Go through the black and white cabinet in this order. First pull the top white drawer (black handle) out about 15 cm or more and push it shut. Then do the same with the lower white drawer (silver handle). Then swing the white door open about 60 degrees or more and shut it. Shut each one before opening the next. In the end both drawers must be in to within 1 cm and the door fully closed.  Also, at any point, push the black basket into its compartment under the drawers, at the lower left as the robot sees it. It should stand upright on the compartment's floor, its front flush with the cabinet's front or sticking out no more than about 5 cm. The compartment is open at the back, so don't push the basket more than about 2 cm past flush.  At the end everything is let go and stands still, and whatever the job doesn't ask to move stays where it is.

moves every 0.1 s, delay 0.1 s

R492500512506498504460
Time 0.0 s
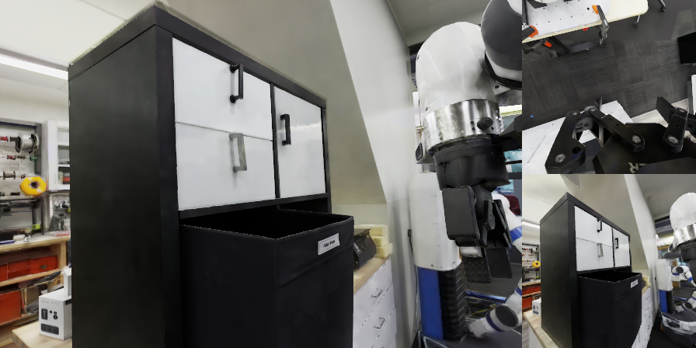C497 R567534330493598479422482440088e668427285

R484500524512496508460
R478500534517494511460
R477501538520493511460
R477501540521493511460
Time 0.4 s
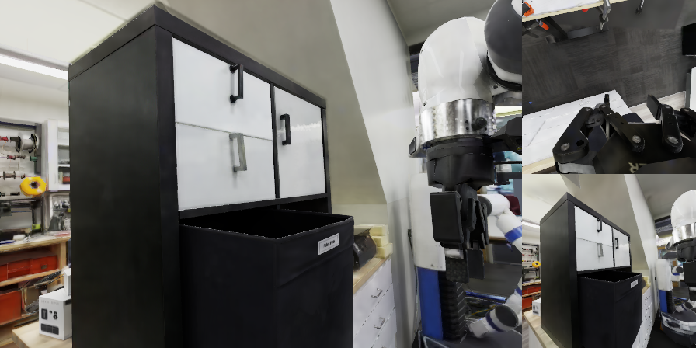C497 R561533337486598489425482436059e668427285

R478501541522493512460
R478502542522493512460
R478502542522492512467
R480502539521493510477
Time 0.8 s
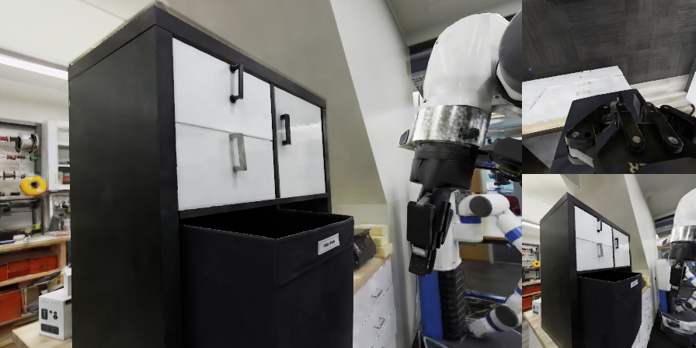C497 R553532349473596508431487429018e666427286

R482502534518493509487
R485501529516494507500
R490501520511496505500
R492501517509496504500
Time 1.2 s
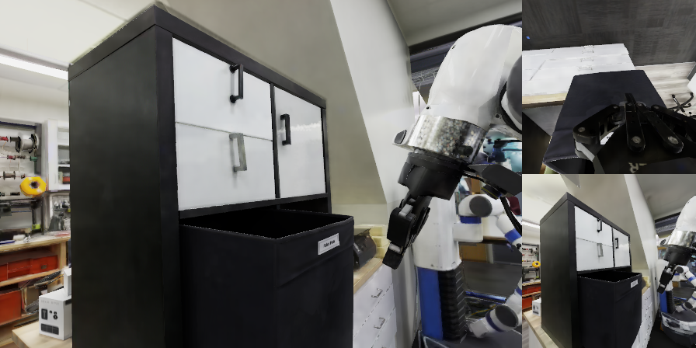C497 R548532358463590523436493423000e662426287

R493500515509497503500
R493500515508497503500
R494501514508497503500
R495501512507497503500
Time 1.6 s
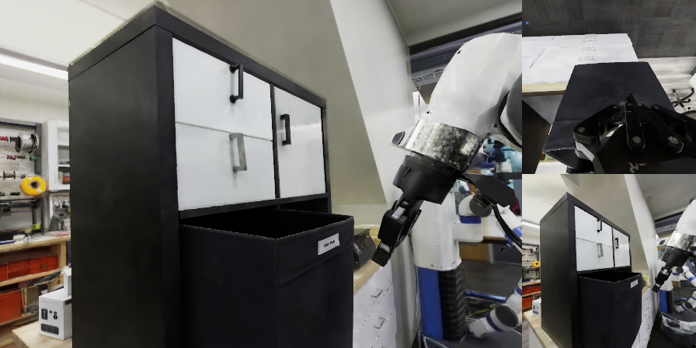C497 R545532362459587528438496422000e659426288

R495501512507497502500
R496501511507497502500
R496500510506498502500
R498501507505498501500
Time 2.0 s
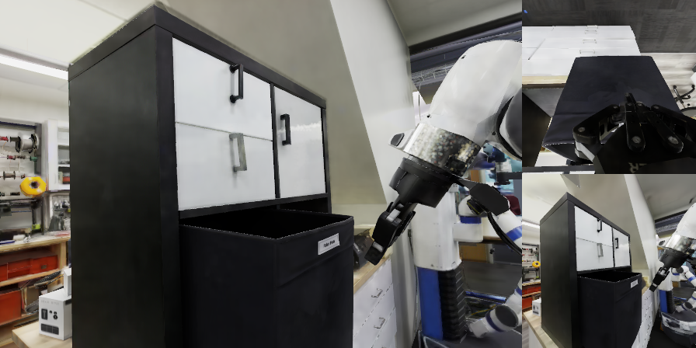C497 R543532365455584532439498421000e656425290

R499501505503498500500
R500500503
R501500503
R500499503
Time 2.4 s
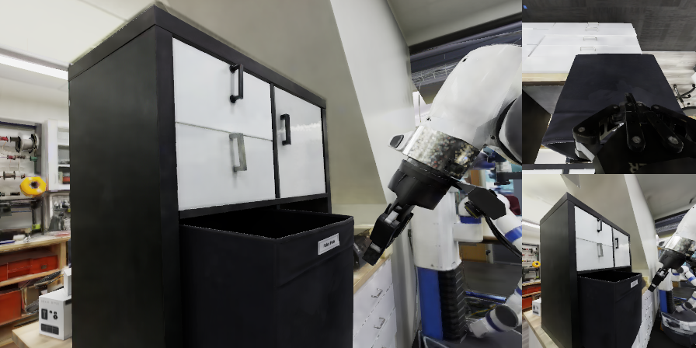C497 R543532366455583533440499420000e655425290

R500499503
R501499503
R501500502
hold
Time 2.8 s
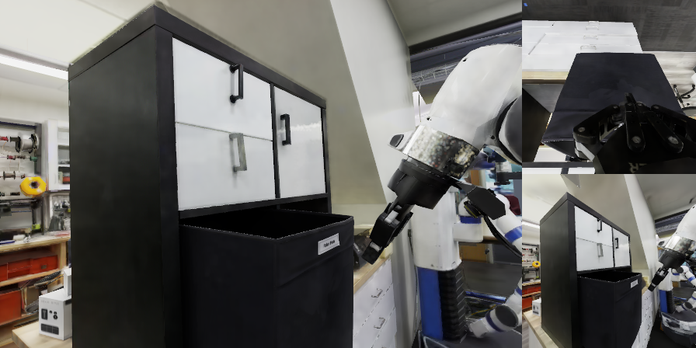C497 R543532366455583533441500420000e655425290

hold
hold
hold
R489500508
R478499516
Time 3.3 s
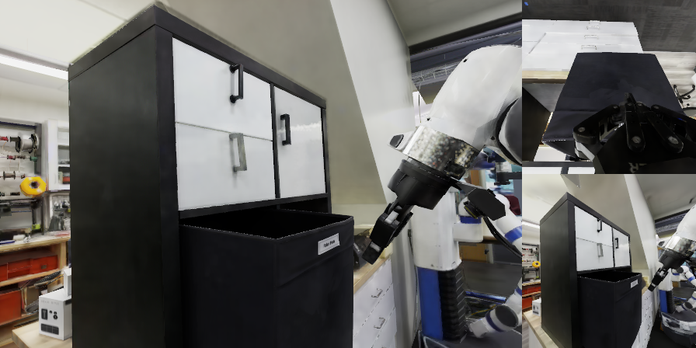C497 R543532366455583533441500419000e654425291

R466498524
R457499530
R463500525
R464502524
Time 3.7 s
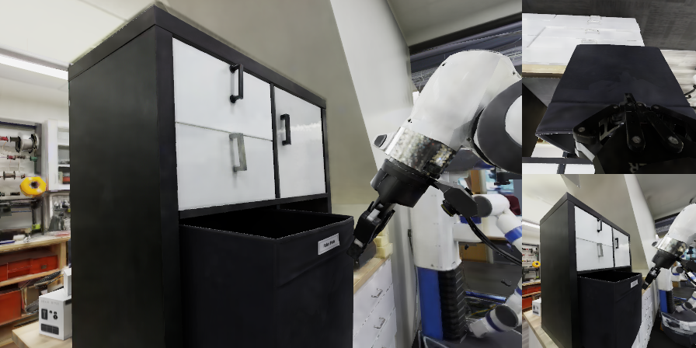C497 R537531372454582534442502419000e648425295

R465501522
R461499525498502501500
R457499528498503501500
R465500523498503500500
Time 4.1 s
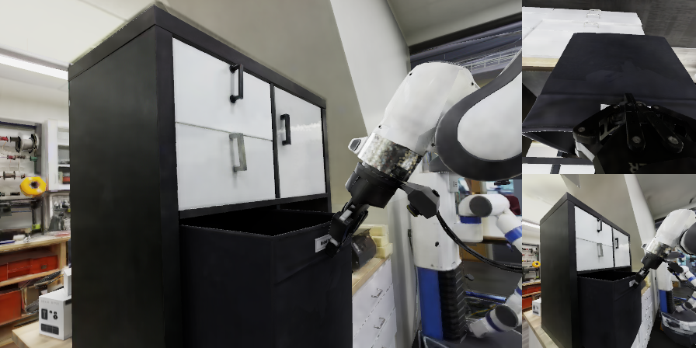C497 R528531378454582534442502418000e641426302

R463501524498503500500
R460500526498502499500
R457498529498502499500
R454498532497502499500
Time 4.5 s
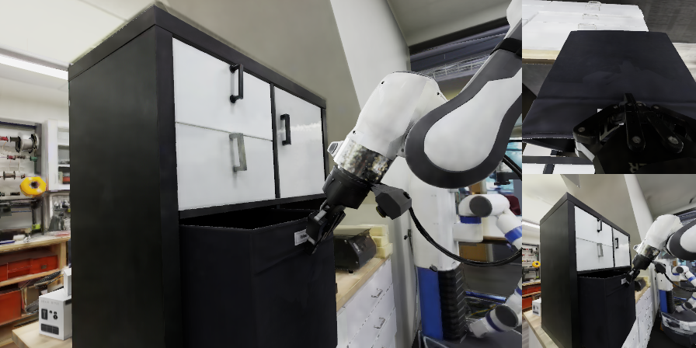C497 R519531384453581535442502419000e634428309

R452499534497502499500
R453499534498502499500
R452500535498502499500
R452500535498503499500
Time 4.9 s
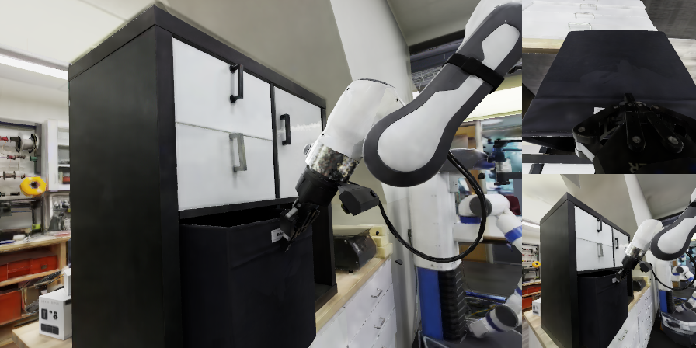C497 R507530393453581534442501418000e626431317

R453500533498503499500
R453500533498503499500
R454501532498502498500
R459501529499502498500
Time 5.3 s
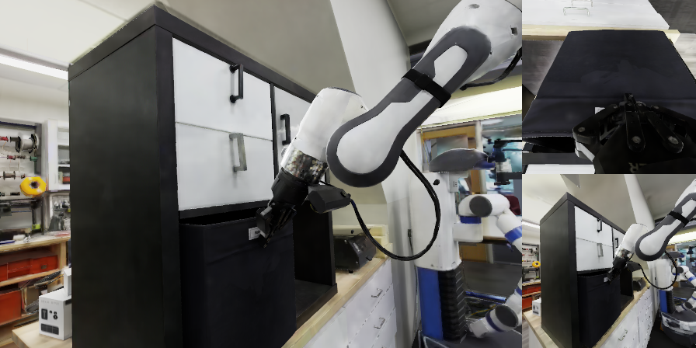C497 R496529401453581534442500419000e619437325

R463501526
R481498513
R497495501
R513485489
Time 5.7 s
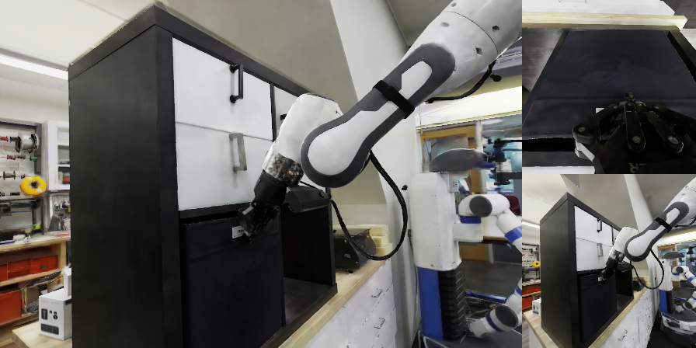C497 R488529407452581534441499419000e614442330

R525476480500501497500
R534459473499501497500
R542446468499501497500
R542434468498502498540
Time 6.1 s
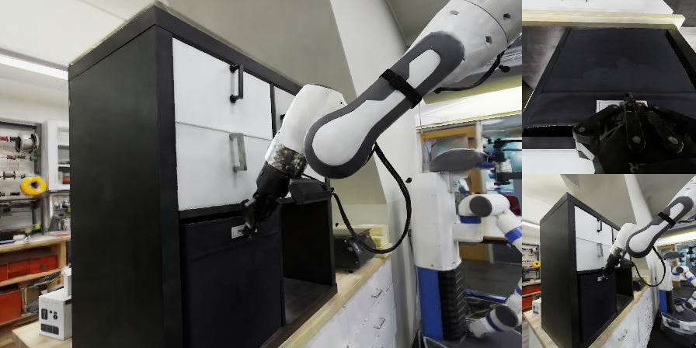C497 R490523405452580535441500419000e617439326

R540428469499502498540
R534426473500502501540
R528427477501502503540
R523429481501501505539
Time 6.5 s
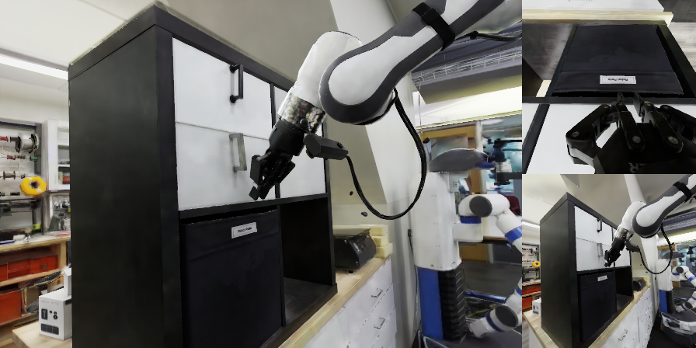C497 R497500400450578538440500420028e627431316

R519430484501501505529
R515430487501501505520
R511429489501502506510
R506427492501502506500
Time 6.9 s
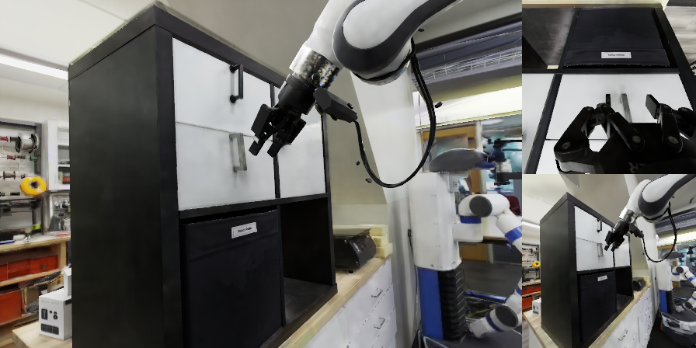C497 R500478397445572542439500421062e635427308

R502426495501502507500
R498426499501502507500
R495426501501502508500
R487430508500502506500
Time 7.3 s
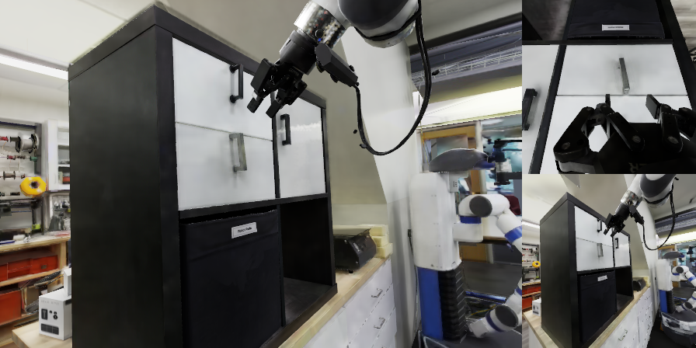C497 R500455397439564547439499421062e638426304

R479434513498502505500
R481455512497502503500
R483476510497501501500
R487494506496501500500
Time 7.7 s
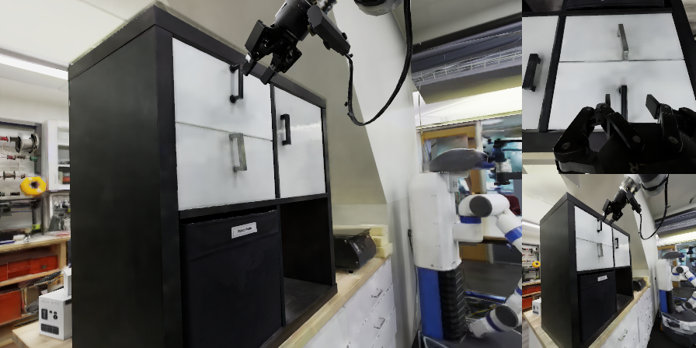C497 R498436400436559549438498421062e636427306

R491501502496501499500
R494501499496501499500
R496500497497501499500
R497499496
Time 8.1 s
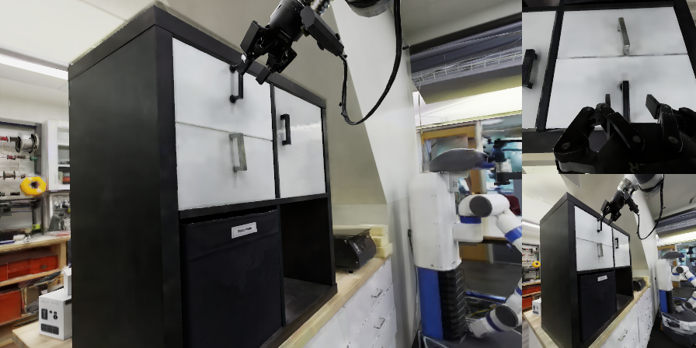C497 R495436402436560548438497422062e634428308

R498500497
hold
hold
hold
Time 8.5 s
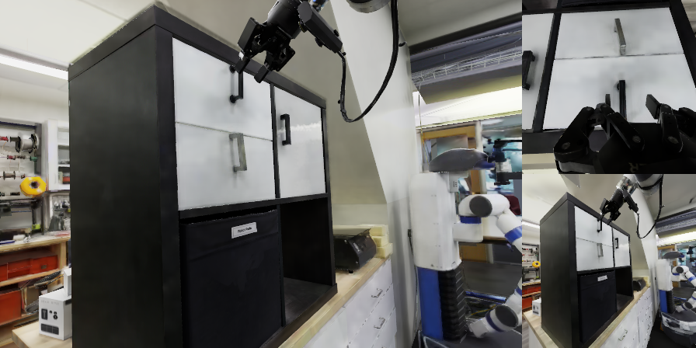C497 R495436400436561547438496422062e633428309

hold
hold
hold
hold
hold
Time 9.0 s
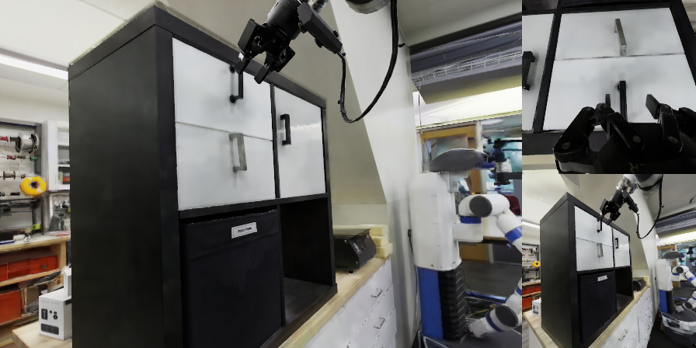C497 R495436401436561548438496422062e633428309

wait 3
R490503510
R480507520
R475508525
R477507521499499500460
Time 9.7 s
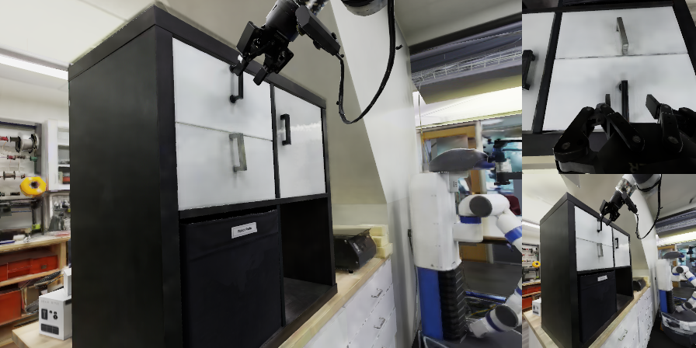C497 R493437403437561548437496422062e632428311

R483503514499499501460
R490499507500499501460
R495496502500499500460
R497496500500499500462
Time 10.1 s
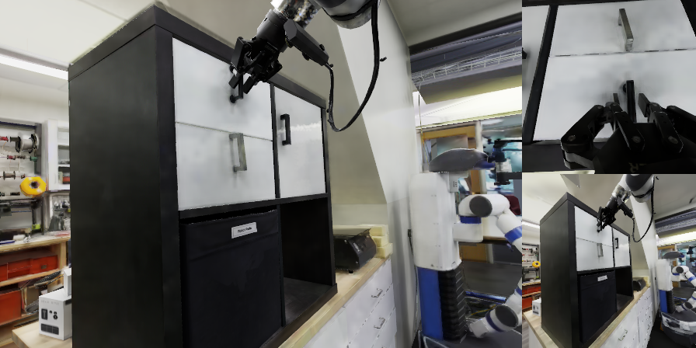C497 R489439407436561547437495422033e627431315

R498497500500499500472
R498499501500499500483
R499500502500500500487
R499500502500500500487
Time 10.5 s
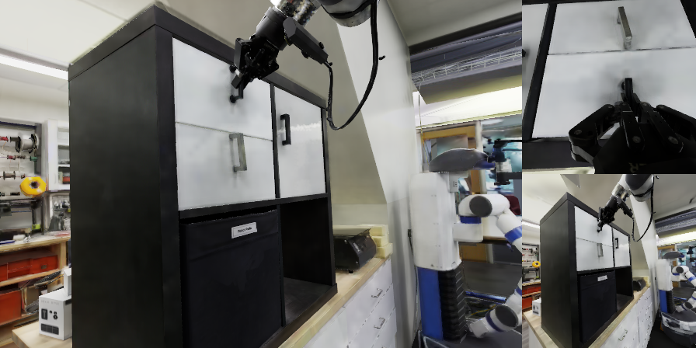C497 R489438407436561547438495422013e627431315

R499500502500500500487
hold
hold
hold
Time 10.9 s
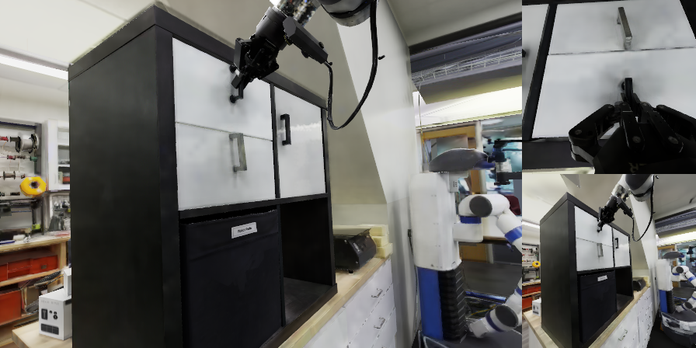C497 R489438407436561547438495422013e627430315

hold
R511500493
R523500484
R530500480
R542500471
R552500464
R560500459
R555500462
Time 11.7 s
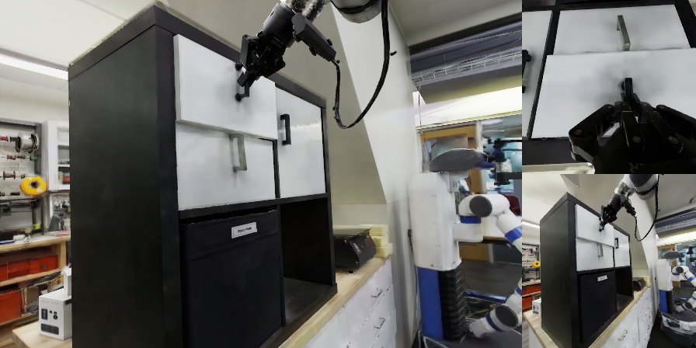C497 R493438403436561547438495422014e632429311

R557500460
R558500460
R561500458
R554500463
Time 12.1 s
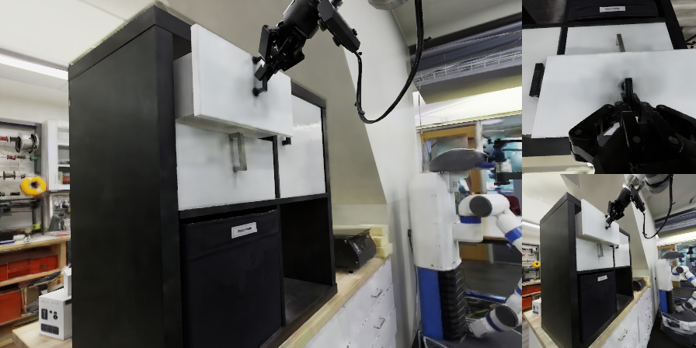C497 R504438396437562546438495422014e641426302

R556500462
R557499461
R554499463
R552499465
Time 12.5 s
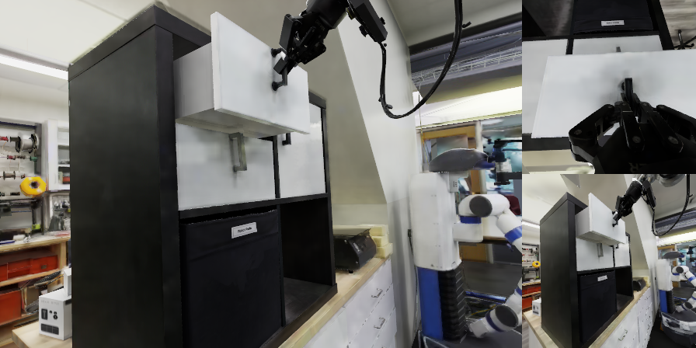C497 R514438388437562546438496422013e650425293

R550499466
R528499482
R507499496
R489499509
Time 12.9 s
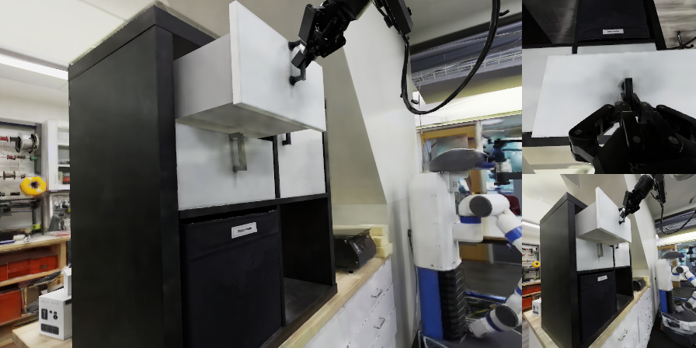C497 R521438383437562547438496422013e656426287

R486499512
R474499520
R466499526
R459499531
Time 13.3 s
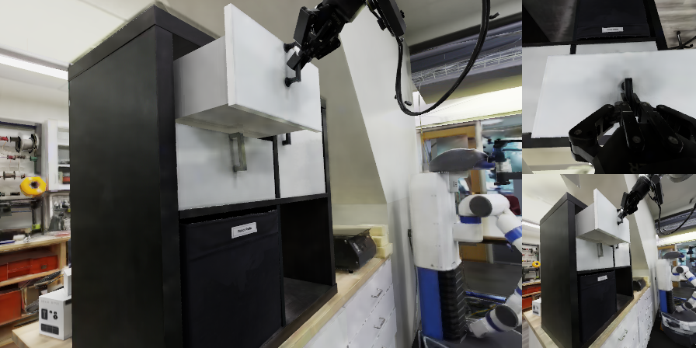C497 R518438385437562546438496422014e654425289

R463499528
R461499529
R460499530
R457499532
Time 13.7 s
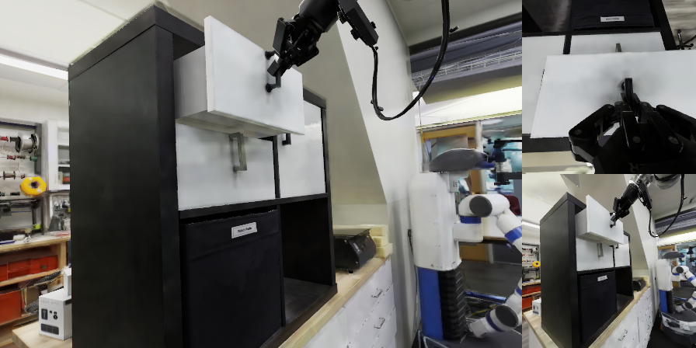C497 R508438392437562546439496421014e645425298

R464499527
R464499527
R465499526
R470499522
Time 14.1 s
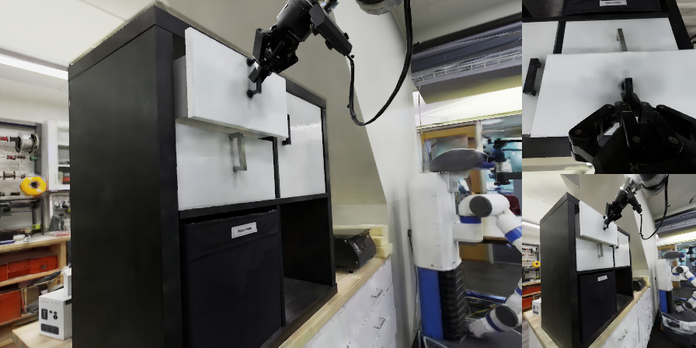C497 R498438400436561547439496421014e636427307

R475499519
R482500514
R487500510
R491500507
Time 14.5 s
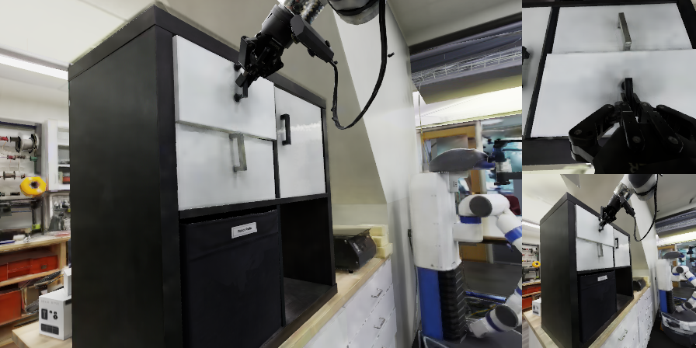C497 R491438405436561547439496421014e629429313

R493500506
R494500505
R495500505
R494500505
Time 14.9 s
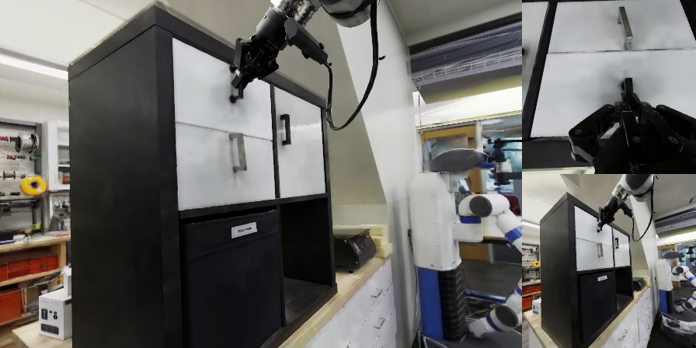C497 R489438407436561547439496421014e627431315

R492499506
R491499508
R489499509
R492499506500501502524
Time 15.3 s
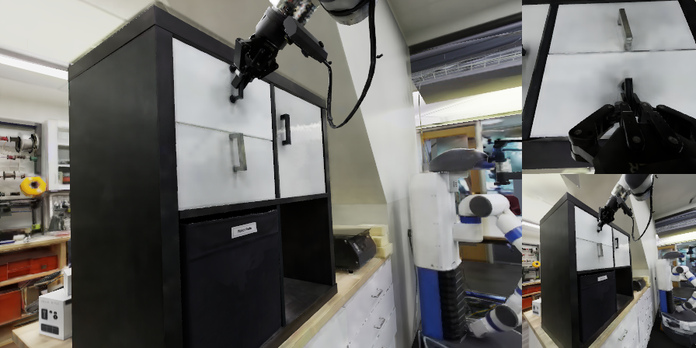C497 R489438407437563546439497421014e626431316

R495499504501501503524
R502501499501501503523
R512504492501501502514
R522513483
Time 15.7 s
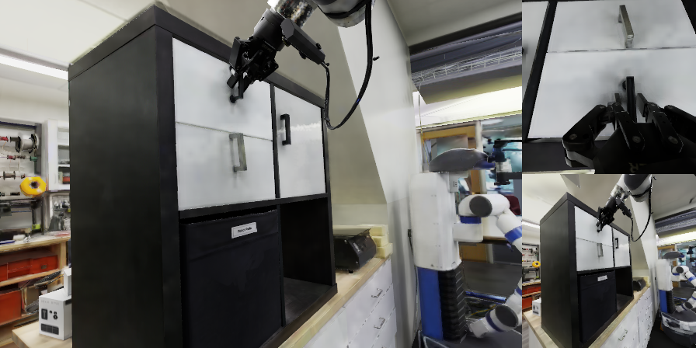C497 R487438408436562546439496421035e626431316

R530523476501500499500
R532536474502498497500
R531544474502497496500
R529547477503496496500
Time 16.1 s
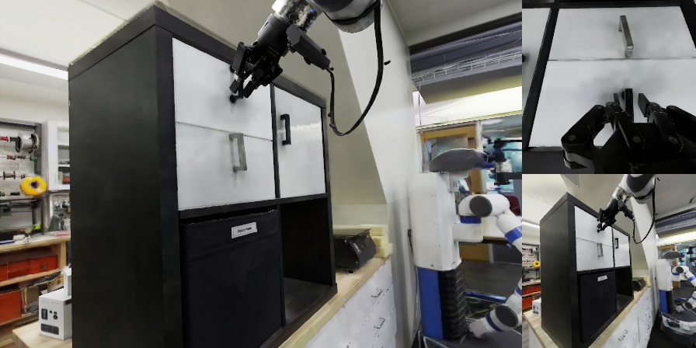C497 R490444405437562547440498420037e629430314

R523551482503496495500
R519552486503495495500
R516551489503496495500
R510548493503496496500
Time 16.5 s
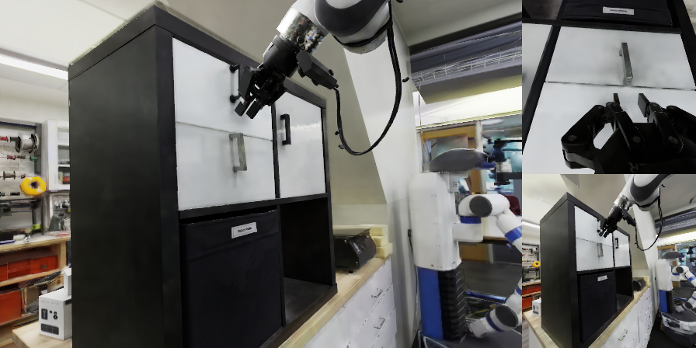C497 R492458402438565545444504417037e631429311

R506542496503496496500
R502536499503497497500
R500530500503497497500
R501521499503498499500
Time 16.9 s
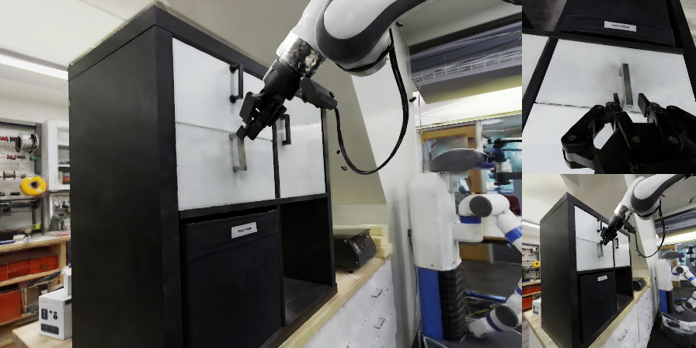C497 R491470402440567544447508415037e630429313

R500515499
R500511499
R500510499
R499509500
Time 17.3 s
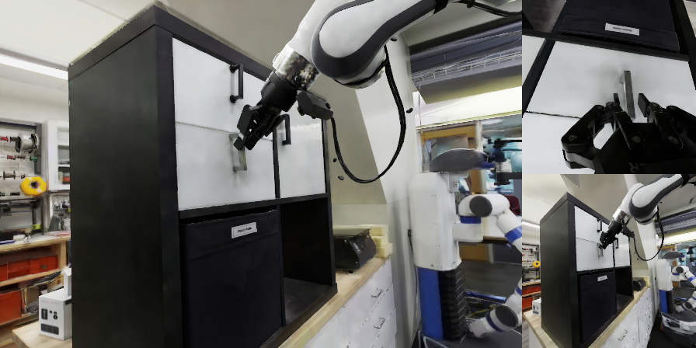C497 R490475404440567544449510415037e628430315

R499508500
R498507500
R497506501
R498504500
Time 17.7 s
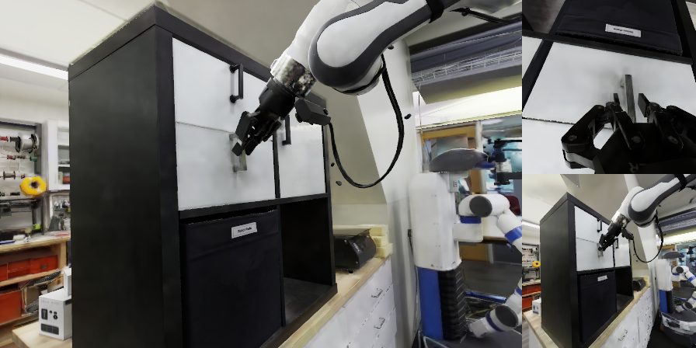C497 R489478405440567543450510414037e626431316

R499502499
R500500498
R502498497
R502498496
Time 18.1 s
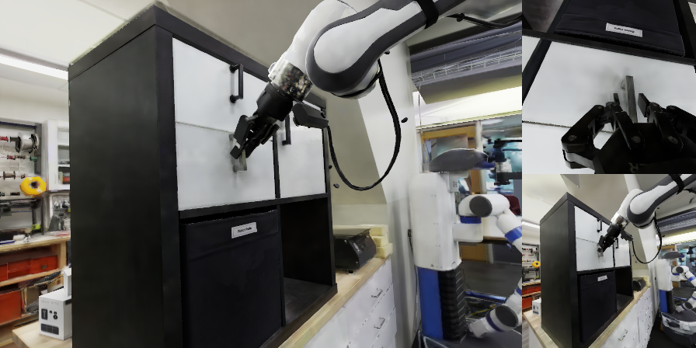C497 R487479406440567543450511414037e625432317

R503498496
R503499496
R504501496
R505502497
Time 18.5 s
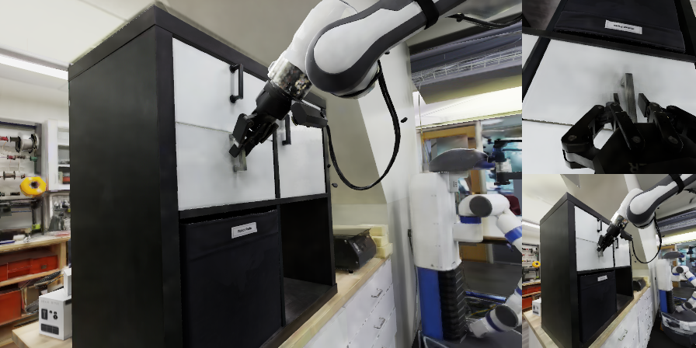C497 R487478405439566544449510414037e625432317

R505502497
R505500497
R505499498
R504498498
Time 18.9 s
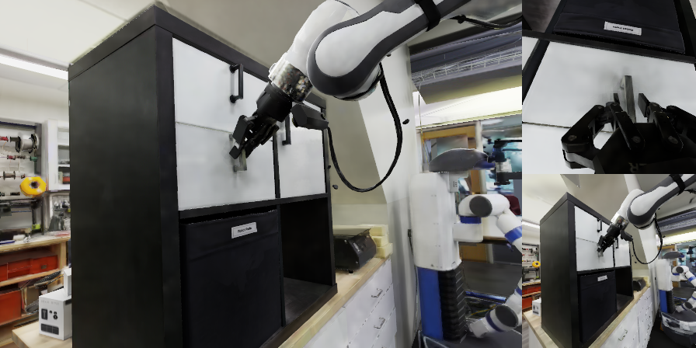C497 R487479405439566544449510415037e626432317

R503499499
R501500499
hold
hold
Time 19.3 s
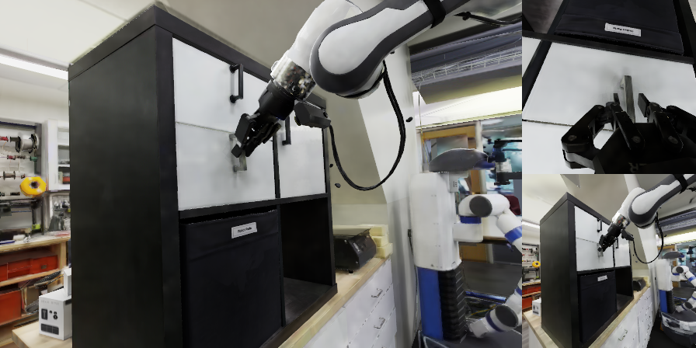C497 R488479404439566545449510415037e626431316

hold
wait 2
R499500501500500500463
R499500501500500500463
R499500501500500500466
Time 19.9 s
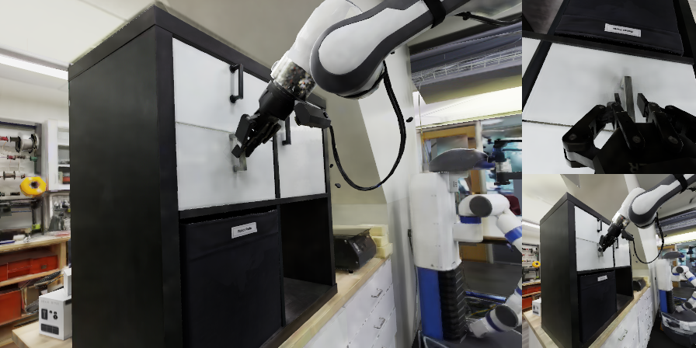C497 R488479404439566544449510415029e626431316

R499500501500500500476
R499500501500500500486
R499500501500500500486
R499500501500500500486
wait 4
R512500493
R524500484
R529500480
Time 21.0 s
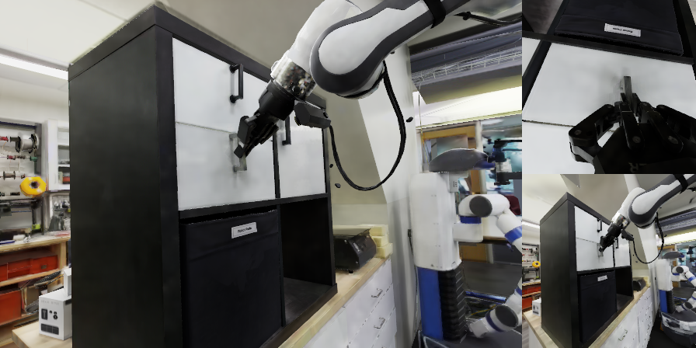C497 R488479404439566544449510415014e627431315

R540500472
R548500467
R554500463
R549500466
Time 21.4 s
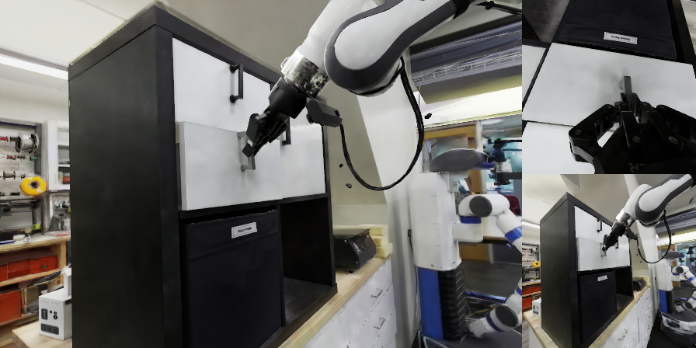C497 R495479400439566545448510415014e632429311

R550500465
R551499464
R554499463
R547499467
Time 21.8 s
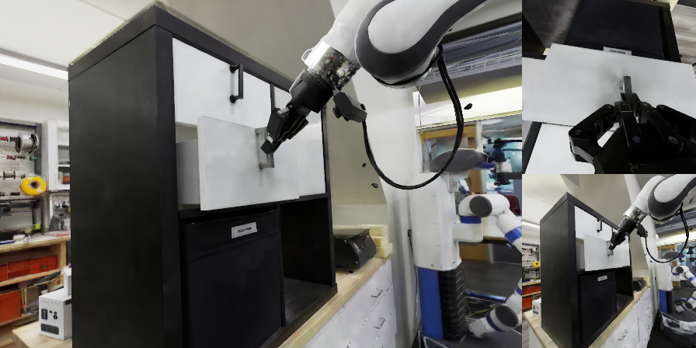C497 R505479392440566545448510415014e640426302

R549499466
R550499466
R547499468
R545499469
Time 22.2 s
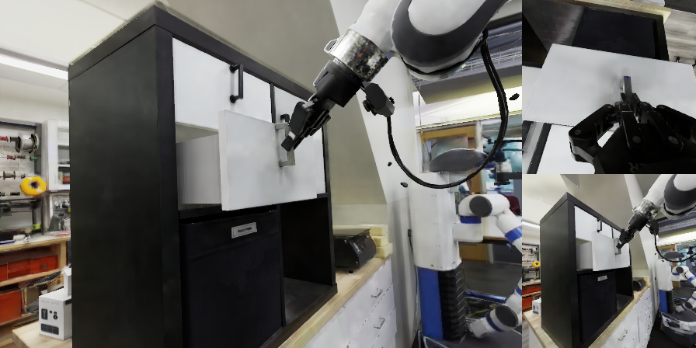C497 R515479385440566545448510415014e649425294

R542499471
R521499487
R500499501
R481499515
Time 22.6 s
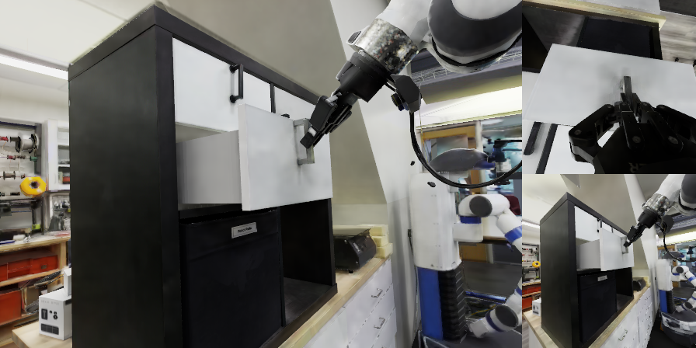C497 R523479379440566545448510415014e656426288

R477498518
R466498526
R458499531
R452499536
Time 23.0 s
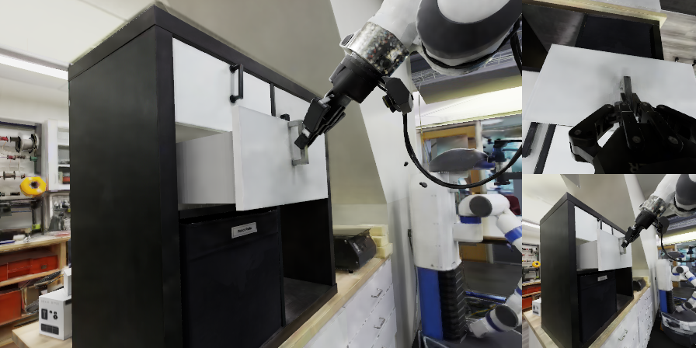C497 R519479382440566544448509415014e653425291

R456499532
R454499534
R453499534
R451499536
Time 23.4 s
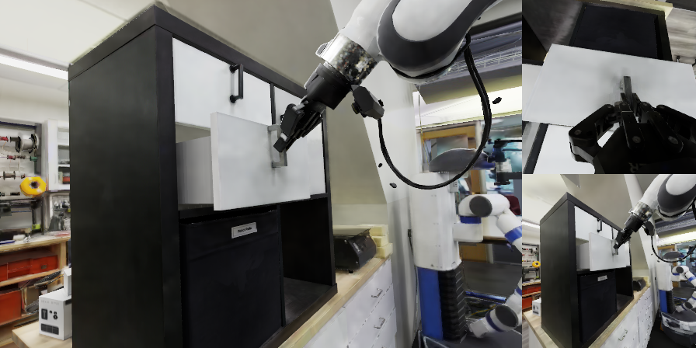C497 R509479389440566544448510415014e644425299

R458499531
R457499532
R456499533
R460499529
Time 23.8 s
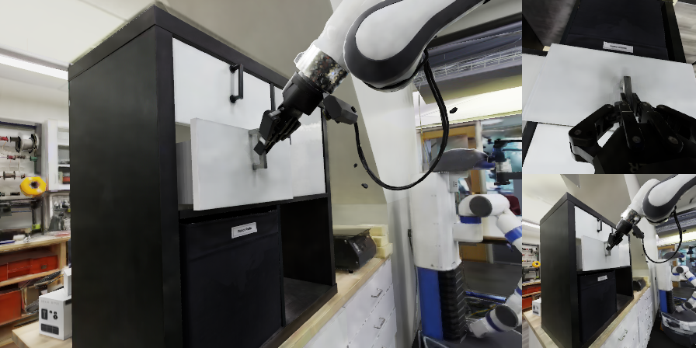C497 R499479397439566545448510415014e635427307

R464499526
R471500521
R477500517
R481500514
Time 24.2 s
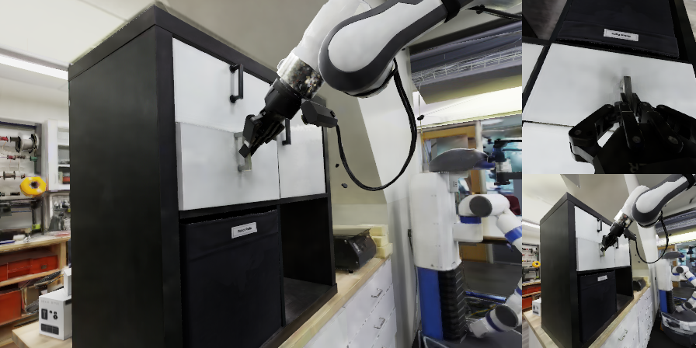C497 R491479403439566545448510415014e629430314

R484500512
R486500511
R486500511
R485500512
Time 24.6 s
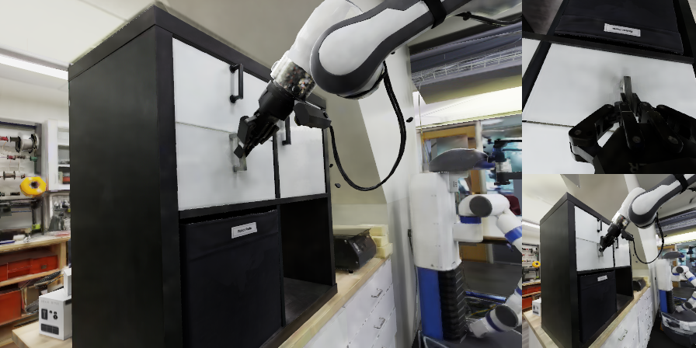C497 R488479404439566545448510415014e626431316

R482500513
R488500509500499500523
R495500505500499501523
R502500499500499501523
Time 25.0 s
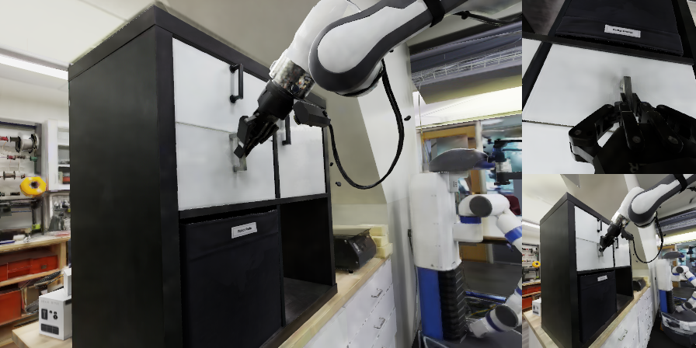C497 R488479405440567544448510415019e626431316

R511500492500499501514
R523499483
R535498474
R533498476
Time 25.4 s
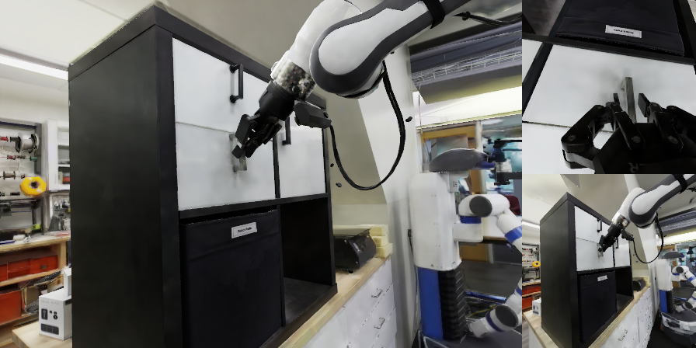C497 R489479404440567545448510415038e627431315

R541494483501499501500
R546491492501500502500
R549491499
R547488510500500502500
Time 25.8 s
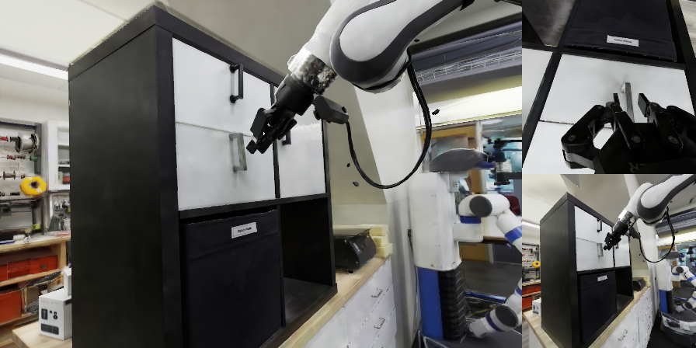C497 R498477401440566545447509416038e634428309

R543486519500500502500
R538484526500500503500
R527490518
R523491519
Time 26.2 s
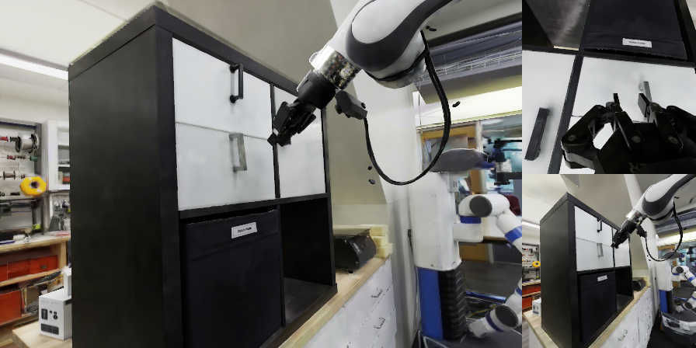C497 R510473409439564546445507417038e639426306

R521490521500499501500
R523486527500499502500
R517487520
R516486523499499501500
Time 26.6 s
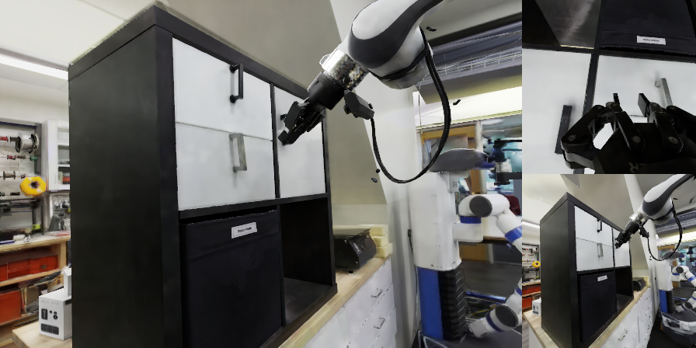C497 R517470417438562548443506418038e640426307

R515486525
R516484532499499501500
R511488526
R508489528
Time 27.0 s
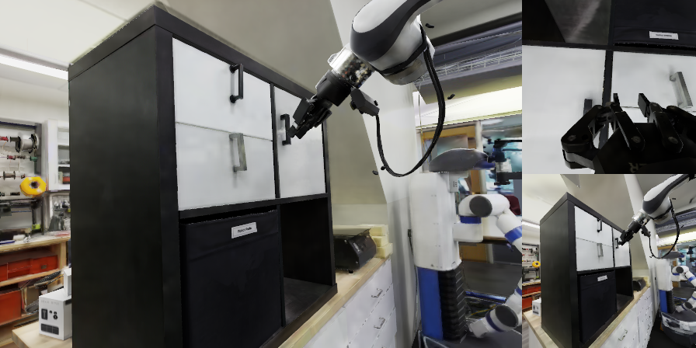C497 R523465425438562549442505419038e640426308

R505490528499497501500
R504490529499497501500
R504490528
R500493521
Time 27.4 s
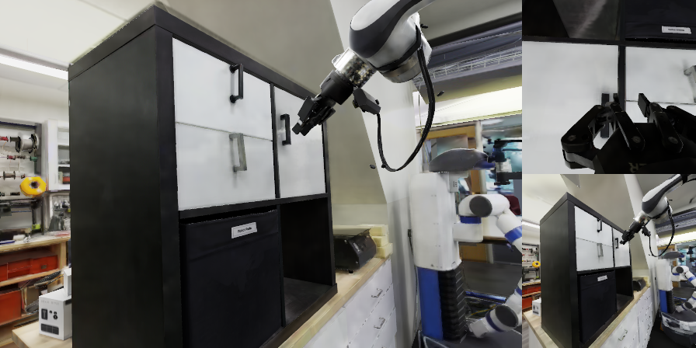C497 R527462433438561549441504419038e639427310

R497495517
R495496514499497501500
R495496513499497501500
R495496512
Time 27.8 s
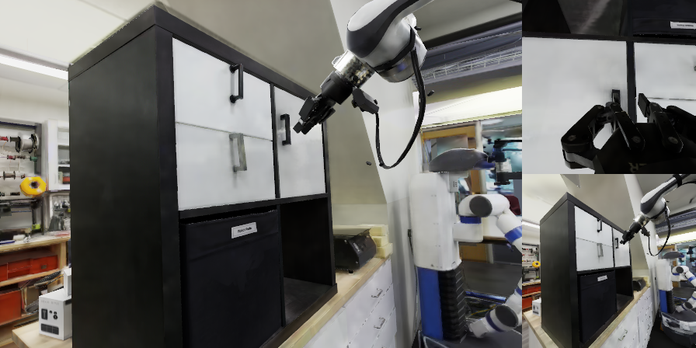C497 R528460439437561549441504419038e638428313

R495496512
R495497511500497500500
R496497511500497500500
R496498509499497500500
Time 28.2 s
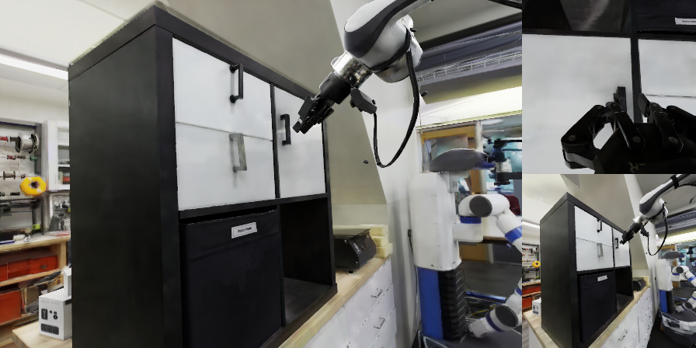C497 R528459442437561549441504420038e637428315

R496498506499497500500
R495499504499497500500
R495499502500497500500
R495500501500497500500
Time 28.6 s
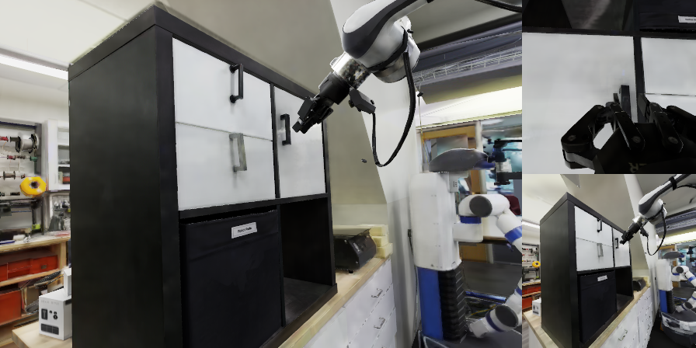C497 R528459444438561549441504420038e636429316

R496500501500497500500
R496500500500497500500
R497500500
R498500501
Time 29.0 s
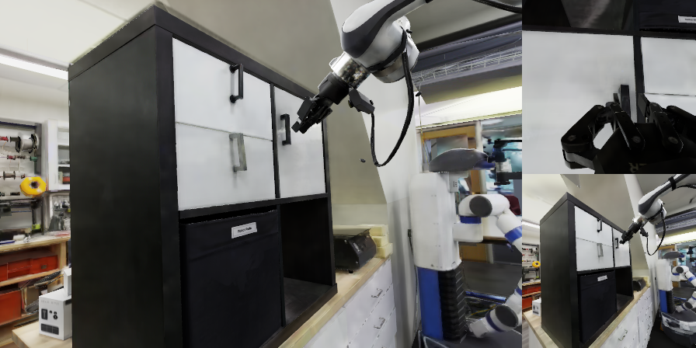C497 R528459444437561548442504419038e635429317

hold
hold
hold
hold
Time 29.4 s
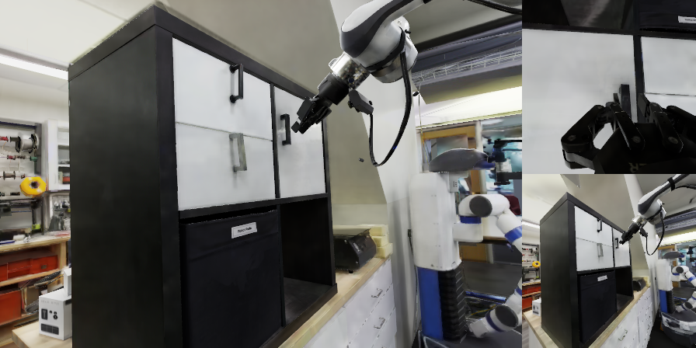C497 R527459444436561547443504418038e635429317

hold
R490500505
R481500511
R476501516
R475501519
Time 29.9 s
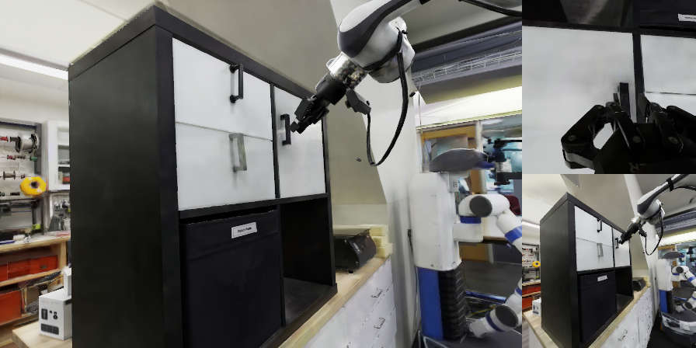C497 R525459445436561547444504417038e634430319

R482501515
R488500511
R494499506
R497498502
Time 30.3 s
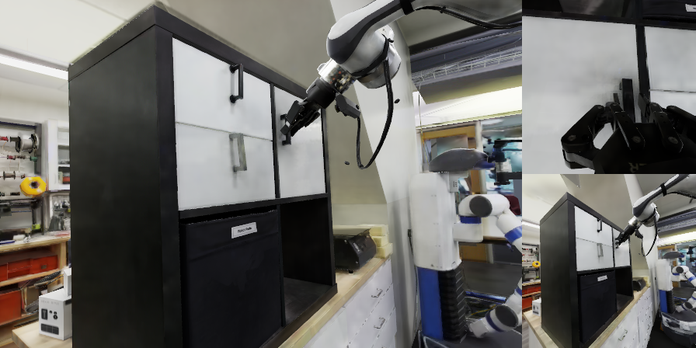C497 R520459449435560546444504417038e630432323

R499498501499502500463
R500499500499502499463
R500500500499501499466
R500501500499501499476
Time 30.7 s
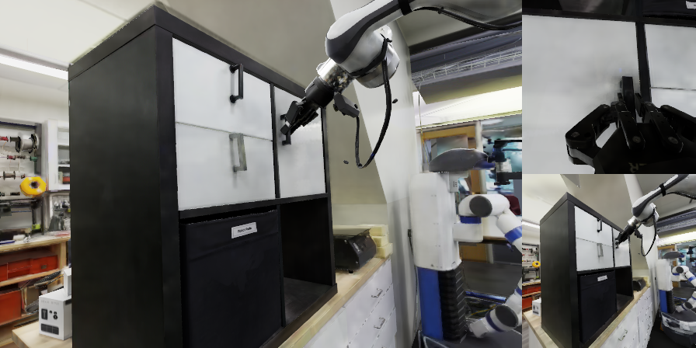C497 R520459449435561547444503417021e629433324

R500501500500500500481
R500501500500500500481
R500501500500500500481
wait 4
R509501495500497500490
R518501490500495500490
R531501483500491500490
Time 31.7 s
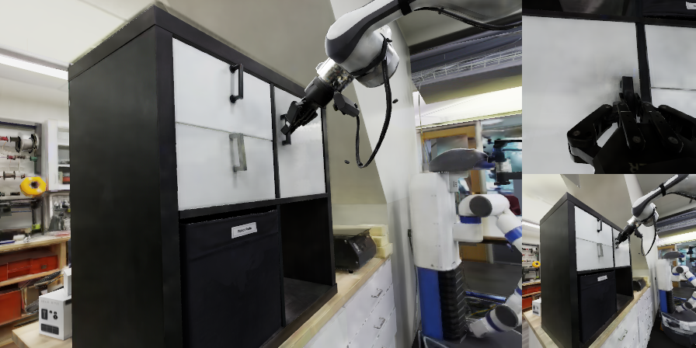C497 R520459449436561546444503417019e630432324

R544501478500487500490
R547501477500488500490
R554501477501487500490
R557501479501488500490
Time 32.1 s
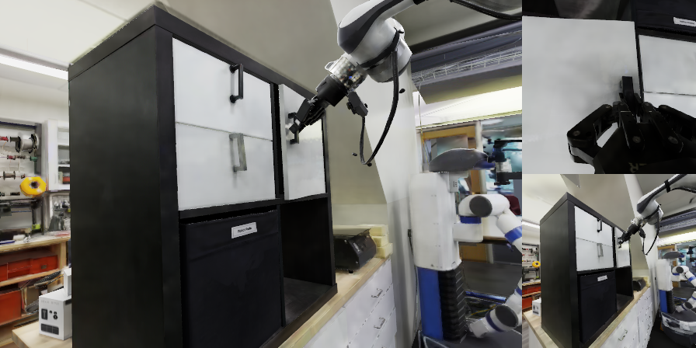C497 R526459445431561538453502412019e634430320

R559501480501488500490
R562501483501488500490
R564501486502488501490
R562501489502489501490
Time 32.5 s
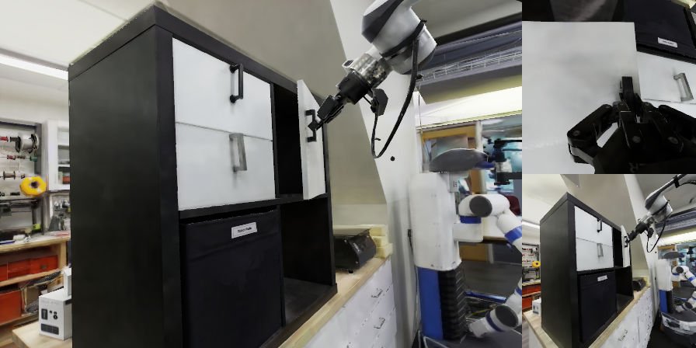C497 R539459440427562528465502406019e640428316

R563501493502489502490
R562501496502489502490
R560500499502489502490
R559500502503489502490
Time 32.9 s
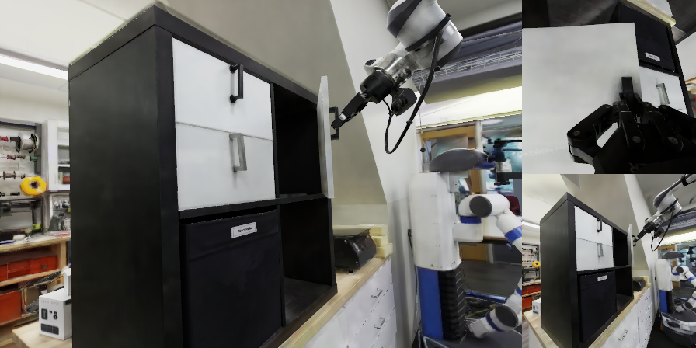C497 R554459437424563518478501402019e645427313

R558500505503489502490
R554500507502489502490
R552500511502488502490
R549500513501487503490
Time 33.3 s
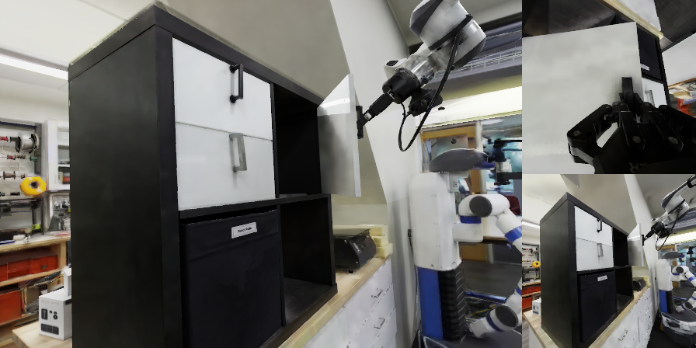C497 R571459437423563510489502401019e648427314

R545500514501487503490
R545500517501486502490
R542500518501487502490
R539500518501488502490
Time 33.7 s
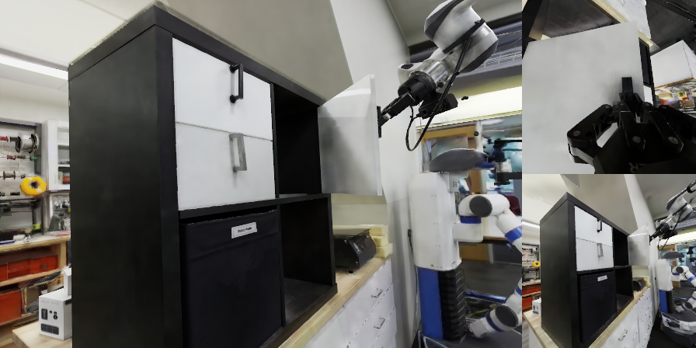C497 R584459440421562500502502400019e648429322

R533500517501490502490
R528500516501491501490
R523500515502493501490
R520500514502494501490
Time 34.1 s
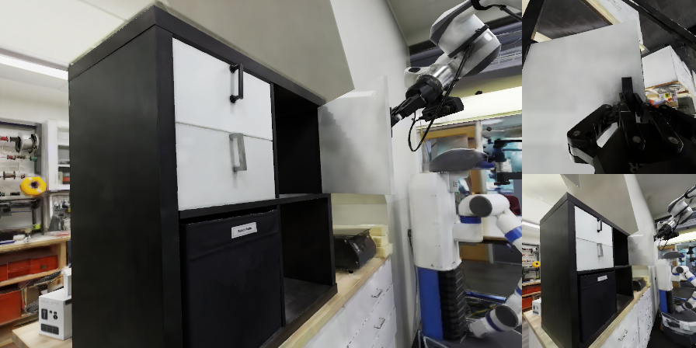C497 R593459444421561492511501401019e647432331

R518500513502495501490
R516500513502496502490
R515500513502496502490
R515500512502497502490
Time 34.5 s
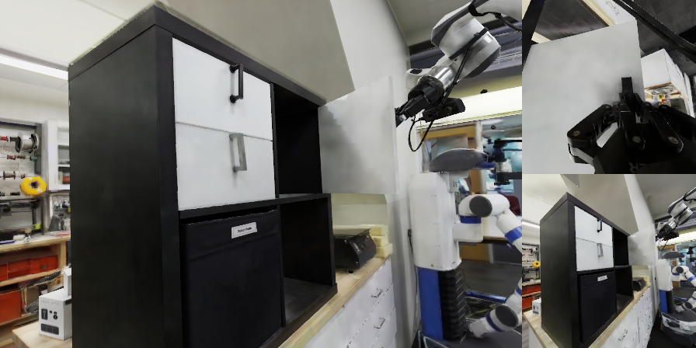C497 R596459445422562488516501401019e647435337

R515500513502497502490
R513500512502498502490
R511500510502499502490
R509500509
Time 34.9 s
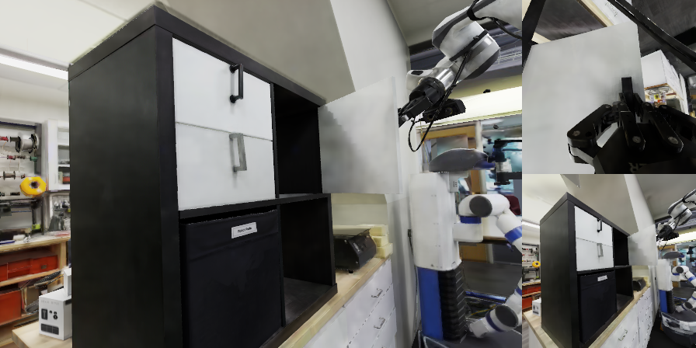C497 R599459447423562486519501402019e648437340

R508500508
R507500508
R507500508
R506500507
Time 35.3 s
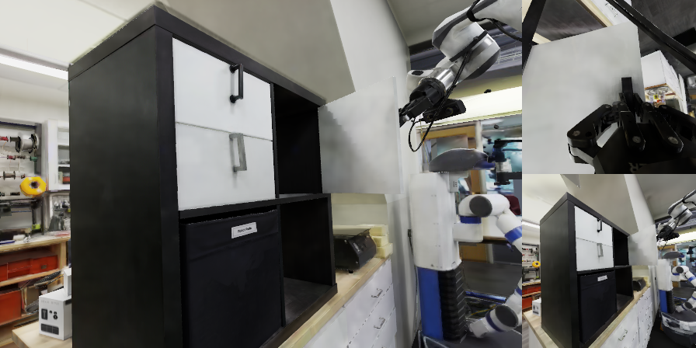C497 R599459447423562485519501402019e648438341

R504500506
R501500504
R499500502
R497500502
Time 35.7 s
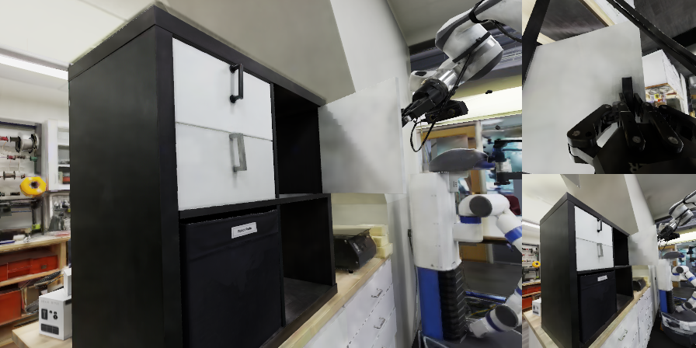C497 R601459448422561486519503402019e648438341

R497500501
R497500501
R497500501
R497500501
R497500501
R497500501
R497500501
R497500501
R488500496501502500490
R479500490501505500490
R466500484501509500490
R454500479500513500490
R454500479500513500490
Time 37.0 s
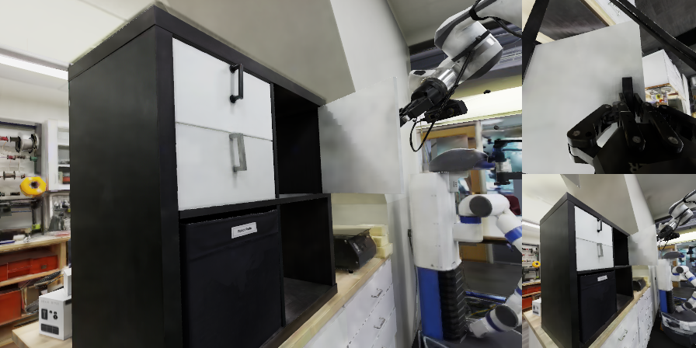C497 R598459446422561488517503401019e648436338

R450500480500515501490
R448500482500517501490
R453500486500517501490
R452500489501518501490
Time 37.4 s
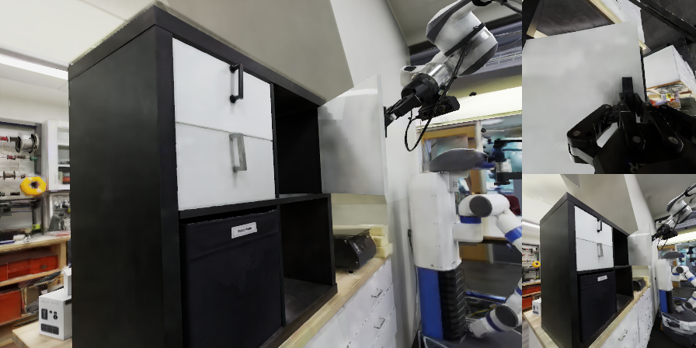C497 R585459441421562495508502400019e647430326

R453500491501518501490
R460500494501517501490
R461500497501518500490
R462500499501518499490
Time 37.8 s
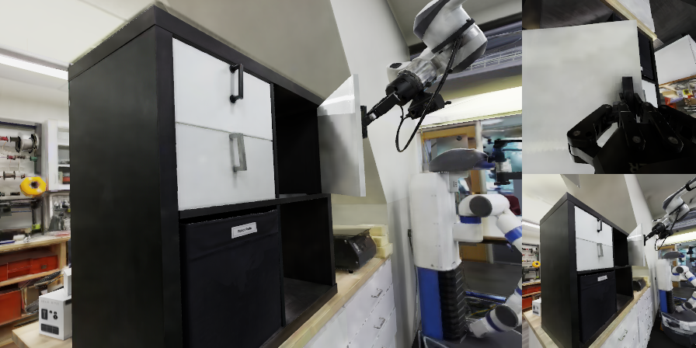C497 R570459437420560505496503400019e647427317

R468500500501517499490
R467500502500517499490
R467500504500517499490
R472500504500516498490
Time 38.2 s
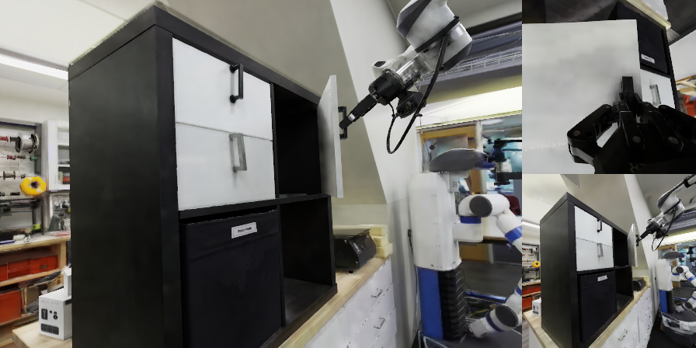C497 R556459437421560516483503402019e646427313

R470500506500516498490
R468500507500515498490
R470500507500514499490
R466500510500514499490
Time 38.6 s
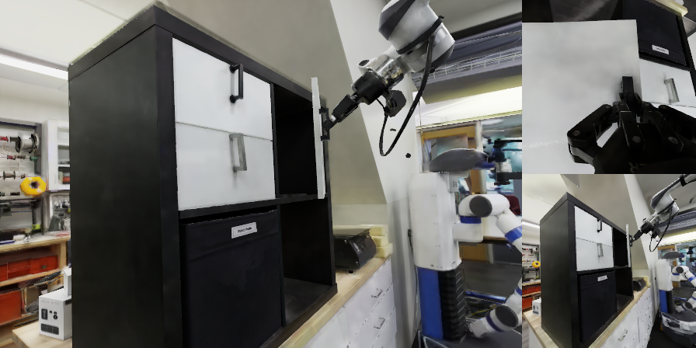C497 R545459438425560527469503405019e643427313

R463501512499514498490
R470501511499511498490
R467501513499510498490
R466501515499511499490
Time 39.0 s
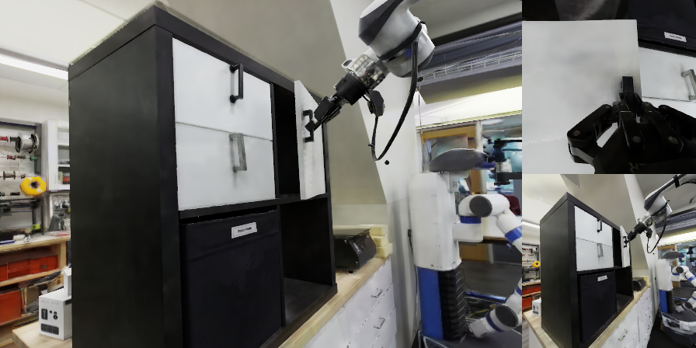C497 R534459442429560536457504410019e639428316

R468501515499511499490
R470501515499510499490
R477501512499507499490
R482501510499506499490
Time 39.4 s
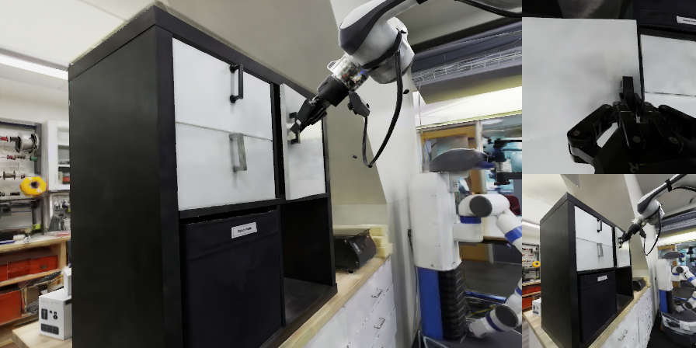C497 R525459446433560543449504414019e633430320

R488501507498505499490
R491501505498504499490
R493501504498503499490
R494501504499503499490
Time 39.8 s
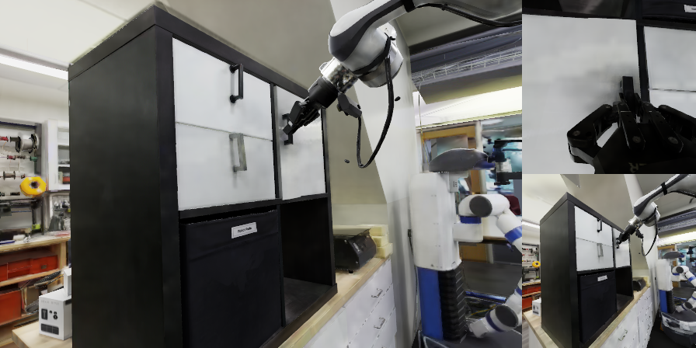C497 R521459448434560546445504416019e630432323

R494501504499503499490
R494501504
R494501504
R492501505
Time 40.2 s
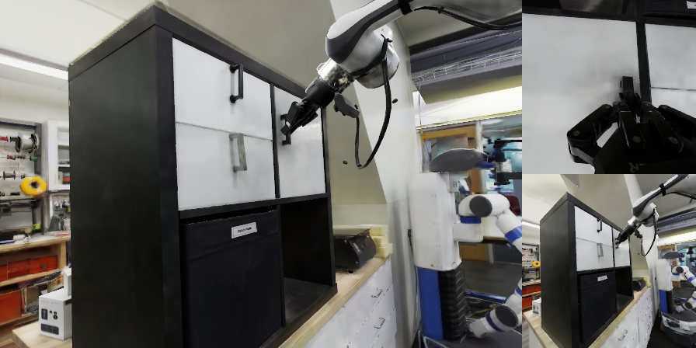C497 R520459449435560547444504417019e629432324

R490501507
R488501508
R492501505
R496501503
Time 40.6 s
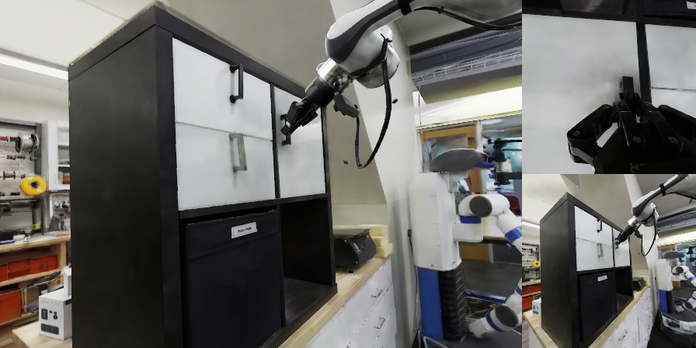C497 R520459449435560547444504417019e629433324

R497501502499501500527
R497501502499501500527
R498501502499501500527
R499500500499501500518
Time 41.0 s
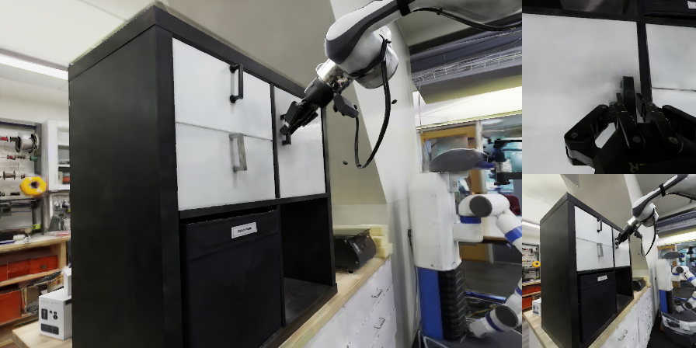C497 R519459450435560547444504417033e629433324

R508498492499501500524
R516496486499501500516
R528493477498501500540
R537492469498501499531
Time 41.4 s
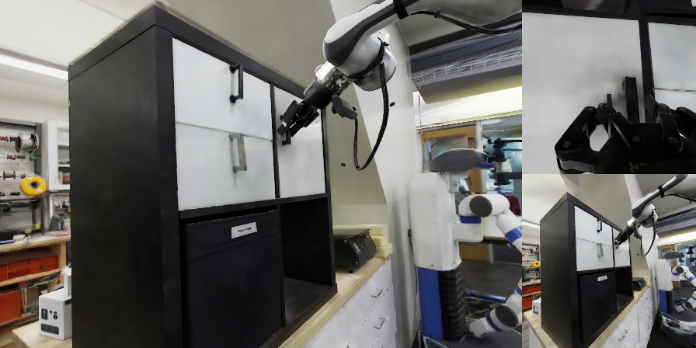C497 R519460451435560548443504418060e629433324

R543491465498500499526
R538493467498500499520
R539483465498500499510
R541474463
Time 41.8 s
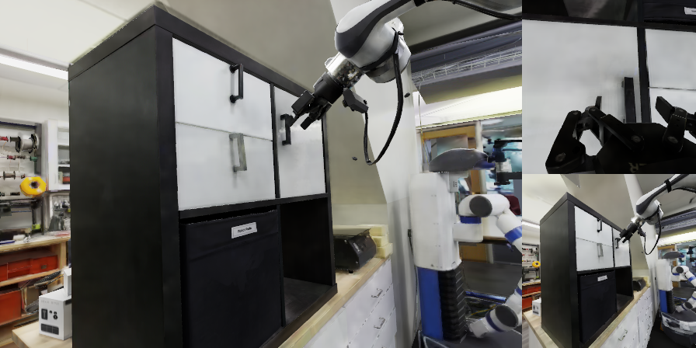C497 R526456446436559548443505418088e633430319

R535479467
R528488472496499498500
R521500477496499498500
R516506482496499497500
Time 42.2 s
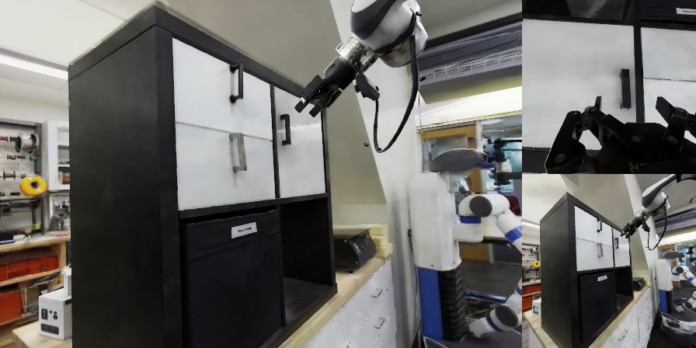C497 R532448442435558549443505418088e638428314

R514508484496499497500
R513506485496499497500
R512503486497500498500
R510500489
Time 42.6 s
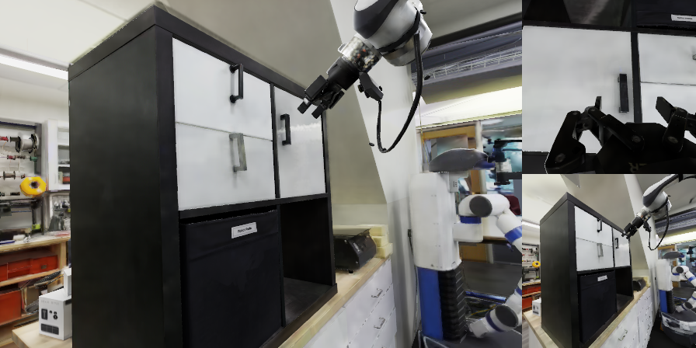C497 R533450440435560547443503418088e640427312

R506500493
R502501497
hold
R497501503
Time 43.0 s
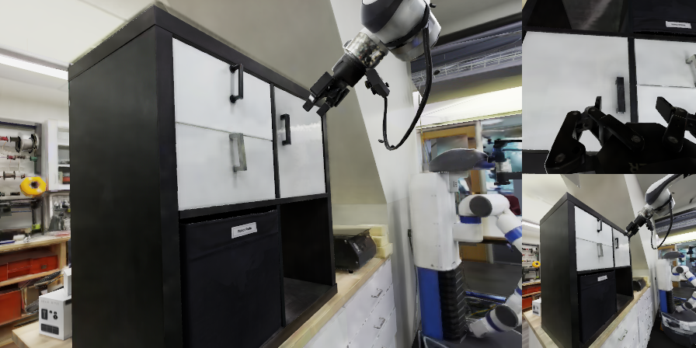C497 R536450437436561546443503418088e642426310

R497500503
R497499503
R496499503
R496499503
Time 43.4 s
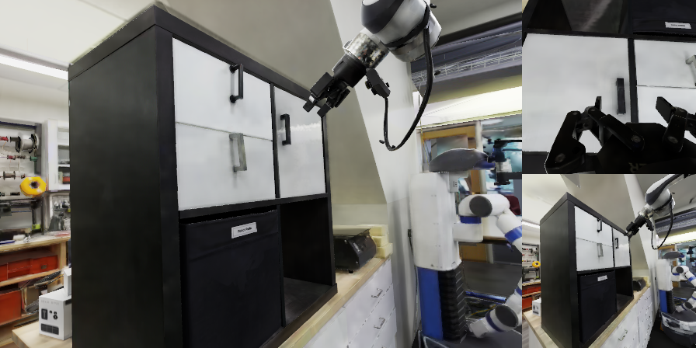C497 R536450437436561546443503418088e642426310

R496499503
R497499503
R497499504
R498498504
R498498504
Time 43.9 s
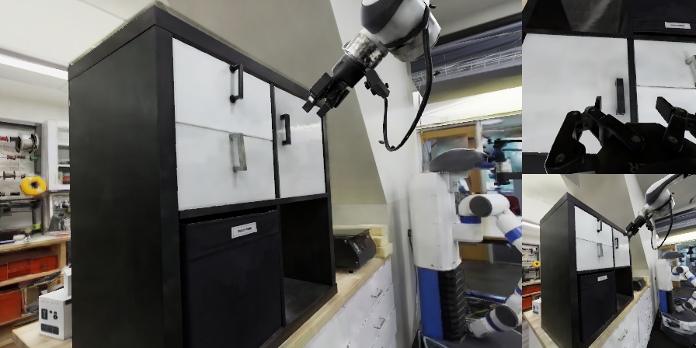C497 R536451437436562546443503418088e642426310

R499498503
R500499502
hold
hold
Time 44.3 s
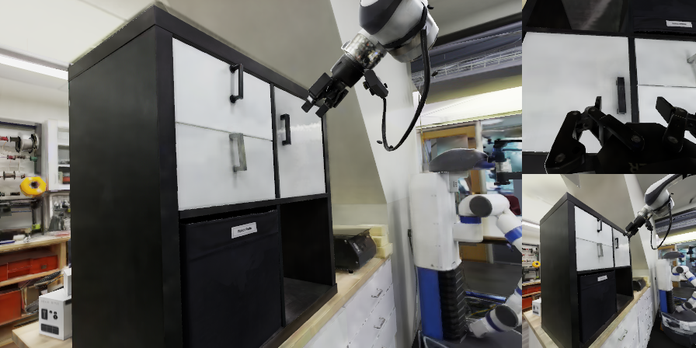C497 R535450438436561547443503418088e642427310

hold
hold
hold
hold
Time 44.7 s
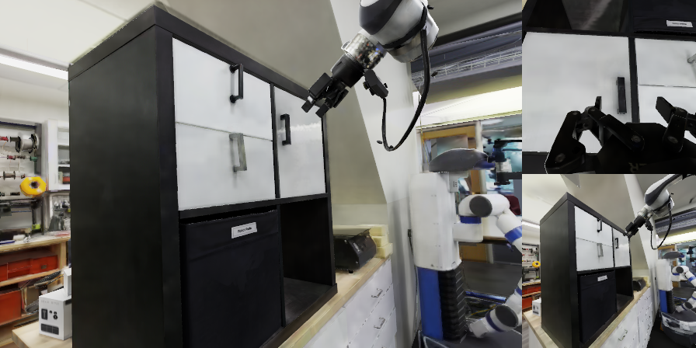C497 R535450438436561547443503418088e642427310

hold
hold
hold
hold
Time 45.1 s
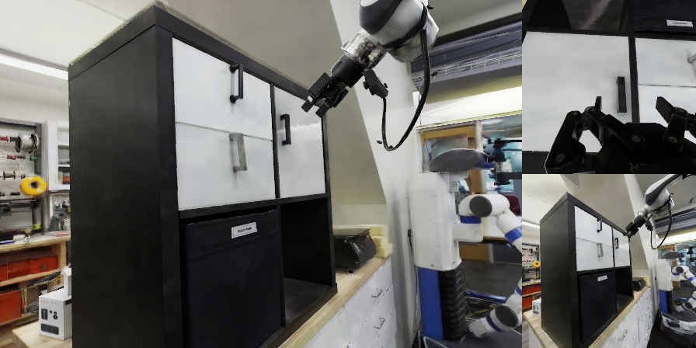C497 R535450438436561547443503418088e642427310

hold
hold
hold
hold
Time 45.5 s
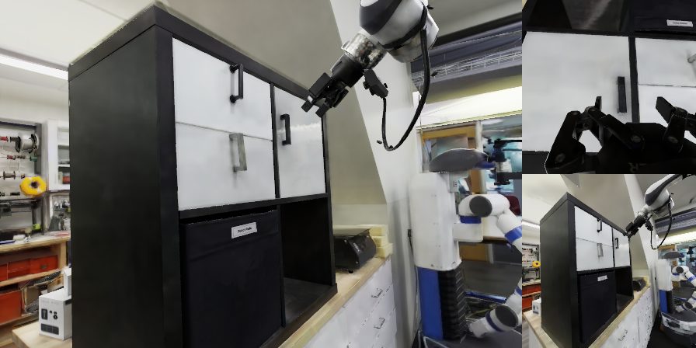C497 R535450438436561547443503418088e642427310

done
